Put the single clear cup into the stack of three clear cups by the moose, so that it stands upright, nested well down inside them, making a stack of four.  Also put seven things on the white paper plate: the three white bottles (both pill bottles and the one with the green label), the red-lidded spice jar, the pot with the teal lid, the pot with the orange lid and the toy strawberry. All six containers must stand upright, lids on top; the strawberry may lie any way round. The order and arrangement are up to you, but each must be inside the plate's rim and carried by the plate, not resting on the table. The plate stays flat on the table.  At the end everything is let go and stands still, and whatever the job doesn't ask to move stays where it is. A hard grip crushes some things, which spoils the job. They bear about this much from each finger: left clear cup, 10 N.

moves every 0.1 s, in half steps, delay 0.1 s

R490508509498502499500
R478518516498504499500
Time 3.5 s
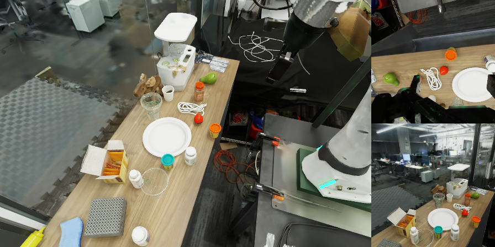C551 R560581358497596526451522416083e674519300

R458544536494510499500
R442568553491518500500
R424600574487526499482
R411624588484532497482
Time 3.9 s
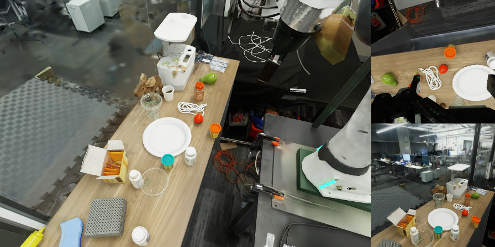C551 R552590365497597523445518419076e662510304

R401640596480536496484
R394646602478538495494
R386644605477538497500
R379644606479538497500
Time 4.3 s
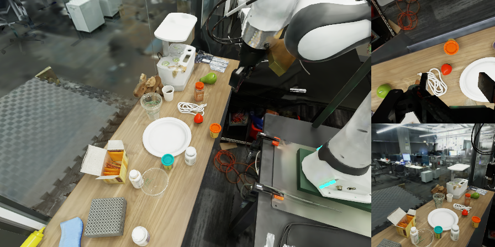C551 R541608376500599516433512426065e640500314

R377644606478538499500
R378646604480538500500
R386656596481536503500
R394664591483534504500
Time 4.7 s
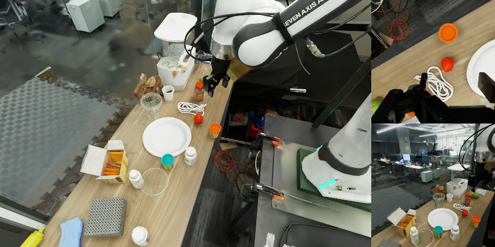C551 R525632391501600505420504440065e609500336

R416666572488526503500
R434666556490520502500
R453644538493514501500
R465620526496510500500
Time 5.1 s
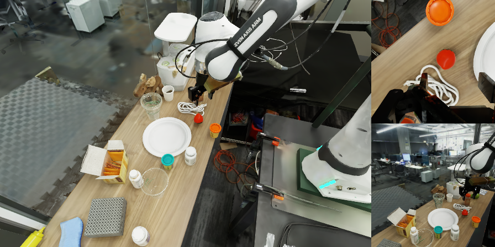C551 R517656397501600500416501446065e590509351

R477582518499508502500
R488552512501506503500
R492524509501506503500
R494506508
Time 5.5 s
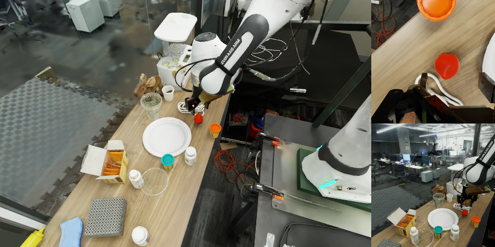C551 R516666397501600499415500447065e583515356

R493496510
R493494510
R493494510
R494494508
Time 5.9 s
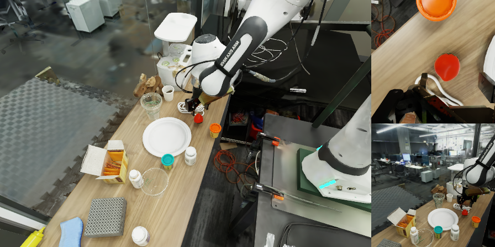C551 R516665398500600499415500448065e583516356

R495496507
R496496505
R499498502
hold
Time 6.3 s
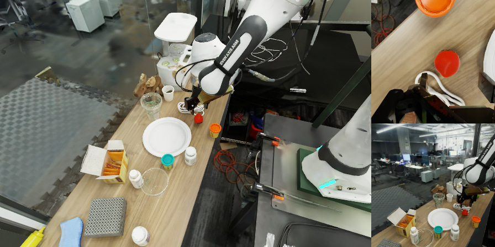C551 R516665399500600500414500449065e582516356

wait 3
R496512500
R492524503
R491552500
R491576500
R493584501
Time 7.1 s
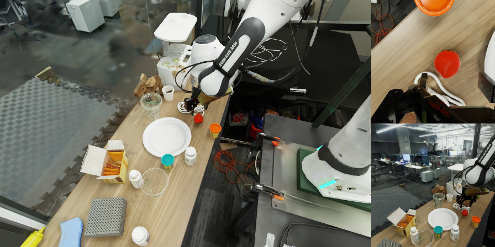C551 R515669399500600500414499449065e580518358

R495584502
R494568504
R493554506
R495536502
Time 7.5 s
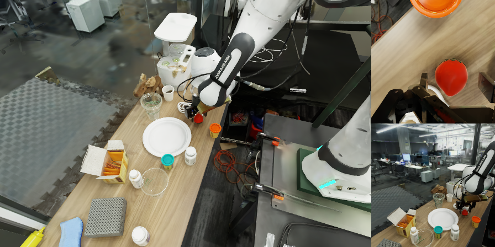C551 R516680398500600499414499449065e576524361

R500524500
R501514498
R500508500
R498504499
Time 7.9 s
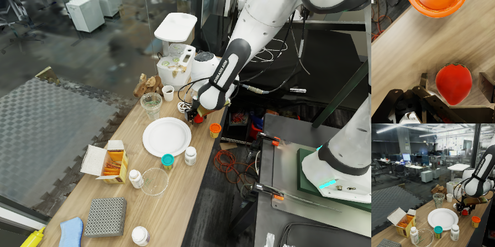C551 R516682398500600499414499449065e574526362

R498504499
R498504499
R500504500
R500504500501498498460
R500504500501498498460
R499502502501498498460
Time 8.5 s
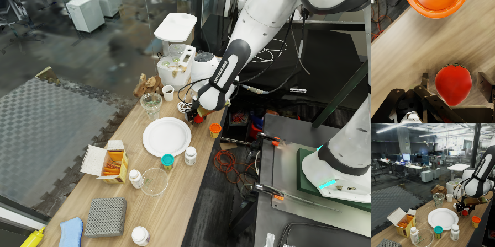C551 R516682398500600499414500449053e574526362

R499500502501500498460
R504484500500500500460
R509472495500500500460
R493444475500496500460
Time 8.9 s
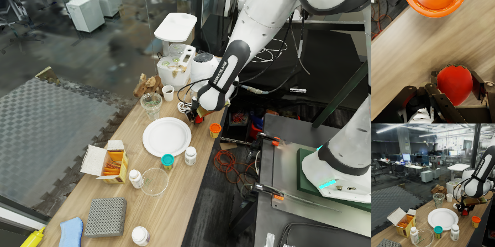C551 R515682398500600500414500449042e574525360

R480416456500494500460
R443418410499488497490
R418428368499482497490
R404450345497480497490
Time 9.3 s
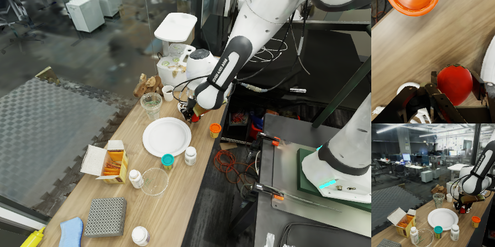C551 R507674391499600501417500445042e573523356

R399468342497480497490
R412486372497482497490
R423496403498486495490
R452510440498490495490
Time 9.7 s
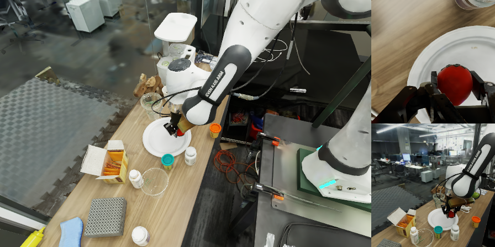C551 R490671366499600501423499436042e569522346

R474520465498494495490
R494518484
R501512494
hold
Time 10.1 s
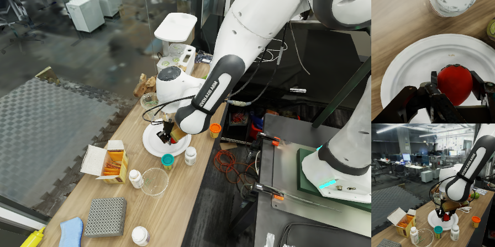C551 R488673363500600501424500435042e567524345

hold
R503494499
R503494497
R503496497
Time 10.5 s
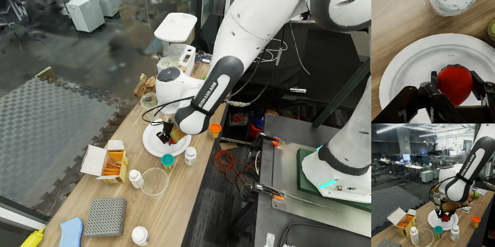C551 R488674363500600501424500435042e566525345

R503496497
R503496499
R503496499
hold
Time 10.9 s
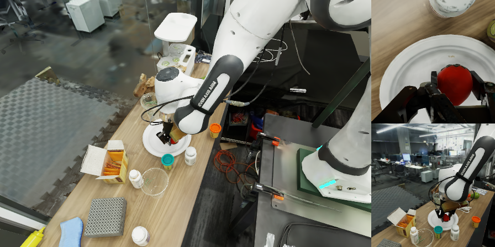C551 R488673363501600500424501435042e566525345

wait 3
R497506501
R495516502
R495530502
R495542502
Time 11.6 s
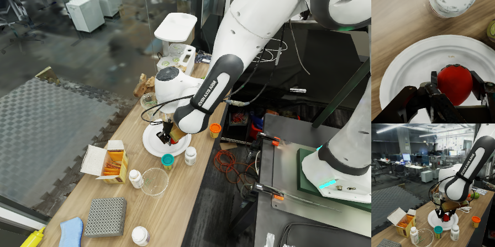C551 R488674363501600500424501435042e566525346

R495548502
R492550503
R492542503
R495534502
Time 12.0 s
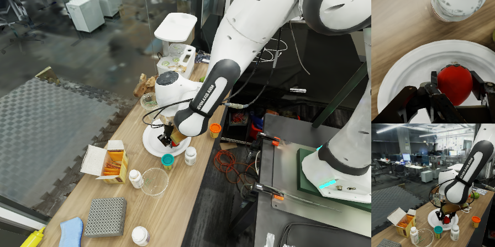C551 R489679362503600499424501435042e564527346

R494524504502500505490
R493516506502500505490
R493512506502500505490
R493512506502500505490
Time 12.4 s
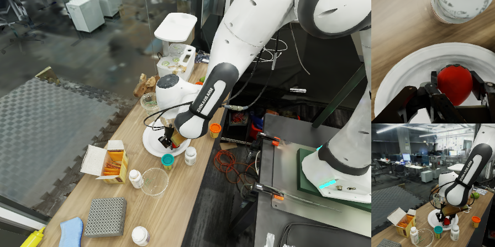C551 R489680362503600499424501435042e563529347

R493512506502500505490
R493512506
R496512505503500503514
R500510504501500503513
R505490502502500501513
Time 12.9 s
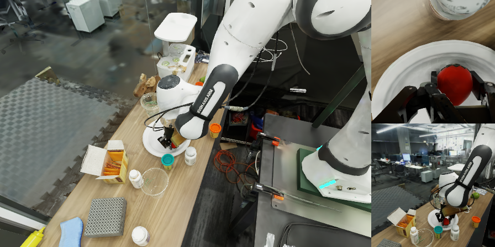C551 R489681363500600499424500435051e563529347

R510472498502500501507
R514426497
R519382497500496500500
R543350506501482498500
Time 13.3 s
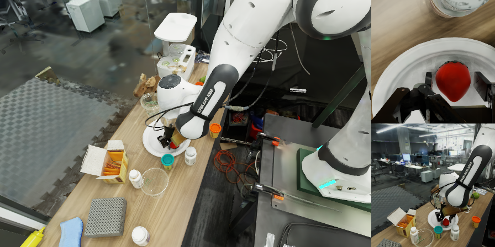C551 R488677364499600500424499435054e566526346

R571332512500468496500
R609370521498450495517
R637412532498436495517
R654460537498428495515
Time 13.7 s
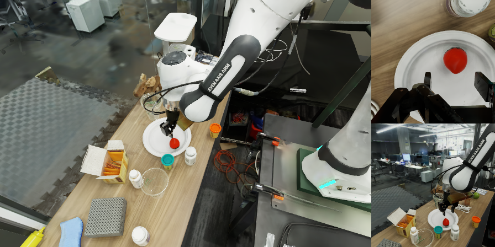C551 R495659368499600501438500421066e577515345

R656488538497422497506
R649500535498422499500
R645502533500420500500
R628502528499428502500
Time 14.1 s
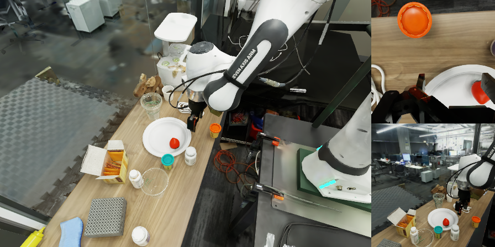C551 R519661377501600500475500403072e588509348

R613502521499436502500
R584502508499454502500
R562504499501468503500
R536496492501480503500
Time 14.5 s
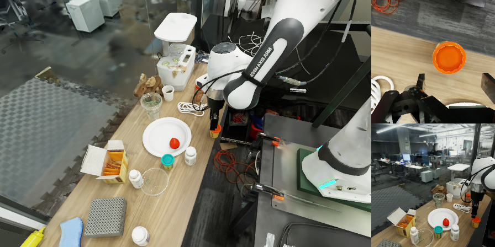C551 R532664379501600499496499400072e592508350

R519490491502486501500
R509484495502490501500
R503482497502494501500
R503482497
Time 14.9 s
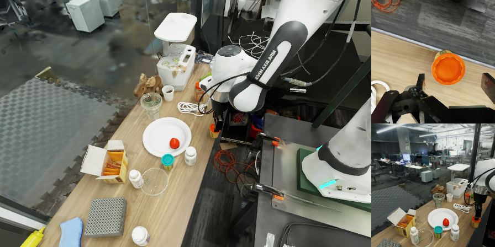C551 R533665379501600500499500400072e593507350

R503482497
R505484498
R505488498
R505494498
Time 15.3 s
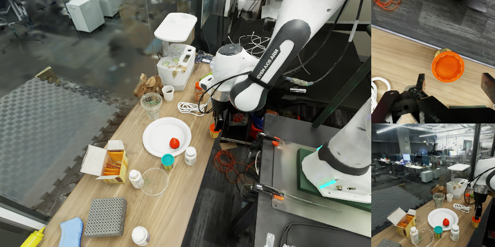C551 R533663378500600501501501400072e594507349

R504498500
hold
hold
hold
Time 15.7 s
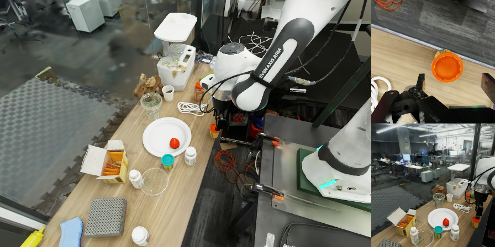C551 R534662378500600501501501400072e595506349

hold
hold
R496502498
R496502500
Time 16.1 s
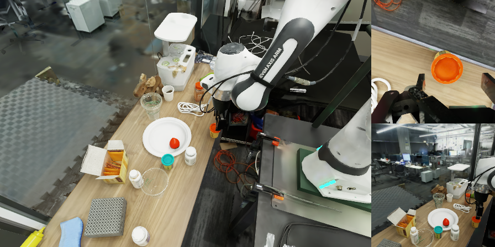C551 R534662378500600500501500400072e595506349

R496502500
R497502501
R497502501
R491516505
R488530508
R488554508
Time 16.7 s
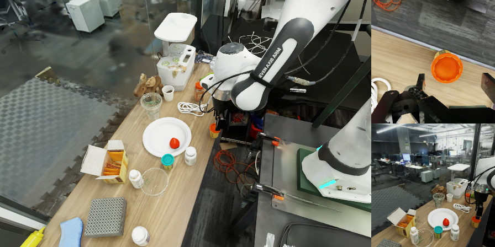C551 R534663378500600500501500400072e594507350

R490574509
R492576509
R492574508
R495556502
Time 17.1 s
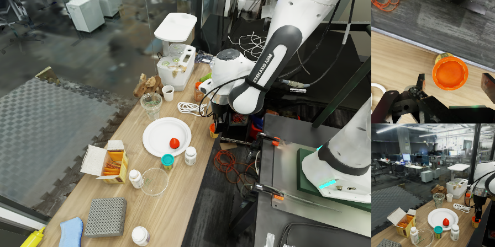C551 R534671379501600499502498400072e589510354

R498542499
R497526501
R495516502
R494510504
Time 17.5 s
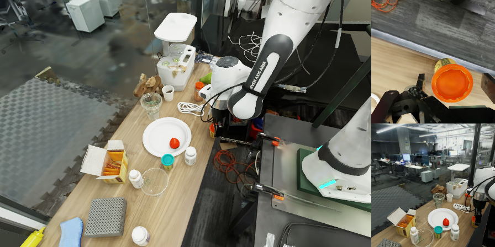C551 R534675378502600498502498400072e586513356

R494508504
R494508504
R496508505
R497508501503500503460
R498506499501500503460
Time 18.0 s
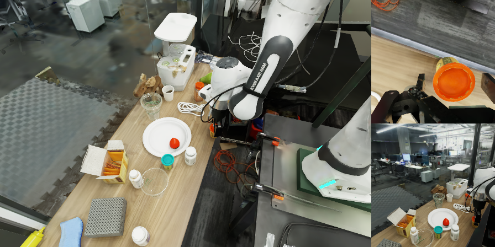C551 R533675379501600500501500400069e585514356

R501504498500500500460
R503500499500500500460
R505488498500500500460
R509478495500500500460
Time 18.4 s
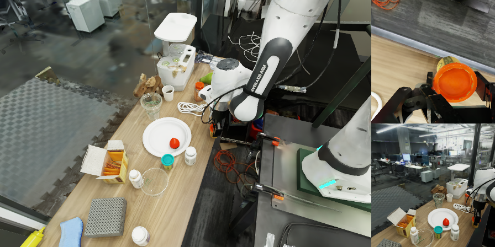C551 R533676379500600500501500400051e585514356

R496466494500494500460
R484456493500486500490
R448448490500468500490
R420442493499452497490
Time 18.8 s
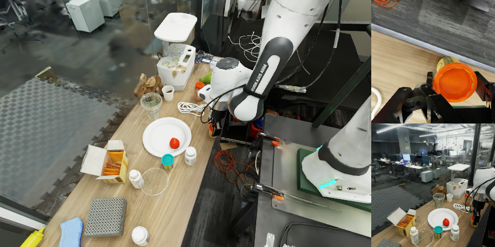C551 R530674378499600500506500400051e585514355

R394442497499440497490
R380446500499432497490
R376452505499430497490
R373462506499430497490
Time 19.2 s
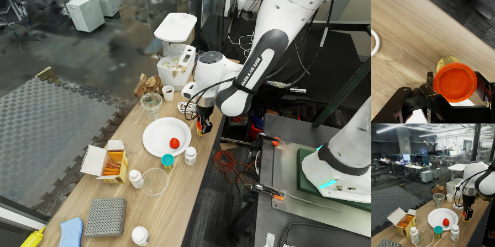C551 R511665376499600502540502408051e584514354

R384478506497438497490
R397492505495446496490
R426506505495460496490
R450514504495472496490
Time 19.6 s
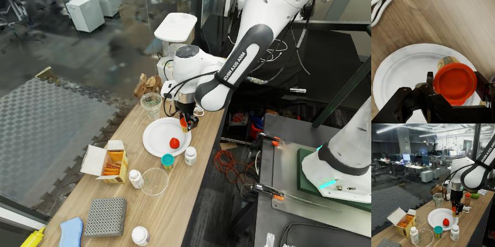C551 R498663376499600502559502420051e580517356

R474510504495482496490
R486504503495488496490
R493496501497492497490
R496490500496494498490
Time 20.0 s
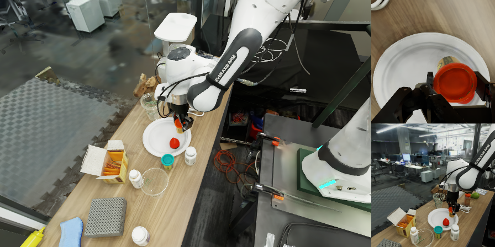C551 R495666377499600501563502423051e578520358

R498488499496494498490
R499488497496494498490
R501490498
R500492500
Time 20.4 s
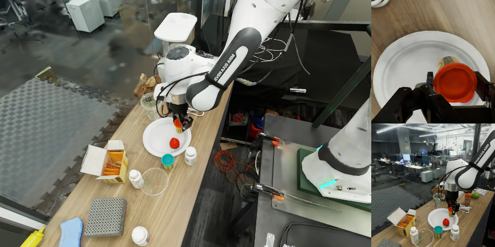C551 R494665377500600500565501424051e578520359

R503496499
R503498499
hold
R502498496
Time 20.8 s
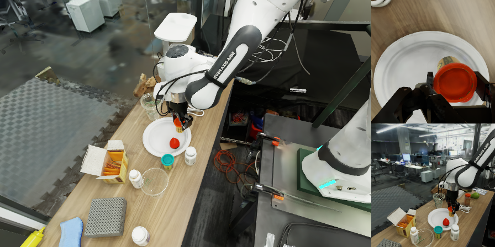C551 R494665377500600500566500425051e578520359

R502498496
hold
hold
hold
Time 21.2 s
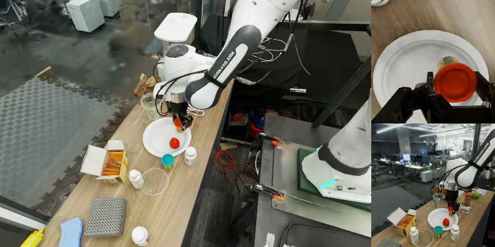C551 R494664377500600499565500424051e578521359

hold
R496510498
R490522498
R488540493
R487558490
R484562493
R481562498
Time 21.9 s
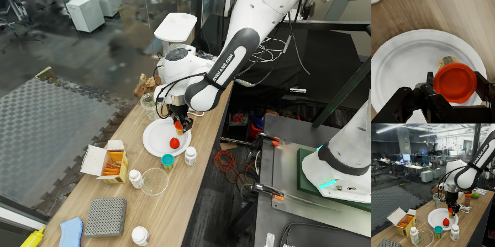C551 R495669374501600498566498425051e576522360

R485550504
R489538506505502502490
R490526509507504503490
R487518510507504503490
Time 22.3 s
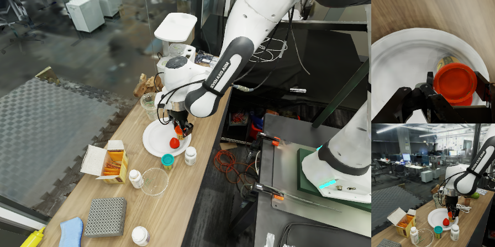C551 R495674374502600497566497425051e574525361

R485514509507502503490
R485512509507502503490
R485512509507502505490
R486512511505502504490
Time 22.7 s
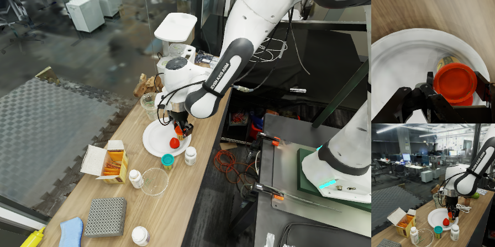C551 R495674374501600498566498425051e573526361

R488512508504502502514
R491510505502502501510
R497494501502500501510
R506476496
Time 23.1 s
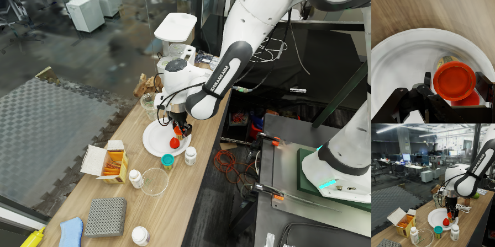C551 R494675375500600500565500424061e573526360

R505442485500502500500
R504408471
R492404424500510500511
R486412378499516497511
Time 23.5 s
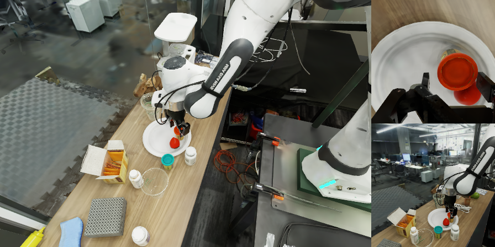C551 R490668373498600501564502423063e573524357

R485438345498520495508
R483462329497522492500
R485480349497520492500
R486492378496520494500
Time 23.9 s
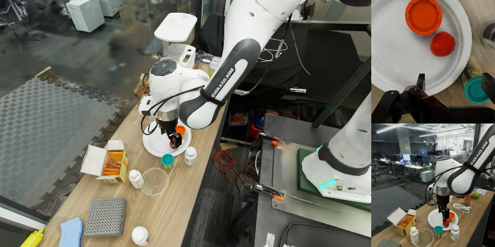C551 R482662347497600501556503417071e572520348

R498500425496514494500
R508506458496512494500
R515508487497508492500
R514508497497506492500
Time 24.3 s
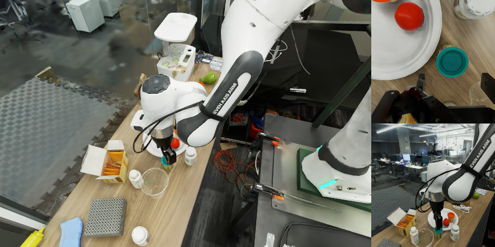C551 R481663339498600501552502415071e570520344

R513504501498504495500
R512500499498502495500
R512498499
R510498498
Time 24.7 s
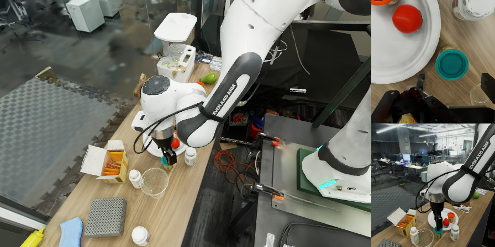C551 R482663339498600501551502414071e570521344

R510498498
R508496497
R505496498
R503496499
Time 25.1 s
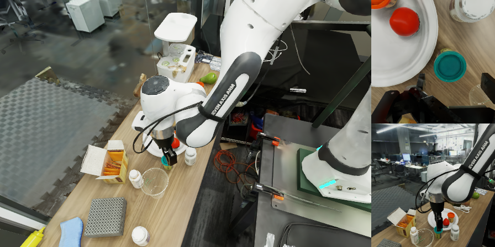C551 R483664339500600500550500413071e570521344

R503496499
R502496501
R502496501
R502496501
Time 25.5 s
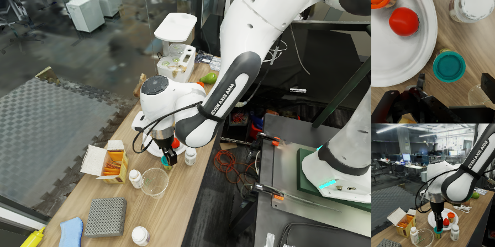C551 R483663339500600500551500414071e570521344

R502496501
R502496501
R502496501
hold
hold
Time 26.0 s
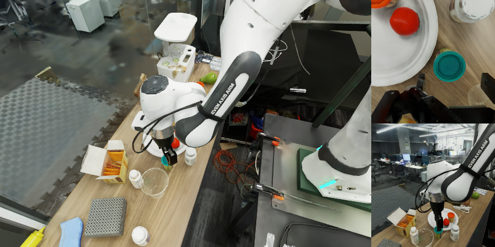C551 R483663339500600500551500414071e570521344

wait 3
R498514499
R494528499
R496550500
R496572500
R493578501
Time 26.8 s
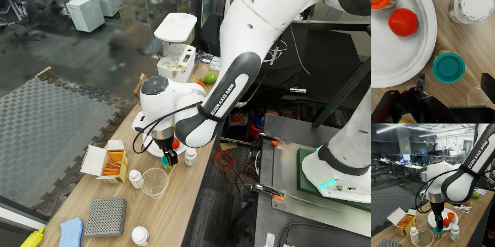C551 R484665338502600500551499414071e569522344

R486576503
R484560502
R486546503
R483532504504500506500
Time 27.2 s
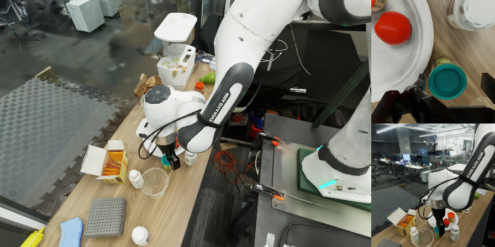C551 R486673338503600498551497414071e566525346

R482522505504500506500
R482518505504502506500
R482518505504502506500
R482518505505502504500
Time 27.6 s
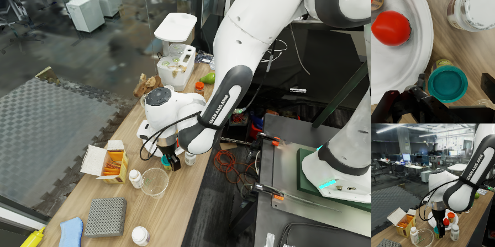C551 R485674338502600498551497414071e565526346

R483518504505502504500
R486516503503502503460
R489514500501500503460
R493508501499500502460
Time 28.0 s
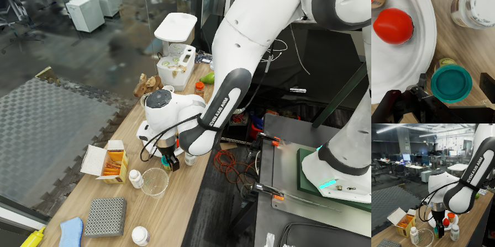C551 R484676338500600500551500414059e564527345

R495502502500500500460
R503486499500500500460
R509474495500500500460
R508438492500500500460
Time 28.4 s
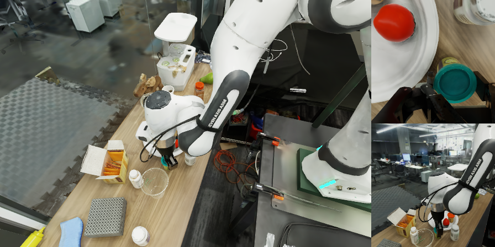C551 R483676339500600500551500414050e564527345

R504402491
R493392510501506498490
R490394533500512496490
R479432574498518495490
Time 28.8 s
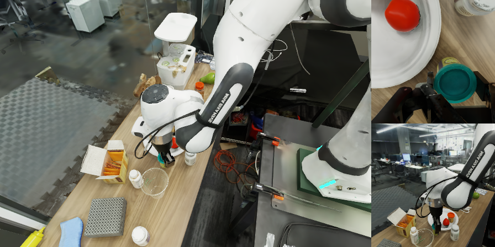C551 R479664341498600502548503413050e567524345

R468470602495524496490
R470502605495524496490
R473524597493520495490
R487532560493514495490
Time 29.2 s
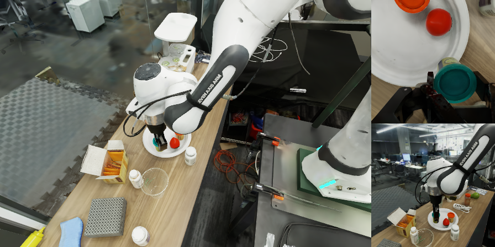C551 R474663358498600503538504407050e567525348

R496532529493508495490
R502518505493504495490
R502504495493502497490
R503492493495500498490
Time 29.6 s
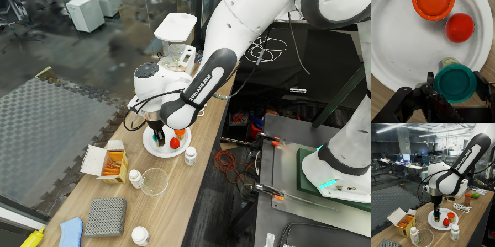C551 R473668361499600502535502406050e565529351

R503488493
R505488493
R506490492
R508490492
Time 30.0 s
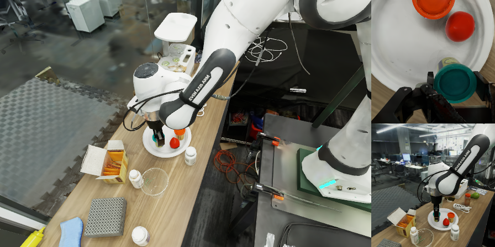C551 R473668360499600502535502406050e565529351

R507490494
R506490496
R505490498
R506492501
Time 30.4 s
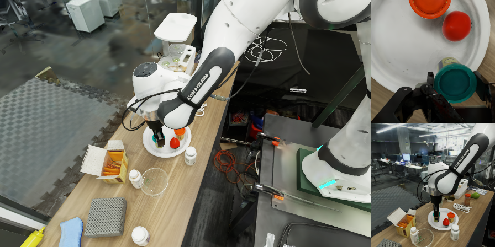C551 R473667359500600500535500406050e565529351

R505494502
R505498502
R504500500
R505502498
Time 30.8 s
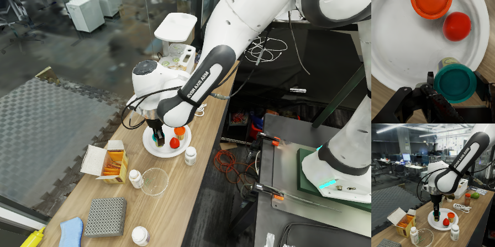C551 R473666360500600500536500407050e565528351

R503502497
R503502497
hold
hold
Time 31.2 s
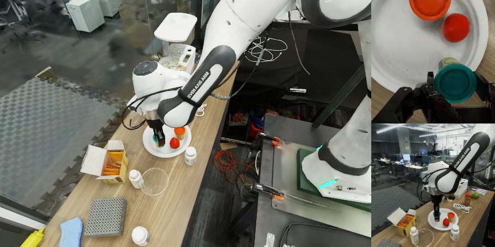C551 R474667360501600500536500407050e566528351

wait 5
R499510502
R498518504
R502532505
R504544506
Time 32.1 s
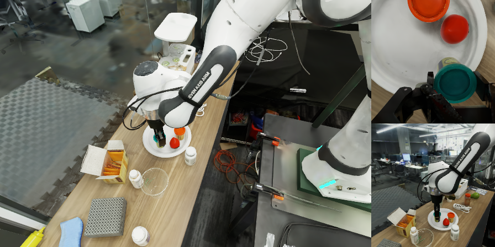C551 R475667359501600500536499407050e565528351

R503550508
R501552507
R499544506
R500536504
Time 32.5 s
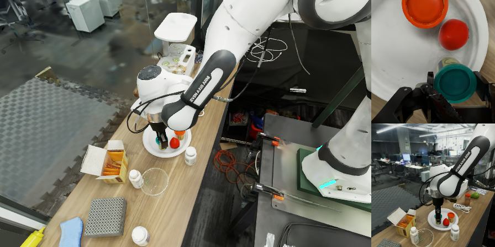C551 R477672359501600499535498406050e565530352

R498526505
R497520507
R494516508
R492516509
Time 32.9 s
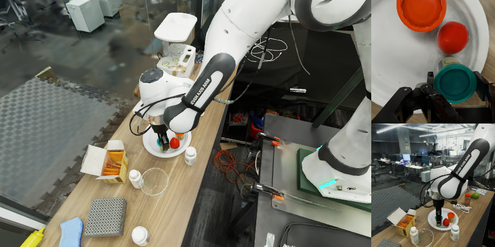C551 R477673359501600498535498406050e564531352

R492516509
R492516509
R492514508504500502514
R493512506502502501511
R497496501502502501511
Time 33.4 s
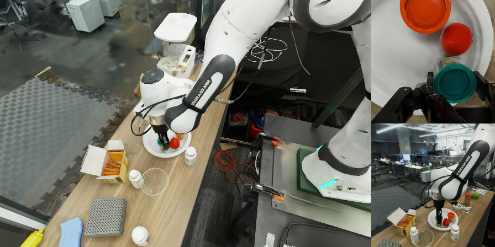C551 R477675360500600499536499407056e564531352

R501478498
R499444488500502500500
R495412481501504498500
R478392440501514498487
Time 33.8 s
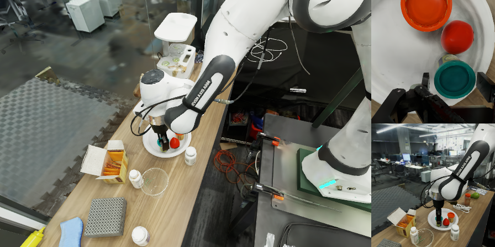C551 R475672360498600500535501406061e564530351

R465386402500524496487
R451398363498532495490
R443416342496538494500
R443436346496538494500
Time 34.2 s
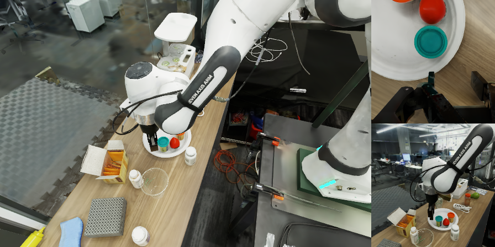C551 R467657344497600502523502403048e565525343

R443450361496536494500
R449466392496530494500
R449482417496526494500
R464500447496520494500
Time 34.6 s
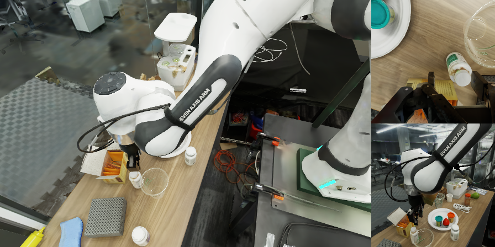C551 R457650323497600502507502400048e562526335

R475514467496516494500
R489514484494510493500
R496510494494506493500
R502502496496504494500
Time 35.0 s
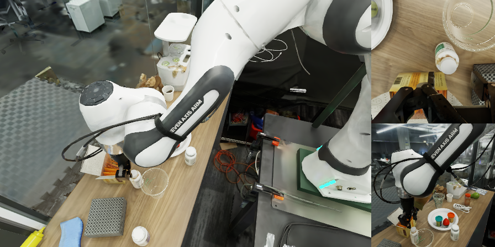C551 R455652320497600502502502400048e560529333

R503498497496504494500
R507496494496502494500
R507496494496502494500
R507498494496502494500
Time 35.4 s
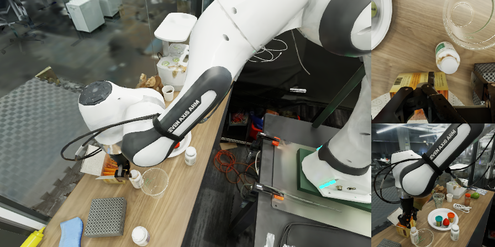C551 R455652320498600501501501400048e560529333

R504498495
hold
hold
hold
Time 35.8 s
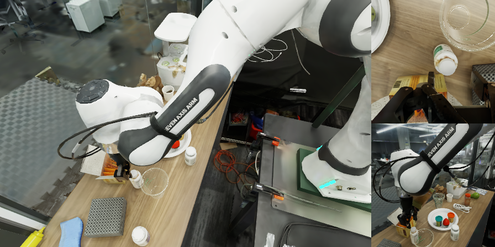C551 R455652320500600500500500400048e559529333

hold
hold
hold
hold
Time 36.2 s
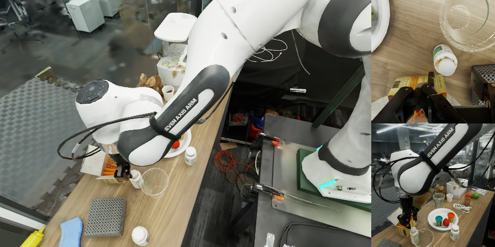C551 R455652320500600500501500400048e559530333

R495512502
R488526501
R488548501
R490564502
R490564502
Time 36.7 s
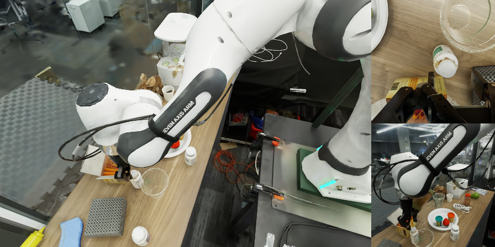C551 R455658319502600499501499400048e557533333

R488556503
R492540503502498505500
R496526505504498506500
R496512505504498506500
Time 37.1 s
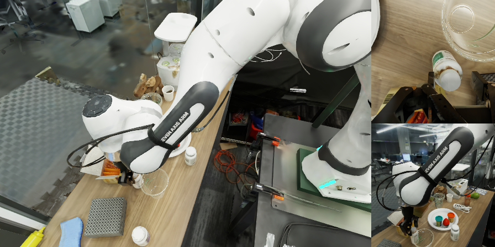C551 R455664319503600498500498400048e555536333

R495504507504498506500
R495500507504498506500
R495500507504498506500
R495500507505498504500
R497500507505498504500
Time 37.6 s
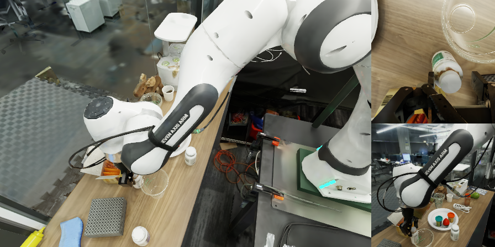C551 R455664319502600498501498400048e555537333

R498500505505498504460
R500500504503500503460
R504500502502500501460
R506500501502502501464
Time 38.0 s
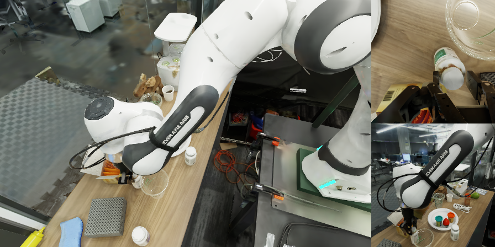C551 R454663320500600500502500400028e555536333

R515492500501502498472
R522482501501502498473
R522446510500500500474
R525412518500500500474
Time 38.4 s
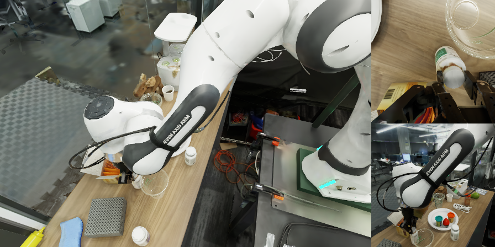C551 R454663320500600500503500400027e556534333

R539392556500492500490
R558384593499486497490
R580410631498478495490
R595436651496474494490
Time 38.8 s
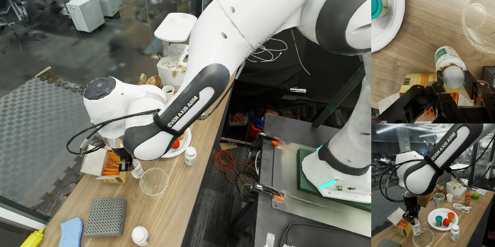C551 R458649335498600503510503401027e563526337

R602460656494470493490
R600474651493470495490
R587480634493470497490
R573480617494472499490
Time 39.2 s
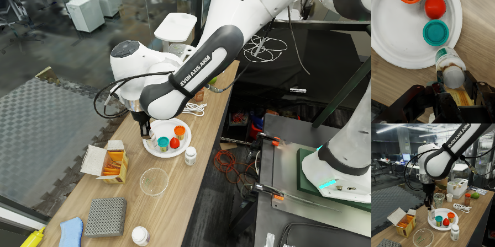C551 R469647359500600503523503403027e570521345

R554484591494476499490
R540488572493480501490
R529494539493486501490
R524500515493490501490
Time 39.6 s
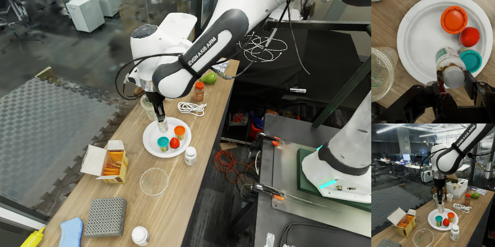C551 R477647376501600503534502406027e574519350

R516498494493494501490
R508494486494496504490
R505490485494498504490
R504486486494500504490
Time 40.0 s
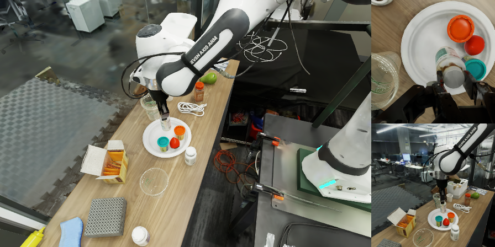C551 R478648376501600503535502407027e575519351

R503486488495500502490
R503484488495500502490
R504486491
R505488493
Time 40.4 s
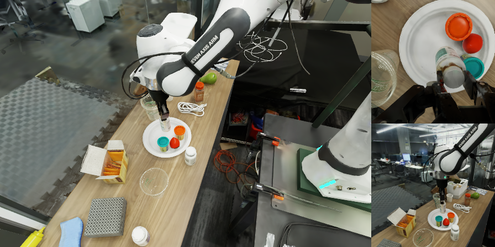C551 R478647375500600501536501407027e576518351

R505494498
R503498499
hold
hold
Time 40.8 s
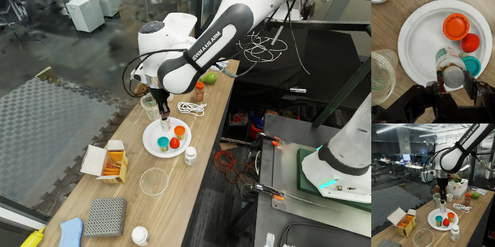C551 R479646375500600500536500407027e576518351

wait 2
R496514500
R491524500
R491550496
R491574492
R489584491
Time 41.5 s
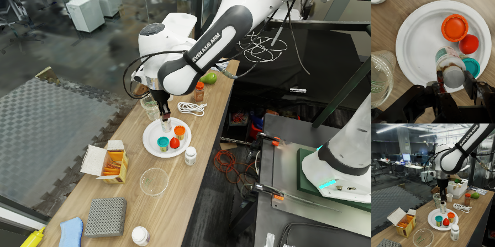C551 R479651373501600499536499407027e575520352

R488586493
R487572499
R489558506
R492540509506502501490
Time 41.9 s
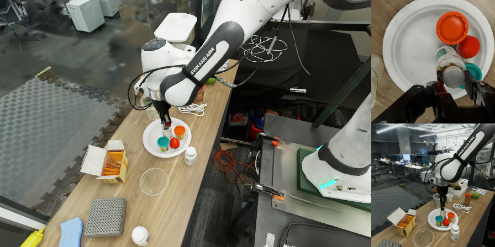C551 R480659371501600497536497407027e572523354

R494530508506502501490
R492520509508502501490
R492516509508502501490
R492514509508502501490
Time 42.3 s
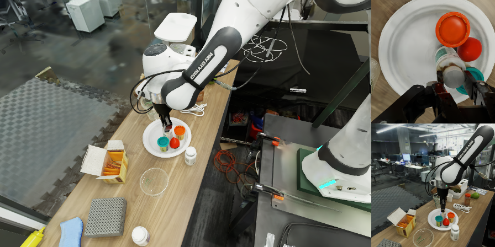C551 R480661371501600497536497407027e571524354

R492514509508502501490
R492514509508502501490
R492514509506502501490
R493512506504502500514
R494510504504502502510
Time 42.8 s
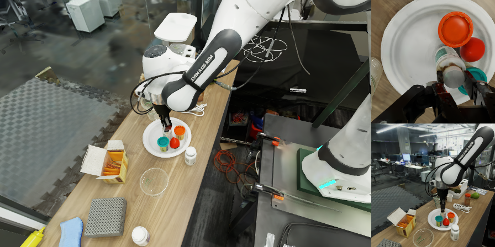C551 R480663372501600499536499407027e570525354

R498490504502502501510
R504474502
R505444485
R504418467
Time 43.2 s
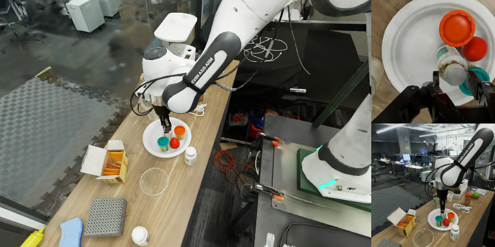C551 R479662372499600500535500406037e570524353

R496414413
R494422364
R494448320498500495524
R495470301496500494524
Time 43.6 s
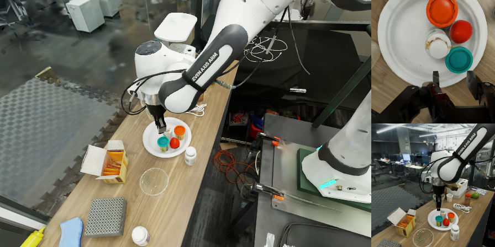C551 R473652358498600501535502407039e571520347

R499486299496500494521
R502494306496500494512
R501496313498502495500
R500498316499502493500
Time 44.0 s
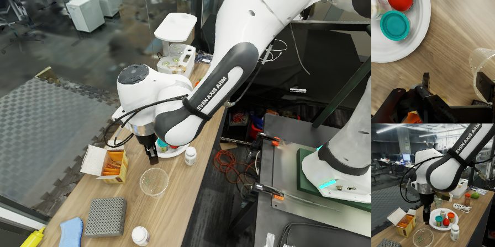C551 R471651326498600500536501407061e569520336

R493500316501500494500
R487502315501500494500
R480504325
R478508335499502493500
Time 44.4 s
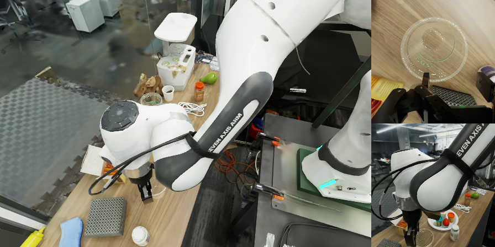C551 R470651296498600500536501407061e566521326

R476512365499502493500
R476518389499502493500
R485522430
R495524461
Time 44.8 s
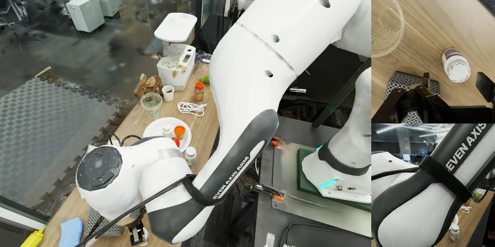C551 R467653276498600500535501406061e562526319

R500516485
R501506498
hold
R499496502
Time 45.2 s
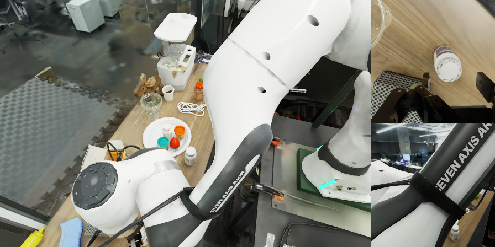C551 R467655274499600500535500406061e560528317

R502496501
hold
hold
hold
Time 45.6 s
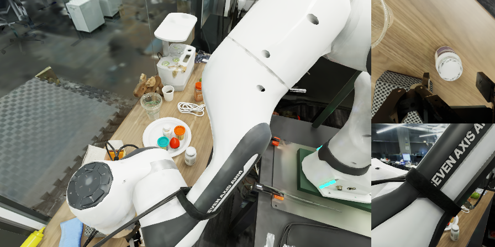C551 R467655274500600500535500406061e560529318

hold
hold
hold
hold
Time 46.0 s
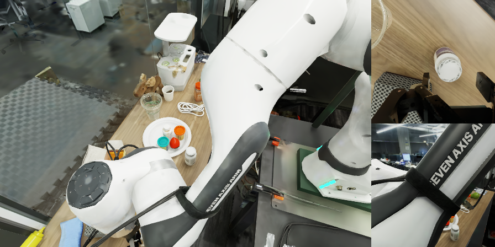C551 R467655274501600500534499406061e559530318

hold
R493512497
R485526494
R484546491
R484562491
R487564490
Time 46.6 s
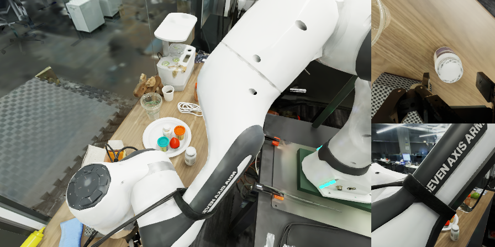C551 R467661274503600499535499406061e557533318

R487558490
R490542493502498505500
R495528498501498507500
R494514499501500507500
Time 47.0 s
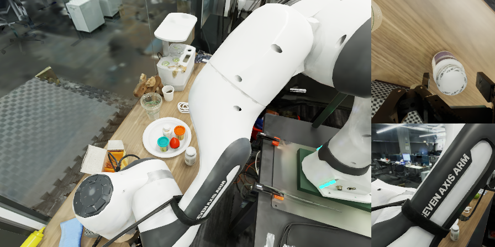C551 R467667273503600499536498407061e555536318

R493506501503500508500
R494502504504500506500
R494502504504500506500
R497502503502502505500
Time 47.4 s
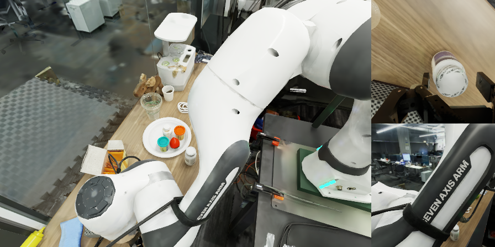C551 R467667273503600499536498407061e554537317

R497502503502502505500
R497500501502502505460
R502500501501502503460
R504498502502502501460
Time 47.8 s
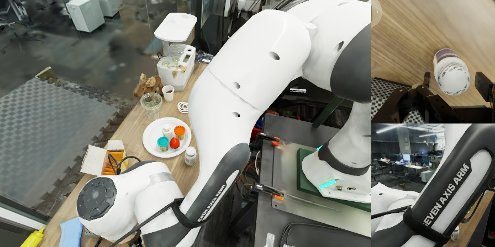C551 R466668273500600500536500407049e554537317

R505496502500500500460
R512484503500500500460
R517470505500500500460
R515430506500500500460
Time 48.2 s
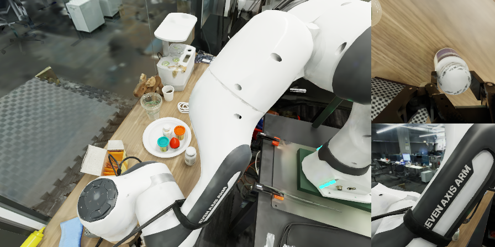C551 R466667273500600500536500407041e556535316

R511390509
R510342522498500499460
R516310533500500496460
R515312566499498493461
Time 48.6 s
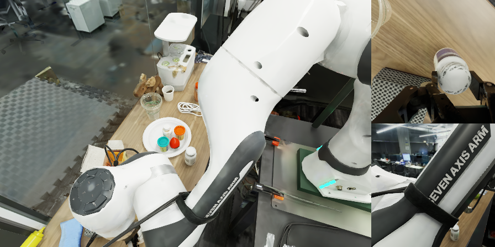C551 R464647276497600501534502406040e562526318

R514328593499498493490
R512390632496496494490
R511446660496496494490
R512498678494494493490
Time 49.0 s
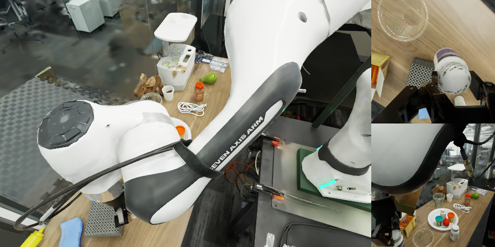C551 R463630292497600502533503406040e569518324

R510526686494494493490
R507534684493494495490
R502532680495494498490
R497530676494494499490
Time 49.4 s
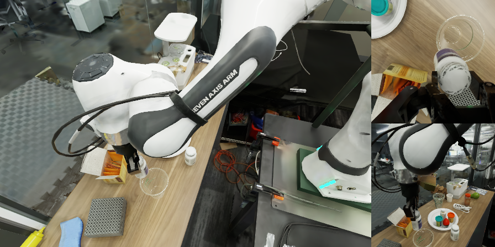C551 R465635327500600503533503406040e572517334

R494532672494494499490
R490536672492494499490
R487542673491494500490
R480560655491494500490
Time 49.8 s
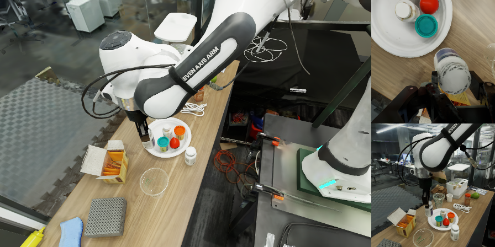C551 R466639352501600503533503406040e571519341

R475578637493494501490
R472592593493494501490
R470600554493494501490
R475584522493494501490
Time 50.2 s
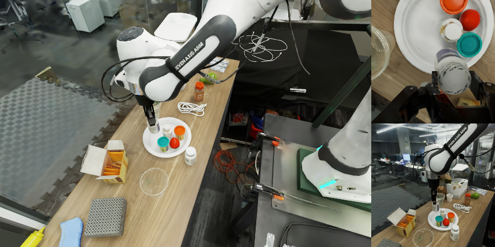C551 R467650371501600502533502406040e568525349

R481562505495494502490
R482534501495494502490
R481512503497494503490
R482500505497494501490
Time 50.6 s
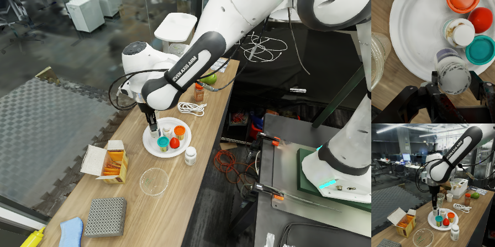C551 R467658371501600501533500406040e565529351

R482498505497494501490
R482500505497494501490
R485500504497494501490
R488502503
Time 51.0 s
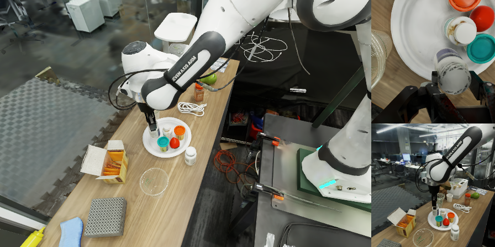C551 R466658371500600501534501406040e564530351

R493504501
R496504498
R500502496
R500500496
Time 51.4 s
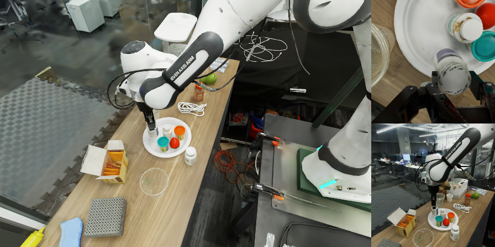C551 R464658372500600500536500407040e564531352

R502498496
R502496496
R503498499
hold
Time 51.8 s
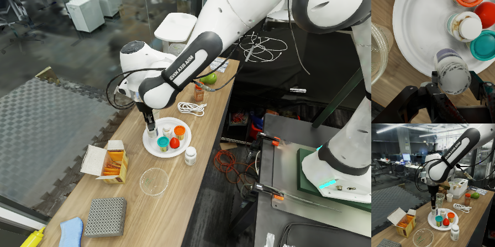C551 R464658371500600500536500407040e564531352

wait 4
R502508496
R500516496
R503530493
R505544489
R504546491
R501544494
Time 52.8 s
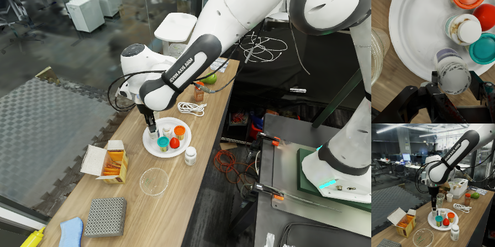C551 R466662371502600499536498407040e563533353

R501534494
R502524496
R501514498505500504490
R500508500505500504490
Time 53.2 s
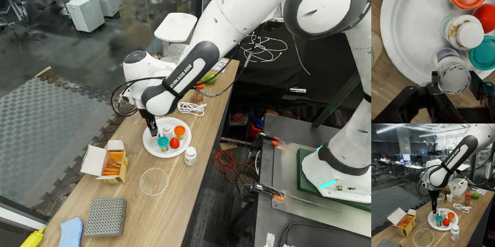C551 R466666370502600498536497407040e562534353

R499506502505500504490
R499504502505500504490
R499504502505500504490
R499504502505500504490
R502504501505500502514
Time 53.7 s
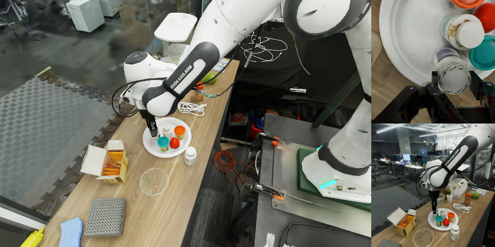C551 R466667369501600498536498407040e562534353

R504502502504502502510
R506486501504502502510
R512472499
R520440494
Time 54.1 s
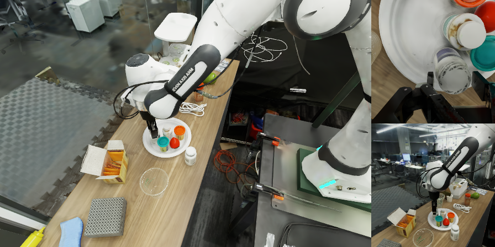C551 R466667369500600499536499407050e562533352

R529414489
R563412466501502498511
R597420442500502496511
R637444416498502495508
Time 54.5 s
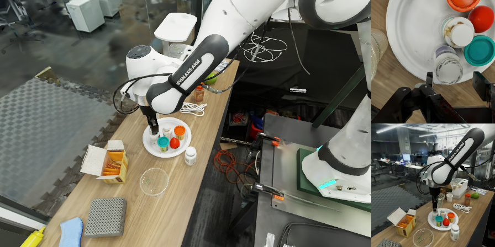C551 R472656366499600501536502407061e569524349

R660464400
R664478399
R660484404
R633488421
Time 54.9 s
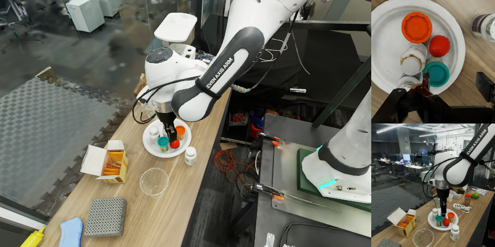C551 R490655354501600501536501407060e578514344

R605490435
R575494454
R554500467
R531498479
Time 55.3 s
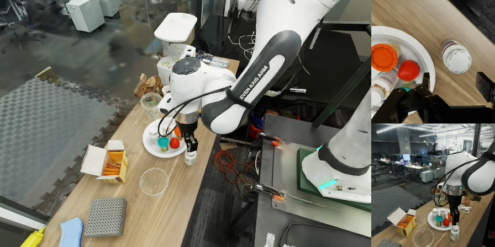C551 R505656346501600501536501407060e585508340

R515494487
R502490490
R497488492
R497488492
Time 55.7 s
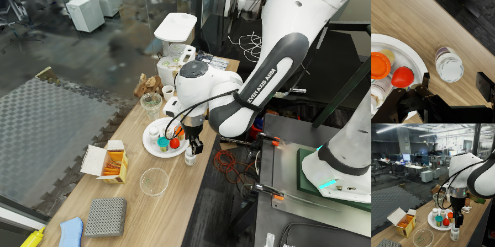C551 R506656346501600501536501407060e586508339

R497490492
R499490493
R501494494
R502496496
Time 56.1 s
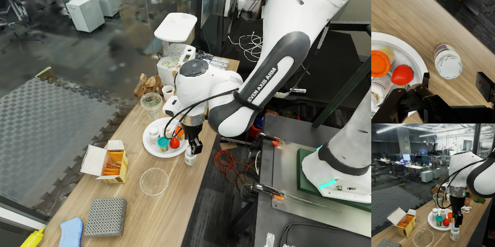C551 R505655345500600500535501406060e587507339

R504500502
R503500503
R503502503
R503500503
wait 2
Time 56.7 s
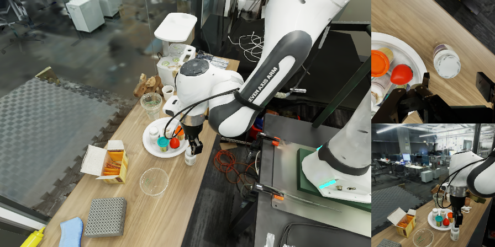C551 R506655345500600500535500406060e587507339

hold
hold
hold
hold
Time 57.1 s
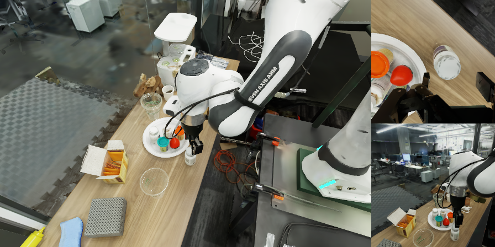C551 R506655345500600500535500406060e587507339

R493514501
R488528503
R488548501
R486568503
R483574504
R481574505
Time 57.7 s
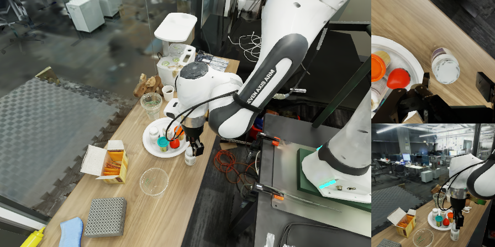C551 R507659345501600499536499407060e584509340

R484560502
R487548499
R487534501
R487524501
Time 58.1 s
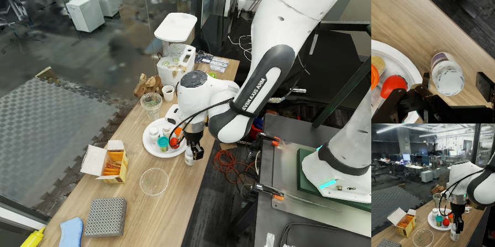C551 R508665345502600498536498407060e580512342

R484518502
R484516502
R483516504
R485516504
R487516501503502503460
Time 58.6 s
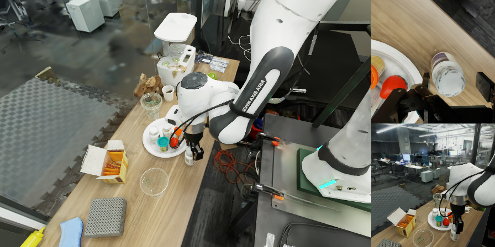C551 R507666345501600500536499407060e579512342

R491514500501500503460
R494508499500500500460
R497502501500500500460
R504486502500500500460
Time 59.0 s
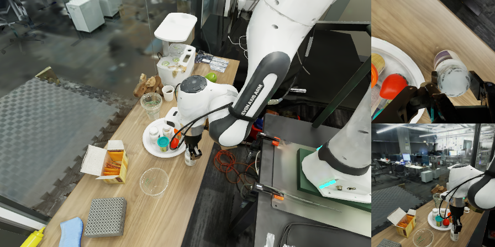C551 R505668345500600500535500406040e578513342

R512472499500500500460
R507430510500498500460
R503388519
R486356557499492497490
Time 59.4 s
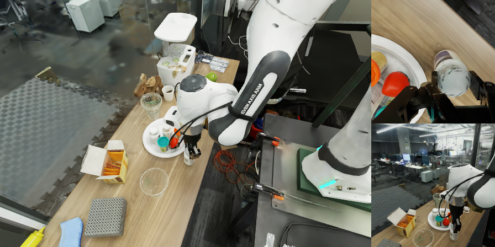C551 R504664345499600500535501406040e580512342

R472340595499486497490
R456352631499482497490
R444376648497480497490
R436410647495478496490
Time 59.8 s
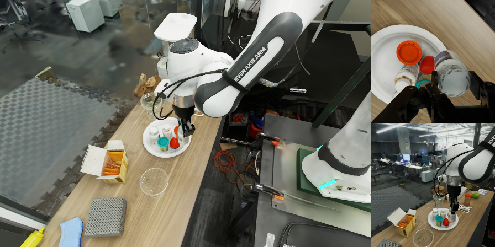C551 R497643364499600503540503409040e588507342

R427436641493478497490
R430494616491480496490
R431544597491484496490
R450586559491486496490
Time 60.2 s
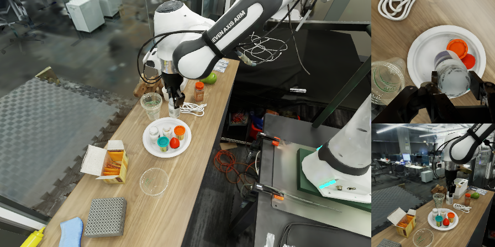C551 R487636385499600504547504412040e585511349

R466606533491490496490
R484588512493492497490
R495560502496492500490
R497526501497492501490
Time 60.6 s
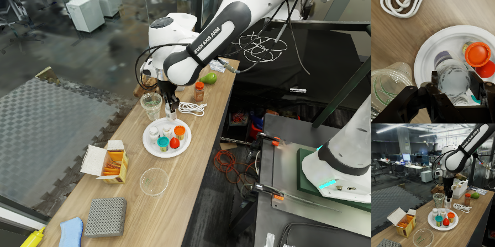C551 R485653388501600500549500413040e577520355

R497500501499494502490
R497486501499494502490
R497484501498494504490
R500486500
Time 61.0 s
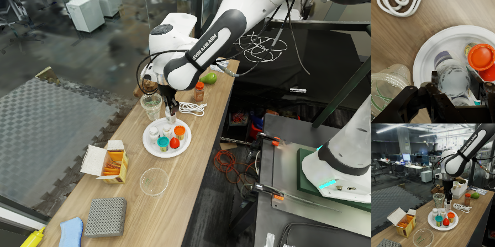C551 R484654388501600500549500413040e575521356

R501486498
R503488499
R503488499
R503490497
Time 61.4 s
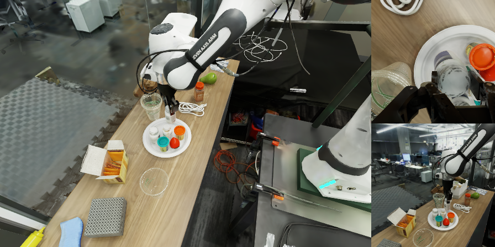C551 R484653389500600501552500414040e576521356

R503492493
R504496491
R506498492
R508500492
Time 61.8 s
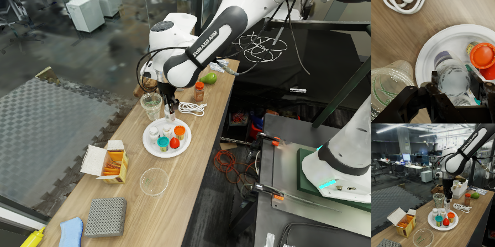C551 R483652389500600500552500414040e576520356

R507502494
R505500498
hold
hold
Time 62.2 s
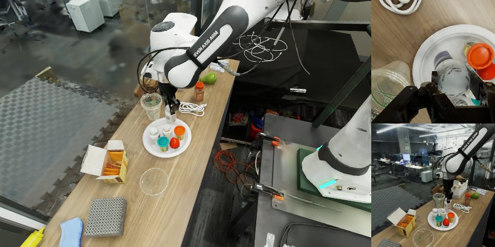C551 R484652388500600499552500414040e576520357

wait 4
R496512500
R491522500
R493544497
R494566493
R494576493
R493578495
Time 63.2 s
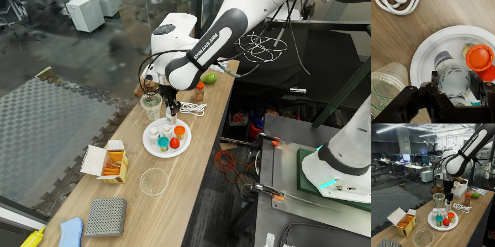C551 R485657387500600498552498414040e575522357

R491566500
R491554505
R494540508507502499490
R497532507507502499490
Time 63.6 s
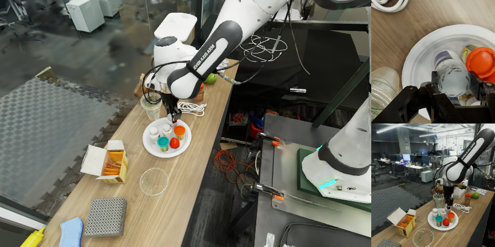C551 R486664385500600497552497414040e573525359

R496524509507502499490
R494520508507502499490
R492518509507502499490
R492516509509502500490
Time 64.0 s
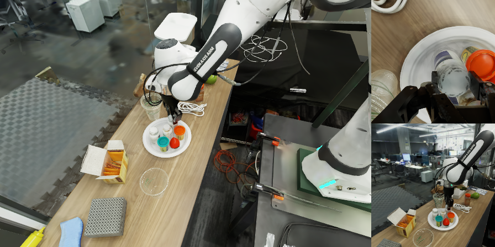C551 R486665385500600497552497414040e573525359

R492516509509502500490
R492516509506502501490
R492516508504500500514
R493512506503500499510
R498494504502500501509
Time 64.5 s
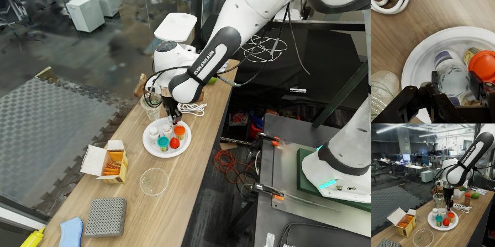C551 R486667386501600499551499414048e572526359

R502478501
R509446508500504500500
R516416518500508500500
R544404554500522500500
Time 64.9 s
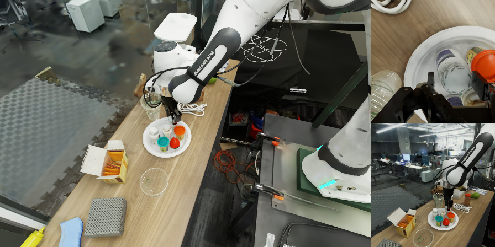C551 R485662388499600501549502413049e574524358

R573402587497536497500
R602422617495550496515
R619442633495558498515
R621460634495560498513
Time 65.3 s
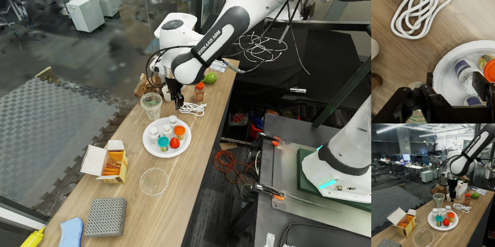C551 R495652409499600503527503404062e580520360

R618468628492560499500
R601474614492556499500
R585474605491552500500
R563480586491544500500
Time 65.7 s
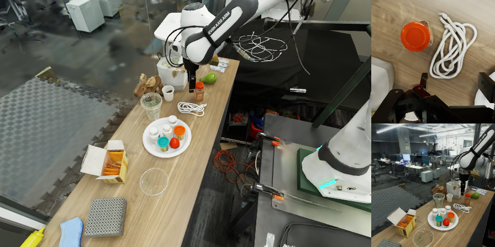C551 R509650428500600504502504400065e585518364

R546486570491538500500
R531498540491526500500
R519510517491518500500
R509514500491510500500
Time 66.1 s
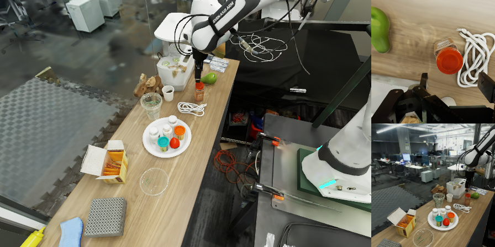C551 R516648438500600504486504401065e587519366

R501510492491506500500
R500504491491502500500
R497500492493502501500
R497498492493502501500
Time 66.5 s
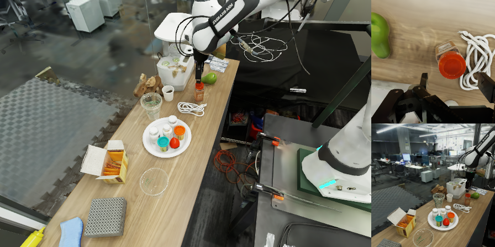C551 R517650438501600503485503401065e587519367

R497498492493502501500
R500500491493500501500
R501500494
R500500496
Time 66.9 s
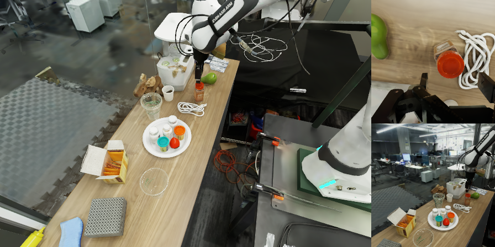C551 R517650438500600501483501401065e587519367

hold
hold
hold
hold
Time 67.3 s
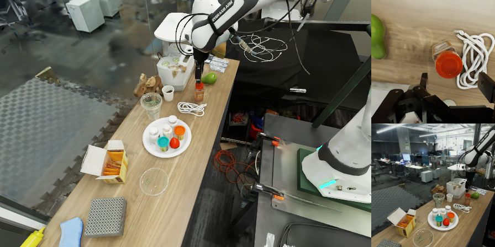C551 R517650437500600500484500401065e587520367

hold
hold
R498514504
R495528507
R498546505
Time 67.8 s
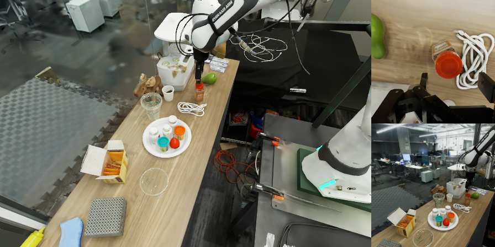C551 R517651437500600499484499401065e586520368

R498562505
R497562507
R494556508
R498540505
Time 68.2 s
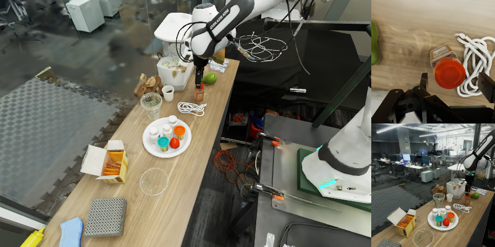C551 R517660436501600498484498401065e584524371

R500524504
R500512504
R500502504
R500500504
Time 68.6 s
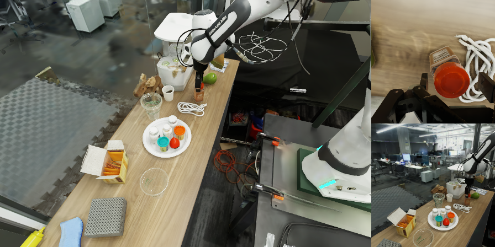C551 R517662436501600498484498401065e583525372

R500500504
R500500504
R500500504
R503500503504500502460
R504500500503500499460
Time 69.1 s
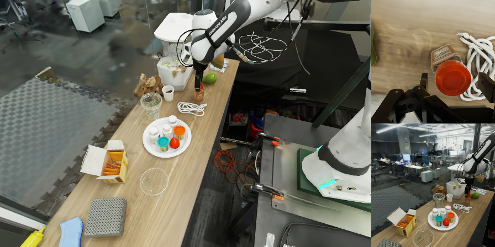C551 R516662437500600499484499401062e583526372

R507500499503500499460
R506498501501500498460
R508486497501500498460
R512474492501500498460
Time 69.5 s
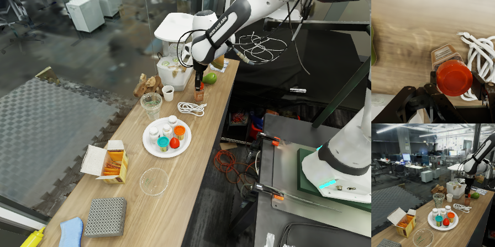C551 R516662437500600499484499401043e584525371

R500442480501500498460
R486412468501500498460
R455388434
R428378401
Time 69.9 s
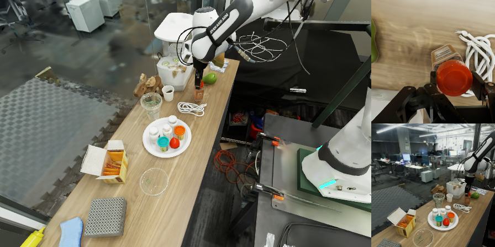C551 R514656435499600500485500401043e584522368

R407382374
R399394362
R399404362
R401410367500504496490
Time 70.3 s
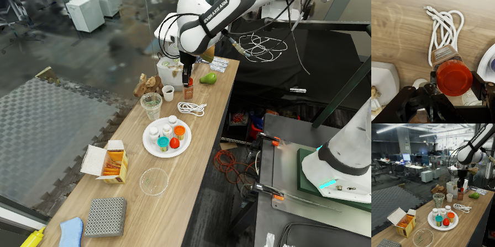C551 R496639414498600500486499401043e584516358

R401412376500504496490
R396412383501504494490
R396422393501504494490
R396432404501504494490
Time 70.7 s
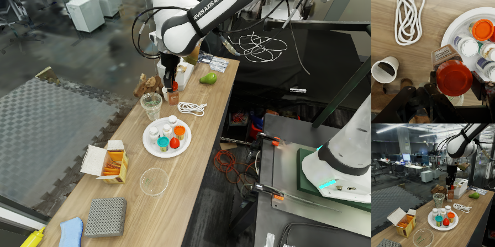C551 R480628395498600500486500401043e581514351

R408466427500504496490
R417498446500504496490
R447522470500504496490
R473534486499506493490
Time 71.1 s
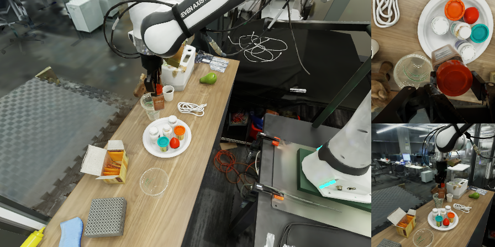C551 R471625385498600500486500401043e578515349

R488524497501506494490
R490508502500504496490
R488496503
R486490503
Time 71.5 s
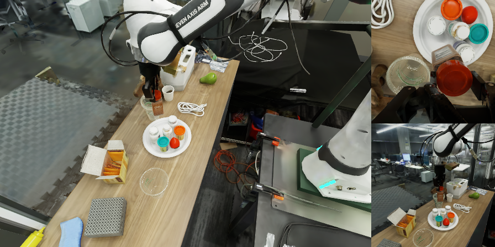C551 R471630385500600499485499401043e576518349

R488492503
R488494501
R491496500
R494498499
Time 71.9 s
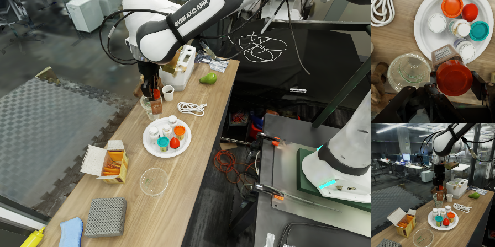C551 R469629385500600500485500401043e575518349

R497500497
hold
hold
hold
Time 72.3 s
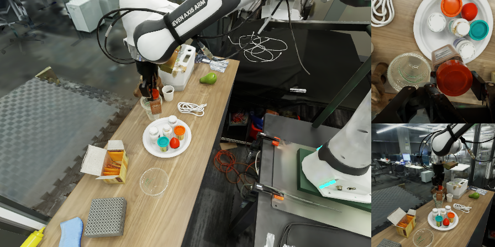C551 R469629385501600499484499401043e574519350

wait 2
R497512501
R494528504
R497564501
R497598501
R498622499
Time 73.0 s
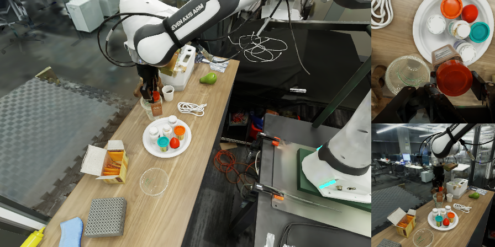C551 R469634385502600499484499401043e572521351

R501636498
R503622499
R504602502
R503574503505502504490
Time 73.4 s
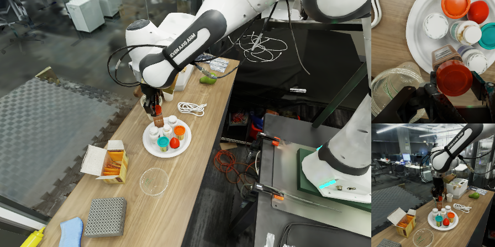C551 R469654383503600498484498401043e567528353

R502554505505502504490
R507534505505500504490
R510522502505500504490
R509510504505500504490
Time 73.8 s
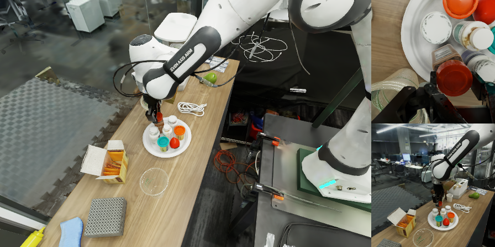C551 R470661383502600498484499401043e564531354

R509504504
R508502506
R508500506
R508500506
R508500506
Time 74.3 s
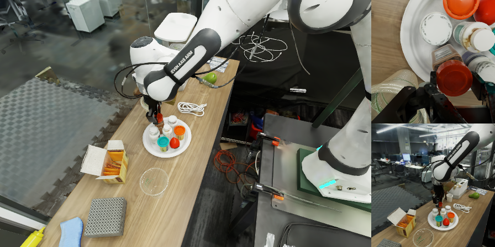C551 R470662383502600499484499401043e564532354

R509498504503500503514
R508496501501500503511
R513484499499500502511
R517472496500500500505
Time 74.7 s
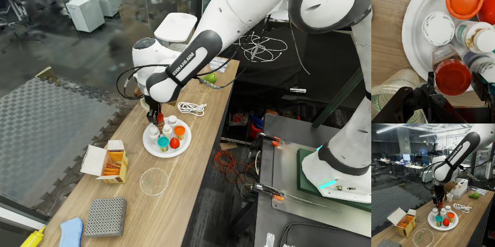C551 R470662384500600500484500401054e565530354

R515444485497502501500
R511422474
R514420432488506501500
R520426389480510500500
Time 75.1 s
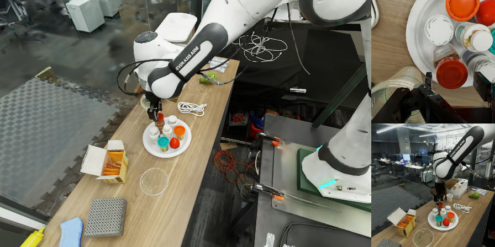C551 R471654383498600501483501401054e568525352

R529450344471512501474
R535470321470514500474
R539484312469514502477
R536490313470516504487
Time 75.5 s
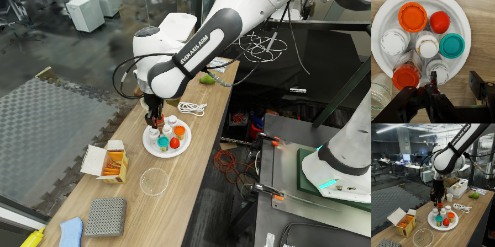C551 R474648356497599487476486404031e574518346

R529492329471514507495
R526494346473514506500
R518496375478512506500
R510500397482512505500
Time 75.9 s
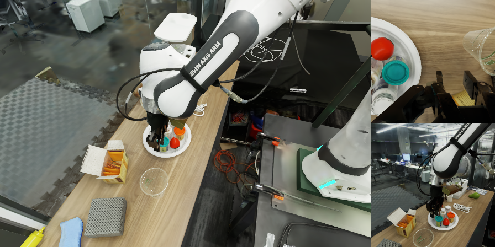C551 R478648333493597476471475408028e576515343

R509504430487508505500
R508506451489506504500
R506502472492504503500
R499496482493502501500
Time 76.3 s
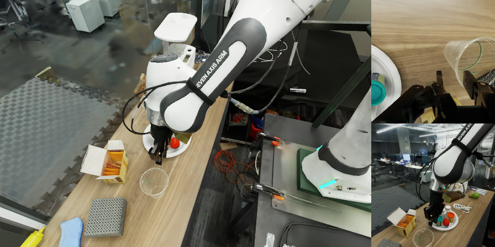C551 R481651327491596474469472409028e577514341

R495490487493502501500
R490486487493500501500
R490486487495500502500
R490488487495500502500
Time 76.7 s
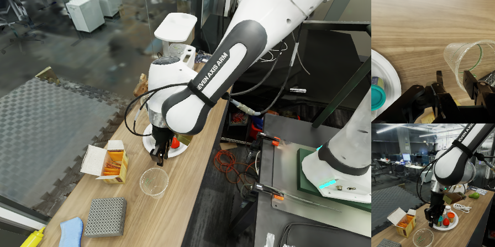C551 R481651327491596473468472409028e577514341

R491488490495500502500
R493492495
R496496500
hold
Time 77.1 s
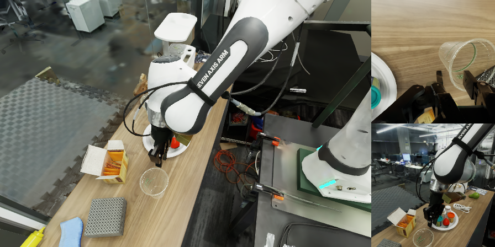C551 R480649326490595471468470410028e577514341

hold
hold
hold
hold
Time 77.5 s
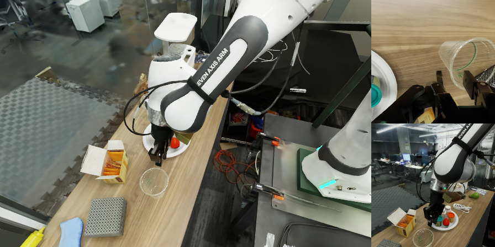C551 R480649326490595471469470410028e578514342

hold
hold
hold
hold
hold
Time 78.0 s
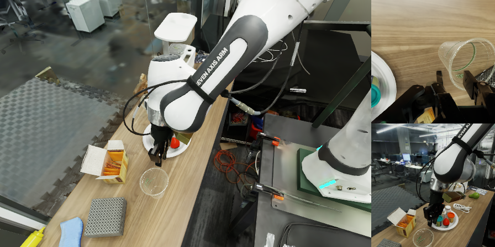C551 R480649326490595471469469410028e577514342

R492516494
R483528488
R479548482
R477564477
R480566480
R482564486
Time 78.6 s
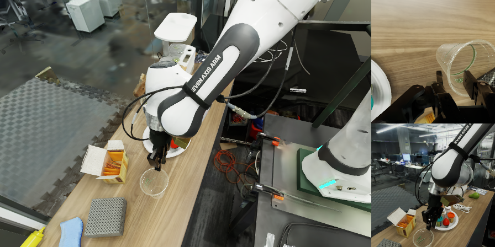C551 R479656322492595469469468411028e573518343

R490548493
R494534499505502502500
R496520505507502503500
R494510508507500503500
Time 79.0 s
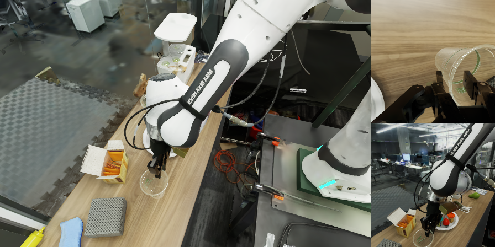C551 R479661320492594468468467411028e570520344

R494506508507500503500
R494506508507500503500
R494506508507500503480
R494506508507500503480
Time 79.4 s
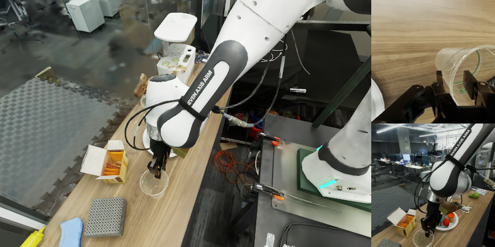C551 R478661320491594468468467411025e570521344

R496506505505500502483
R498504504504502502492
R501502498495502502500
R500502496487502505500
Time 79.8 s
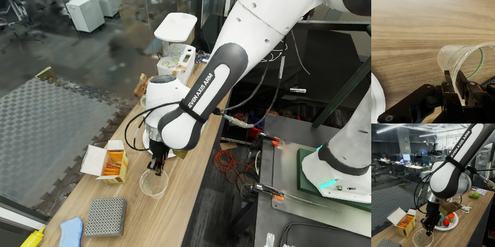C551 R477661321490595470469469410008e569521344

R501500492477502507500
R503496488472502509500
R505494489469500511500
R503492488469500511500
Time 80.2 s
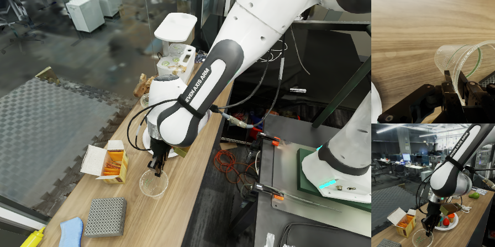C551 R477662320487592462469460414008e570523349

R502490486468500512500
R501488483468498512500
R502484486470498513500
R502482486473498512500
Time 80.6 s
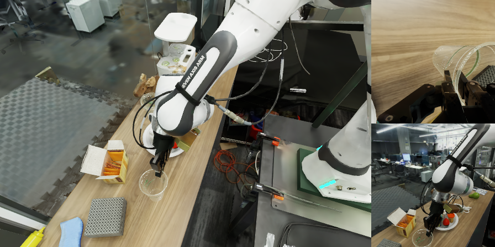C551 R478662320483585450471447420008e571526358

R503476488479500508500
R503472488484500506500
R506462487495498502500
R506454487503498499500
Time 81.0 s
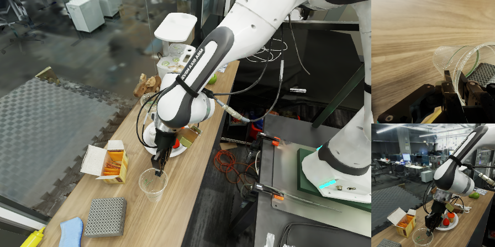C551 R477661320481582446472443423008e572527361

R503446488511498496500
R501442494518498493500
R505450498517498492500
R509460500511498494500
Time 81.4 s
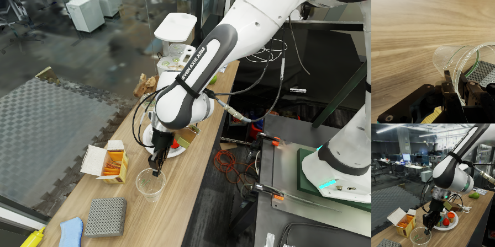C551 R475657318482585451472447420008e573524358

R514472504504498495500
R518482508
R520488509
R519488506
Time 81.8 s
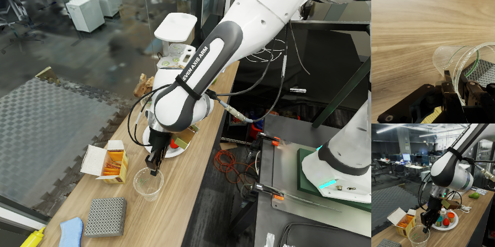C551 R475655318482586452472449419008e573522354

R516486503
R511486500
R509490500
R504494500
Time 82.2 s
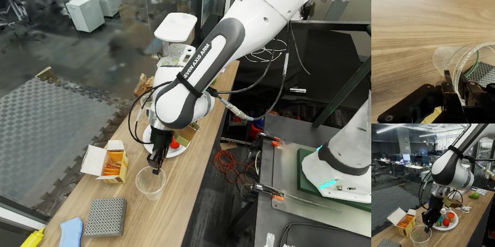C551 R477653319484587453472450418008e574521353

hold
hold
R497502497
R495500496
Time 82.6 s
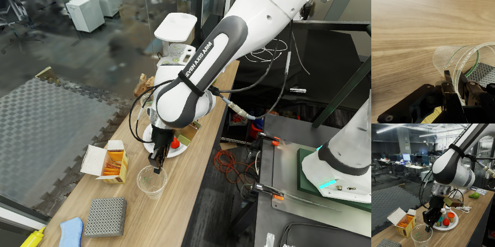C551 R478653319484587453472450418008e575520353

R495500496
R495500496
R495500496
R495502498
R496502498
R496502498
R496502498
R501496498
R507490499
R506482501
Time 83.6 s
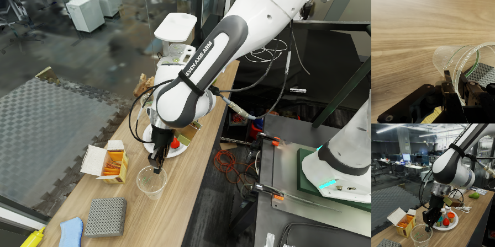C551 R477652319484586452472450419008e575520353

R507476503
R507470518503504499500
R505466533503508499500
R504458556503514499500
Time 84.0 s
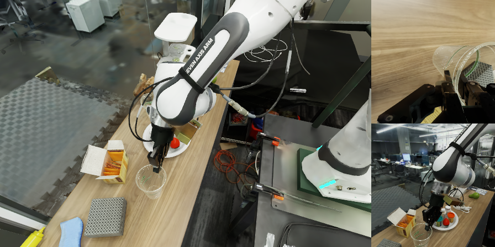C551 R477650320483586452470449419008e577519354

R505456574505518498500
R504452596505522498500
R504450611506526496500
R504448622506528496500
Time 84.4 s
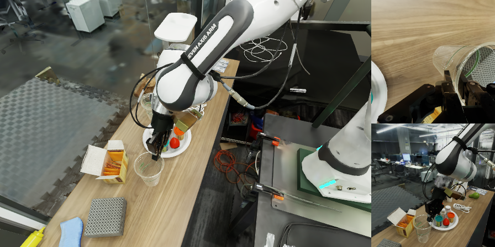C551 R476645332478587455462450422008e581516354

R502446625504530495500
R497444626503532497500
R494444624503532497500
R492446623503532497500
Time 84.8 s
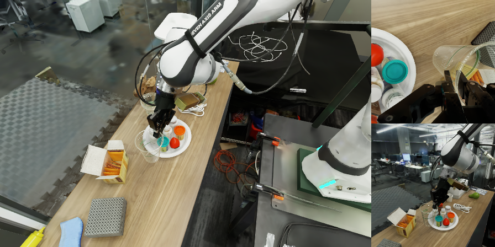C551 R475639352472588461449452429008e585513355

R493446621503530497500
R493446621503530497500
R492448623502530496500
R491448625502530495500
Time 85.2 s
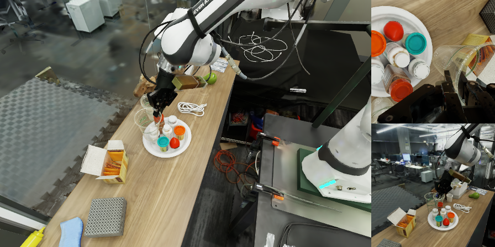C551 R474632370467588467437453438008e588512356

R491450625502530495500
R491450625504530495500
R490452622504530495500
R487462619504526495500
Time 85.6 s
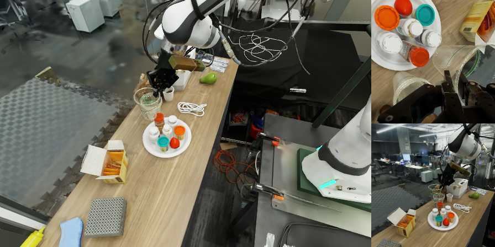C551 R473626389463589473427454449008e589512357

R483470615502524495500
R477490601502520495500
R472510593502518495500
R475530568502512495500
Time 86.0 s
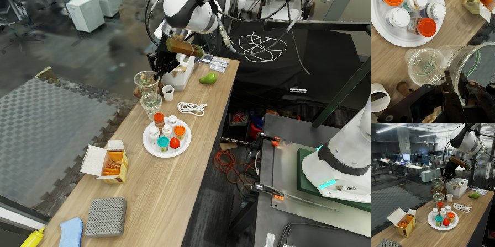C551 R471621404461590479421456458008e588514360

R479542548502508496500
R486538527
R492530514
R493516510
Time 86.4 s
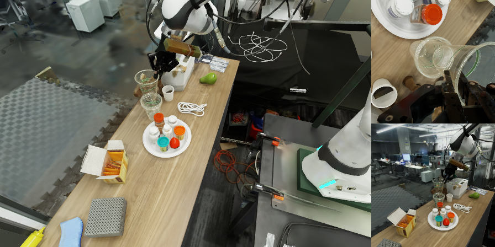C551 R471627408462590478419456462008e586517363

R491506511
R491502511506500501500
R491502511506500501500
R491502511506500501500
R491502511506500501500
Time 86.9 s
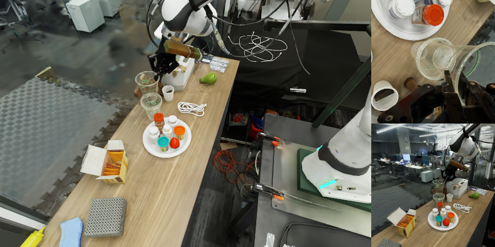C551 R471627409462590478419456462008e585518364

R493502510
R494504508
R496504505
R498504504
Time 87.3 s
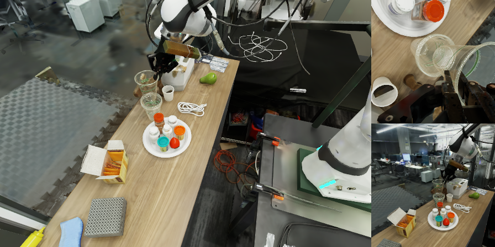C551 R470627409462590480419457461008e585518363

hold
hold
hold
hold
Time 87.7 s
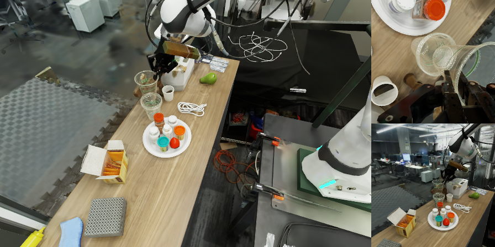C551 R470628410462590480419457461008e584519364

hold
R496510500
R489522504
R489542504
R490560502
R493572501
R495576502
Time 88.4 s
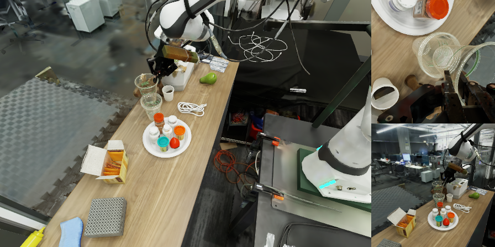C551 R469636410462590480418457462008e582522366

R495570502
R497560503
R497548503
R497538503
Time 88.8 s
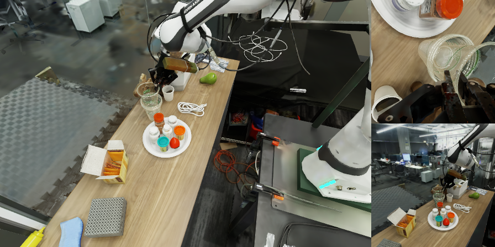C551 R469645410463591481417458463008e579526369

R497528501
R498522499
R500514496
R502508495
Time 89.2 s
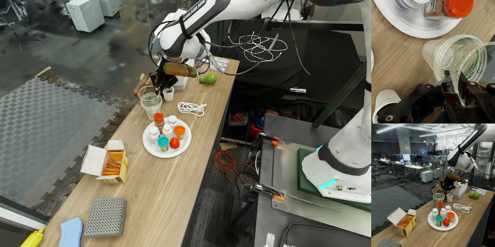C551 R469649410463591481417458462008e578528370

R502504495
R502500495
R502498495
R502498495
R502498495499498502521
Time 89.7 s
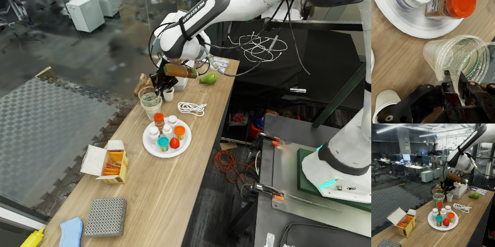C551 R469650410463591481418458462008e578529370

R502498495499498502521
R502498495499500502518
R502498495499500502509
R502498495
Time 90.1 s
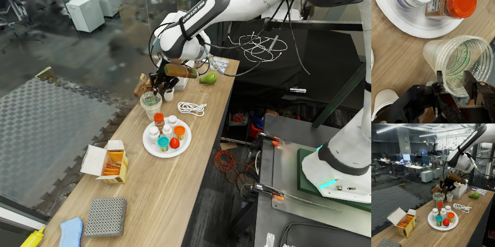C551 R469650410462591481418457461029e578529370

R502498495
R502496496
R503496497
R503494499
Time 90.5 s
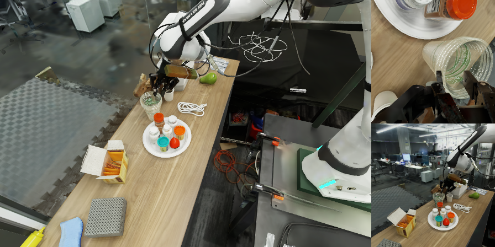C551 R469650410462590480418457461029e578529370

R504496500
R504494500
R504496500
R504496502
R502498501
hold
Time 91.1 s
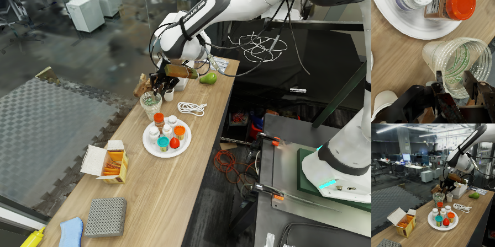C551 R470649410462590481418457461029e579528370

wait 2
R509490500
R518480499
R530450500499500497540
R542422503501500494540
R554396491505498483540
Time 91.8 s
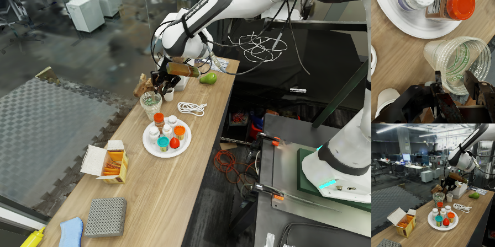C551 R472645411462590481418457461040e581524368

R563382480512498473540
R566390474514500467535
R561404470514502467527
R545434478512504473518
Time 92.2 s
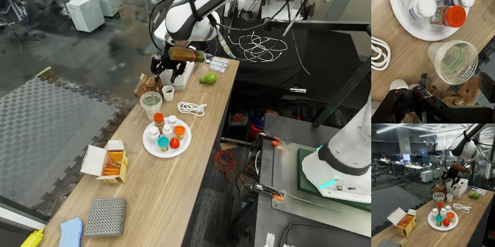C551 R479628408472595485415468458074e586516360

R530458491510504478510
R521484503507504484500
R514500508505504489500
R509506510504504491500
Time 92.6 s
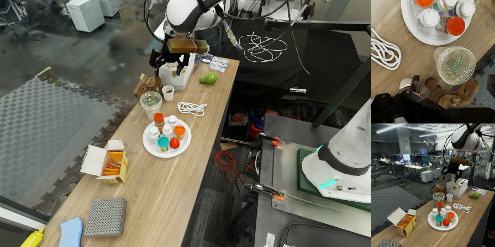C551 R482623406477597488413474457084e589511355

R507506510503502493500
R505504509503502493500
R504504506503502493500
R500502504502502495500
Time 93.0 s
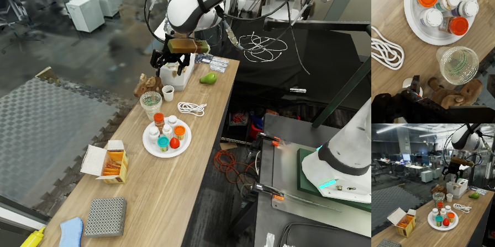C551 R483623406479597489413476457084e588511355

R497500503
R496498505
R496498505
R496498505
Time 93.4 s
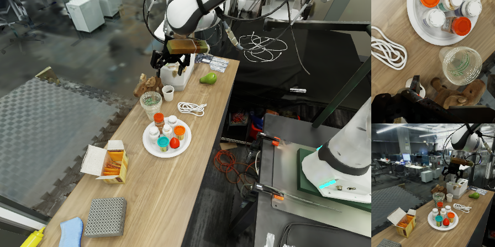C551 R483623406481598490412478458084e588511354

R497502503
R497502501
R497504501
R497504501
R497504501
R497504501
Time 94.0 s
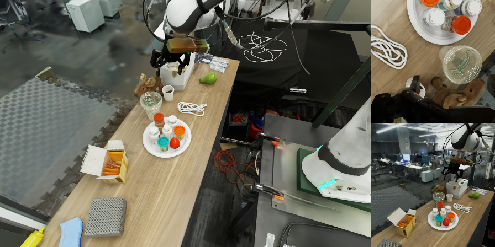C551 R483623407481598490412478458084e588512355

hold
hold
hold
hold
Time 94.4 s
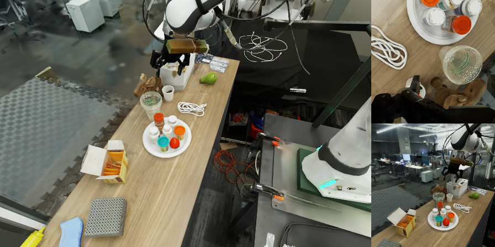C551 R482623407481598490412478458084e588512355

hold
hold
hold
hold
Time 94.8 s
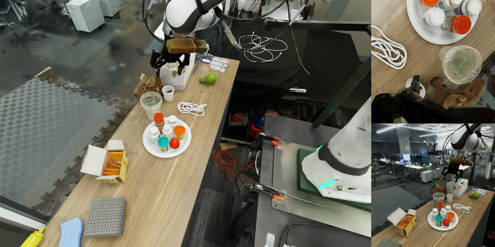C551 R482623407481598490412478458084e588512355

hold
hold
hold
hold
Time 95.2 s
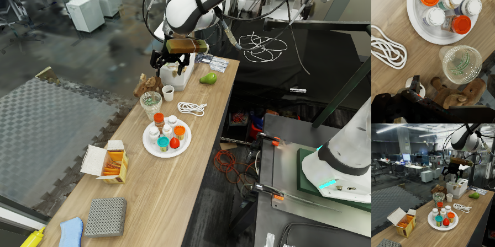C551 R482623407481598490412478458084e588512355

hold
hold
hold
hold
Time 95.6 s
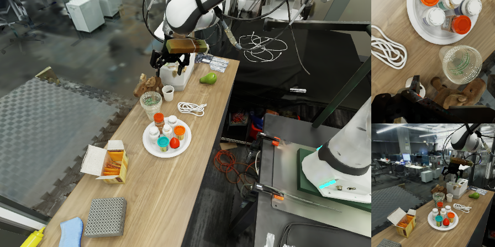C551 R482623407481598490412478458084e588512355

done
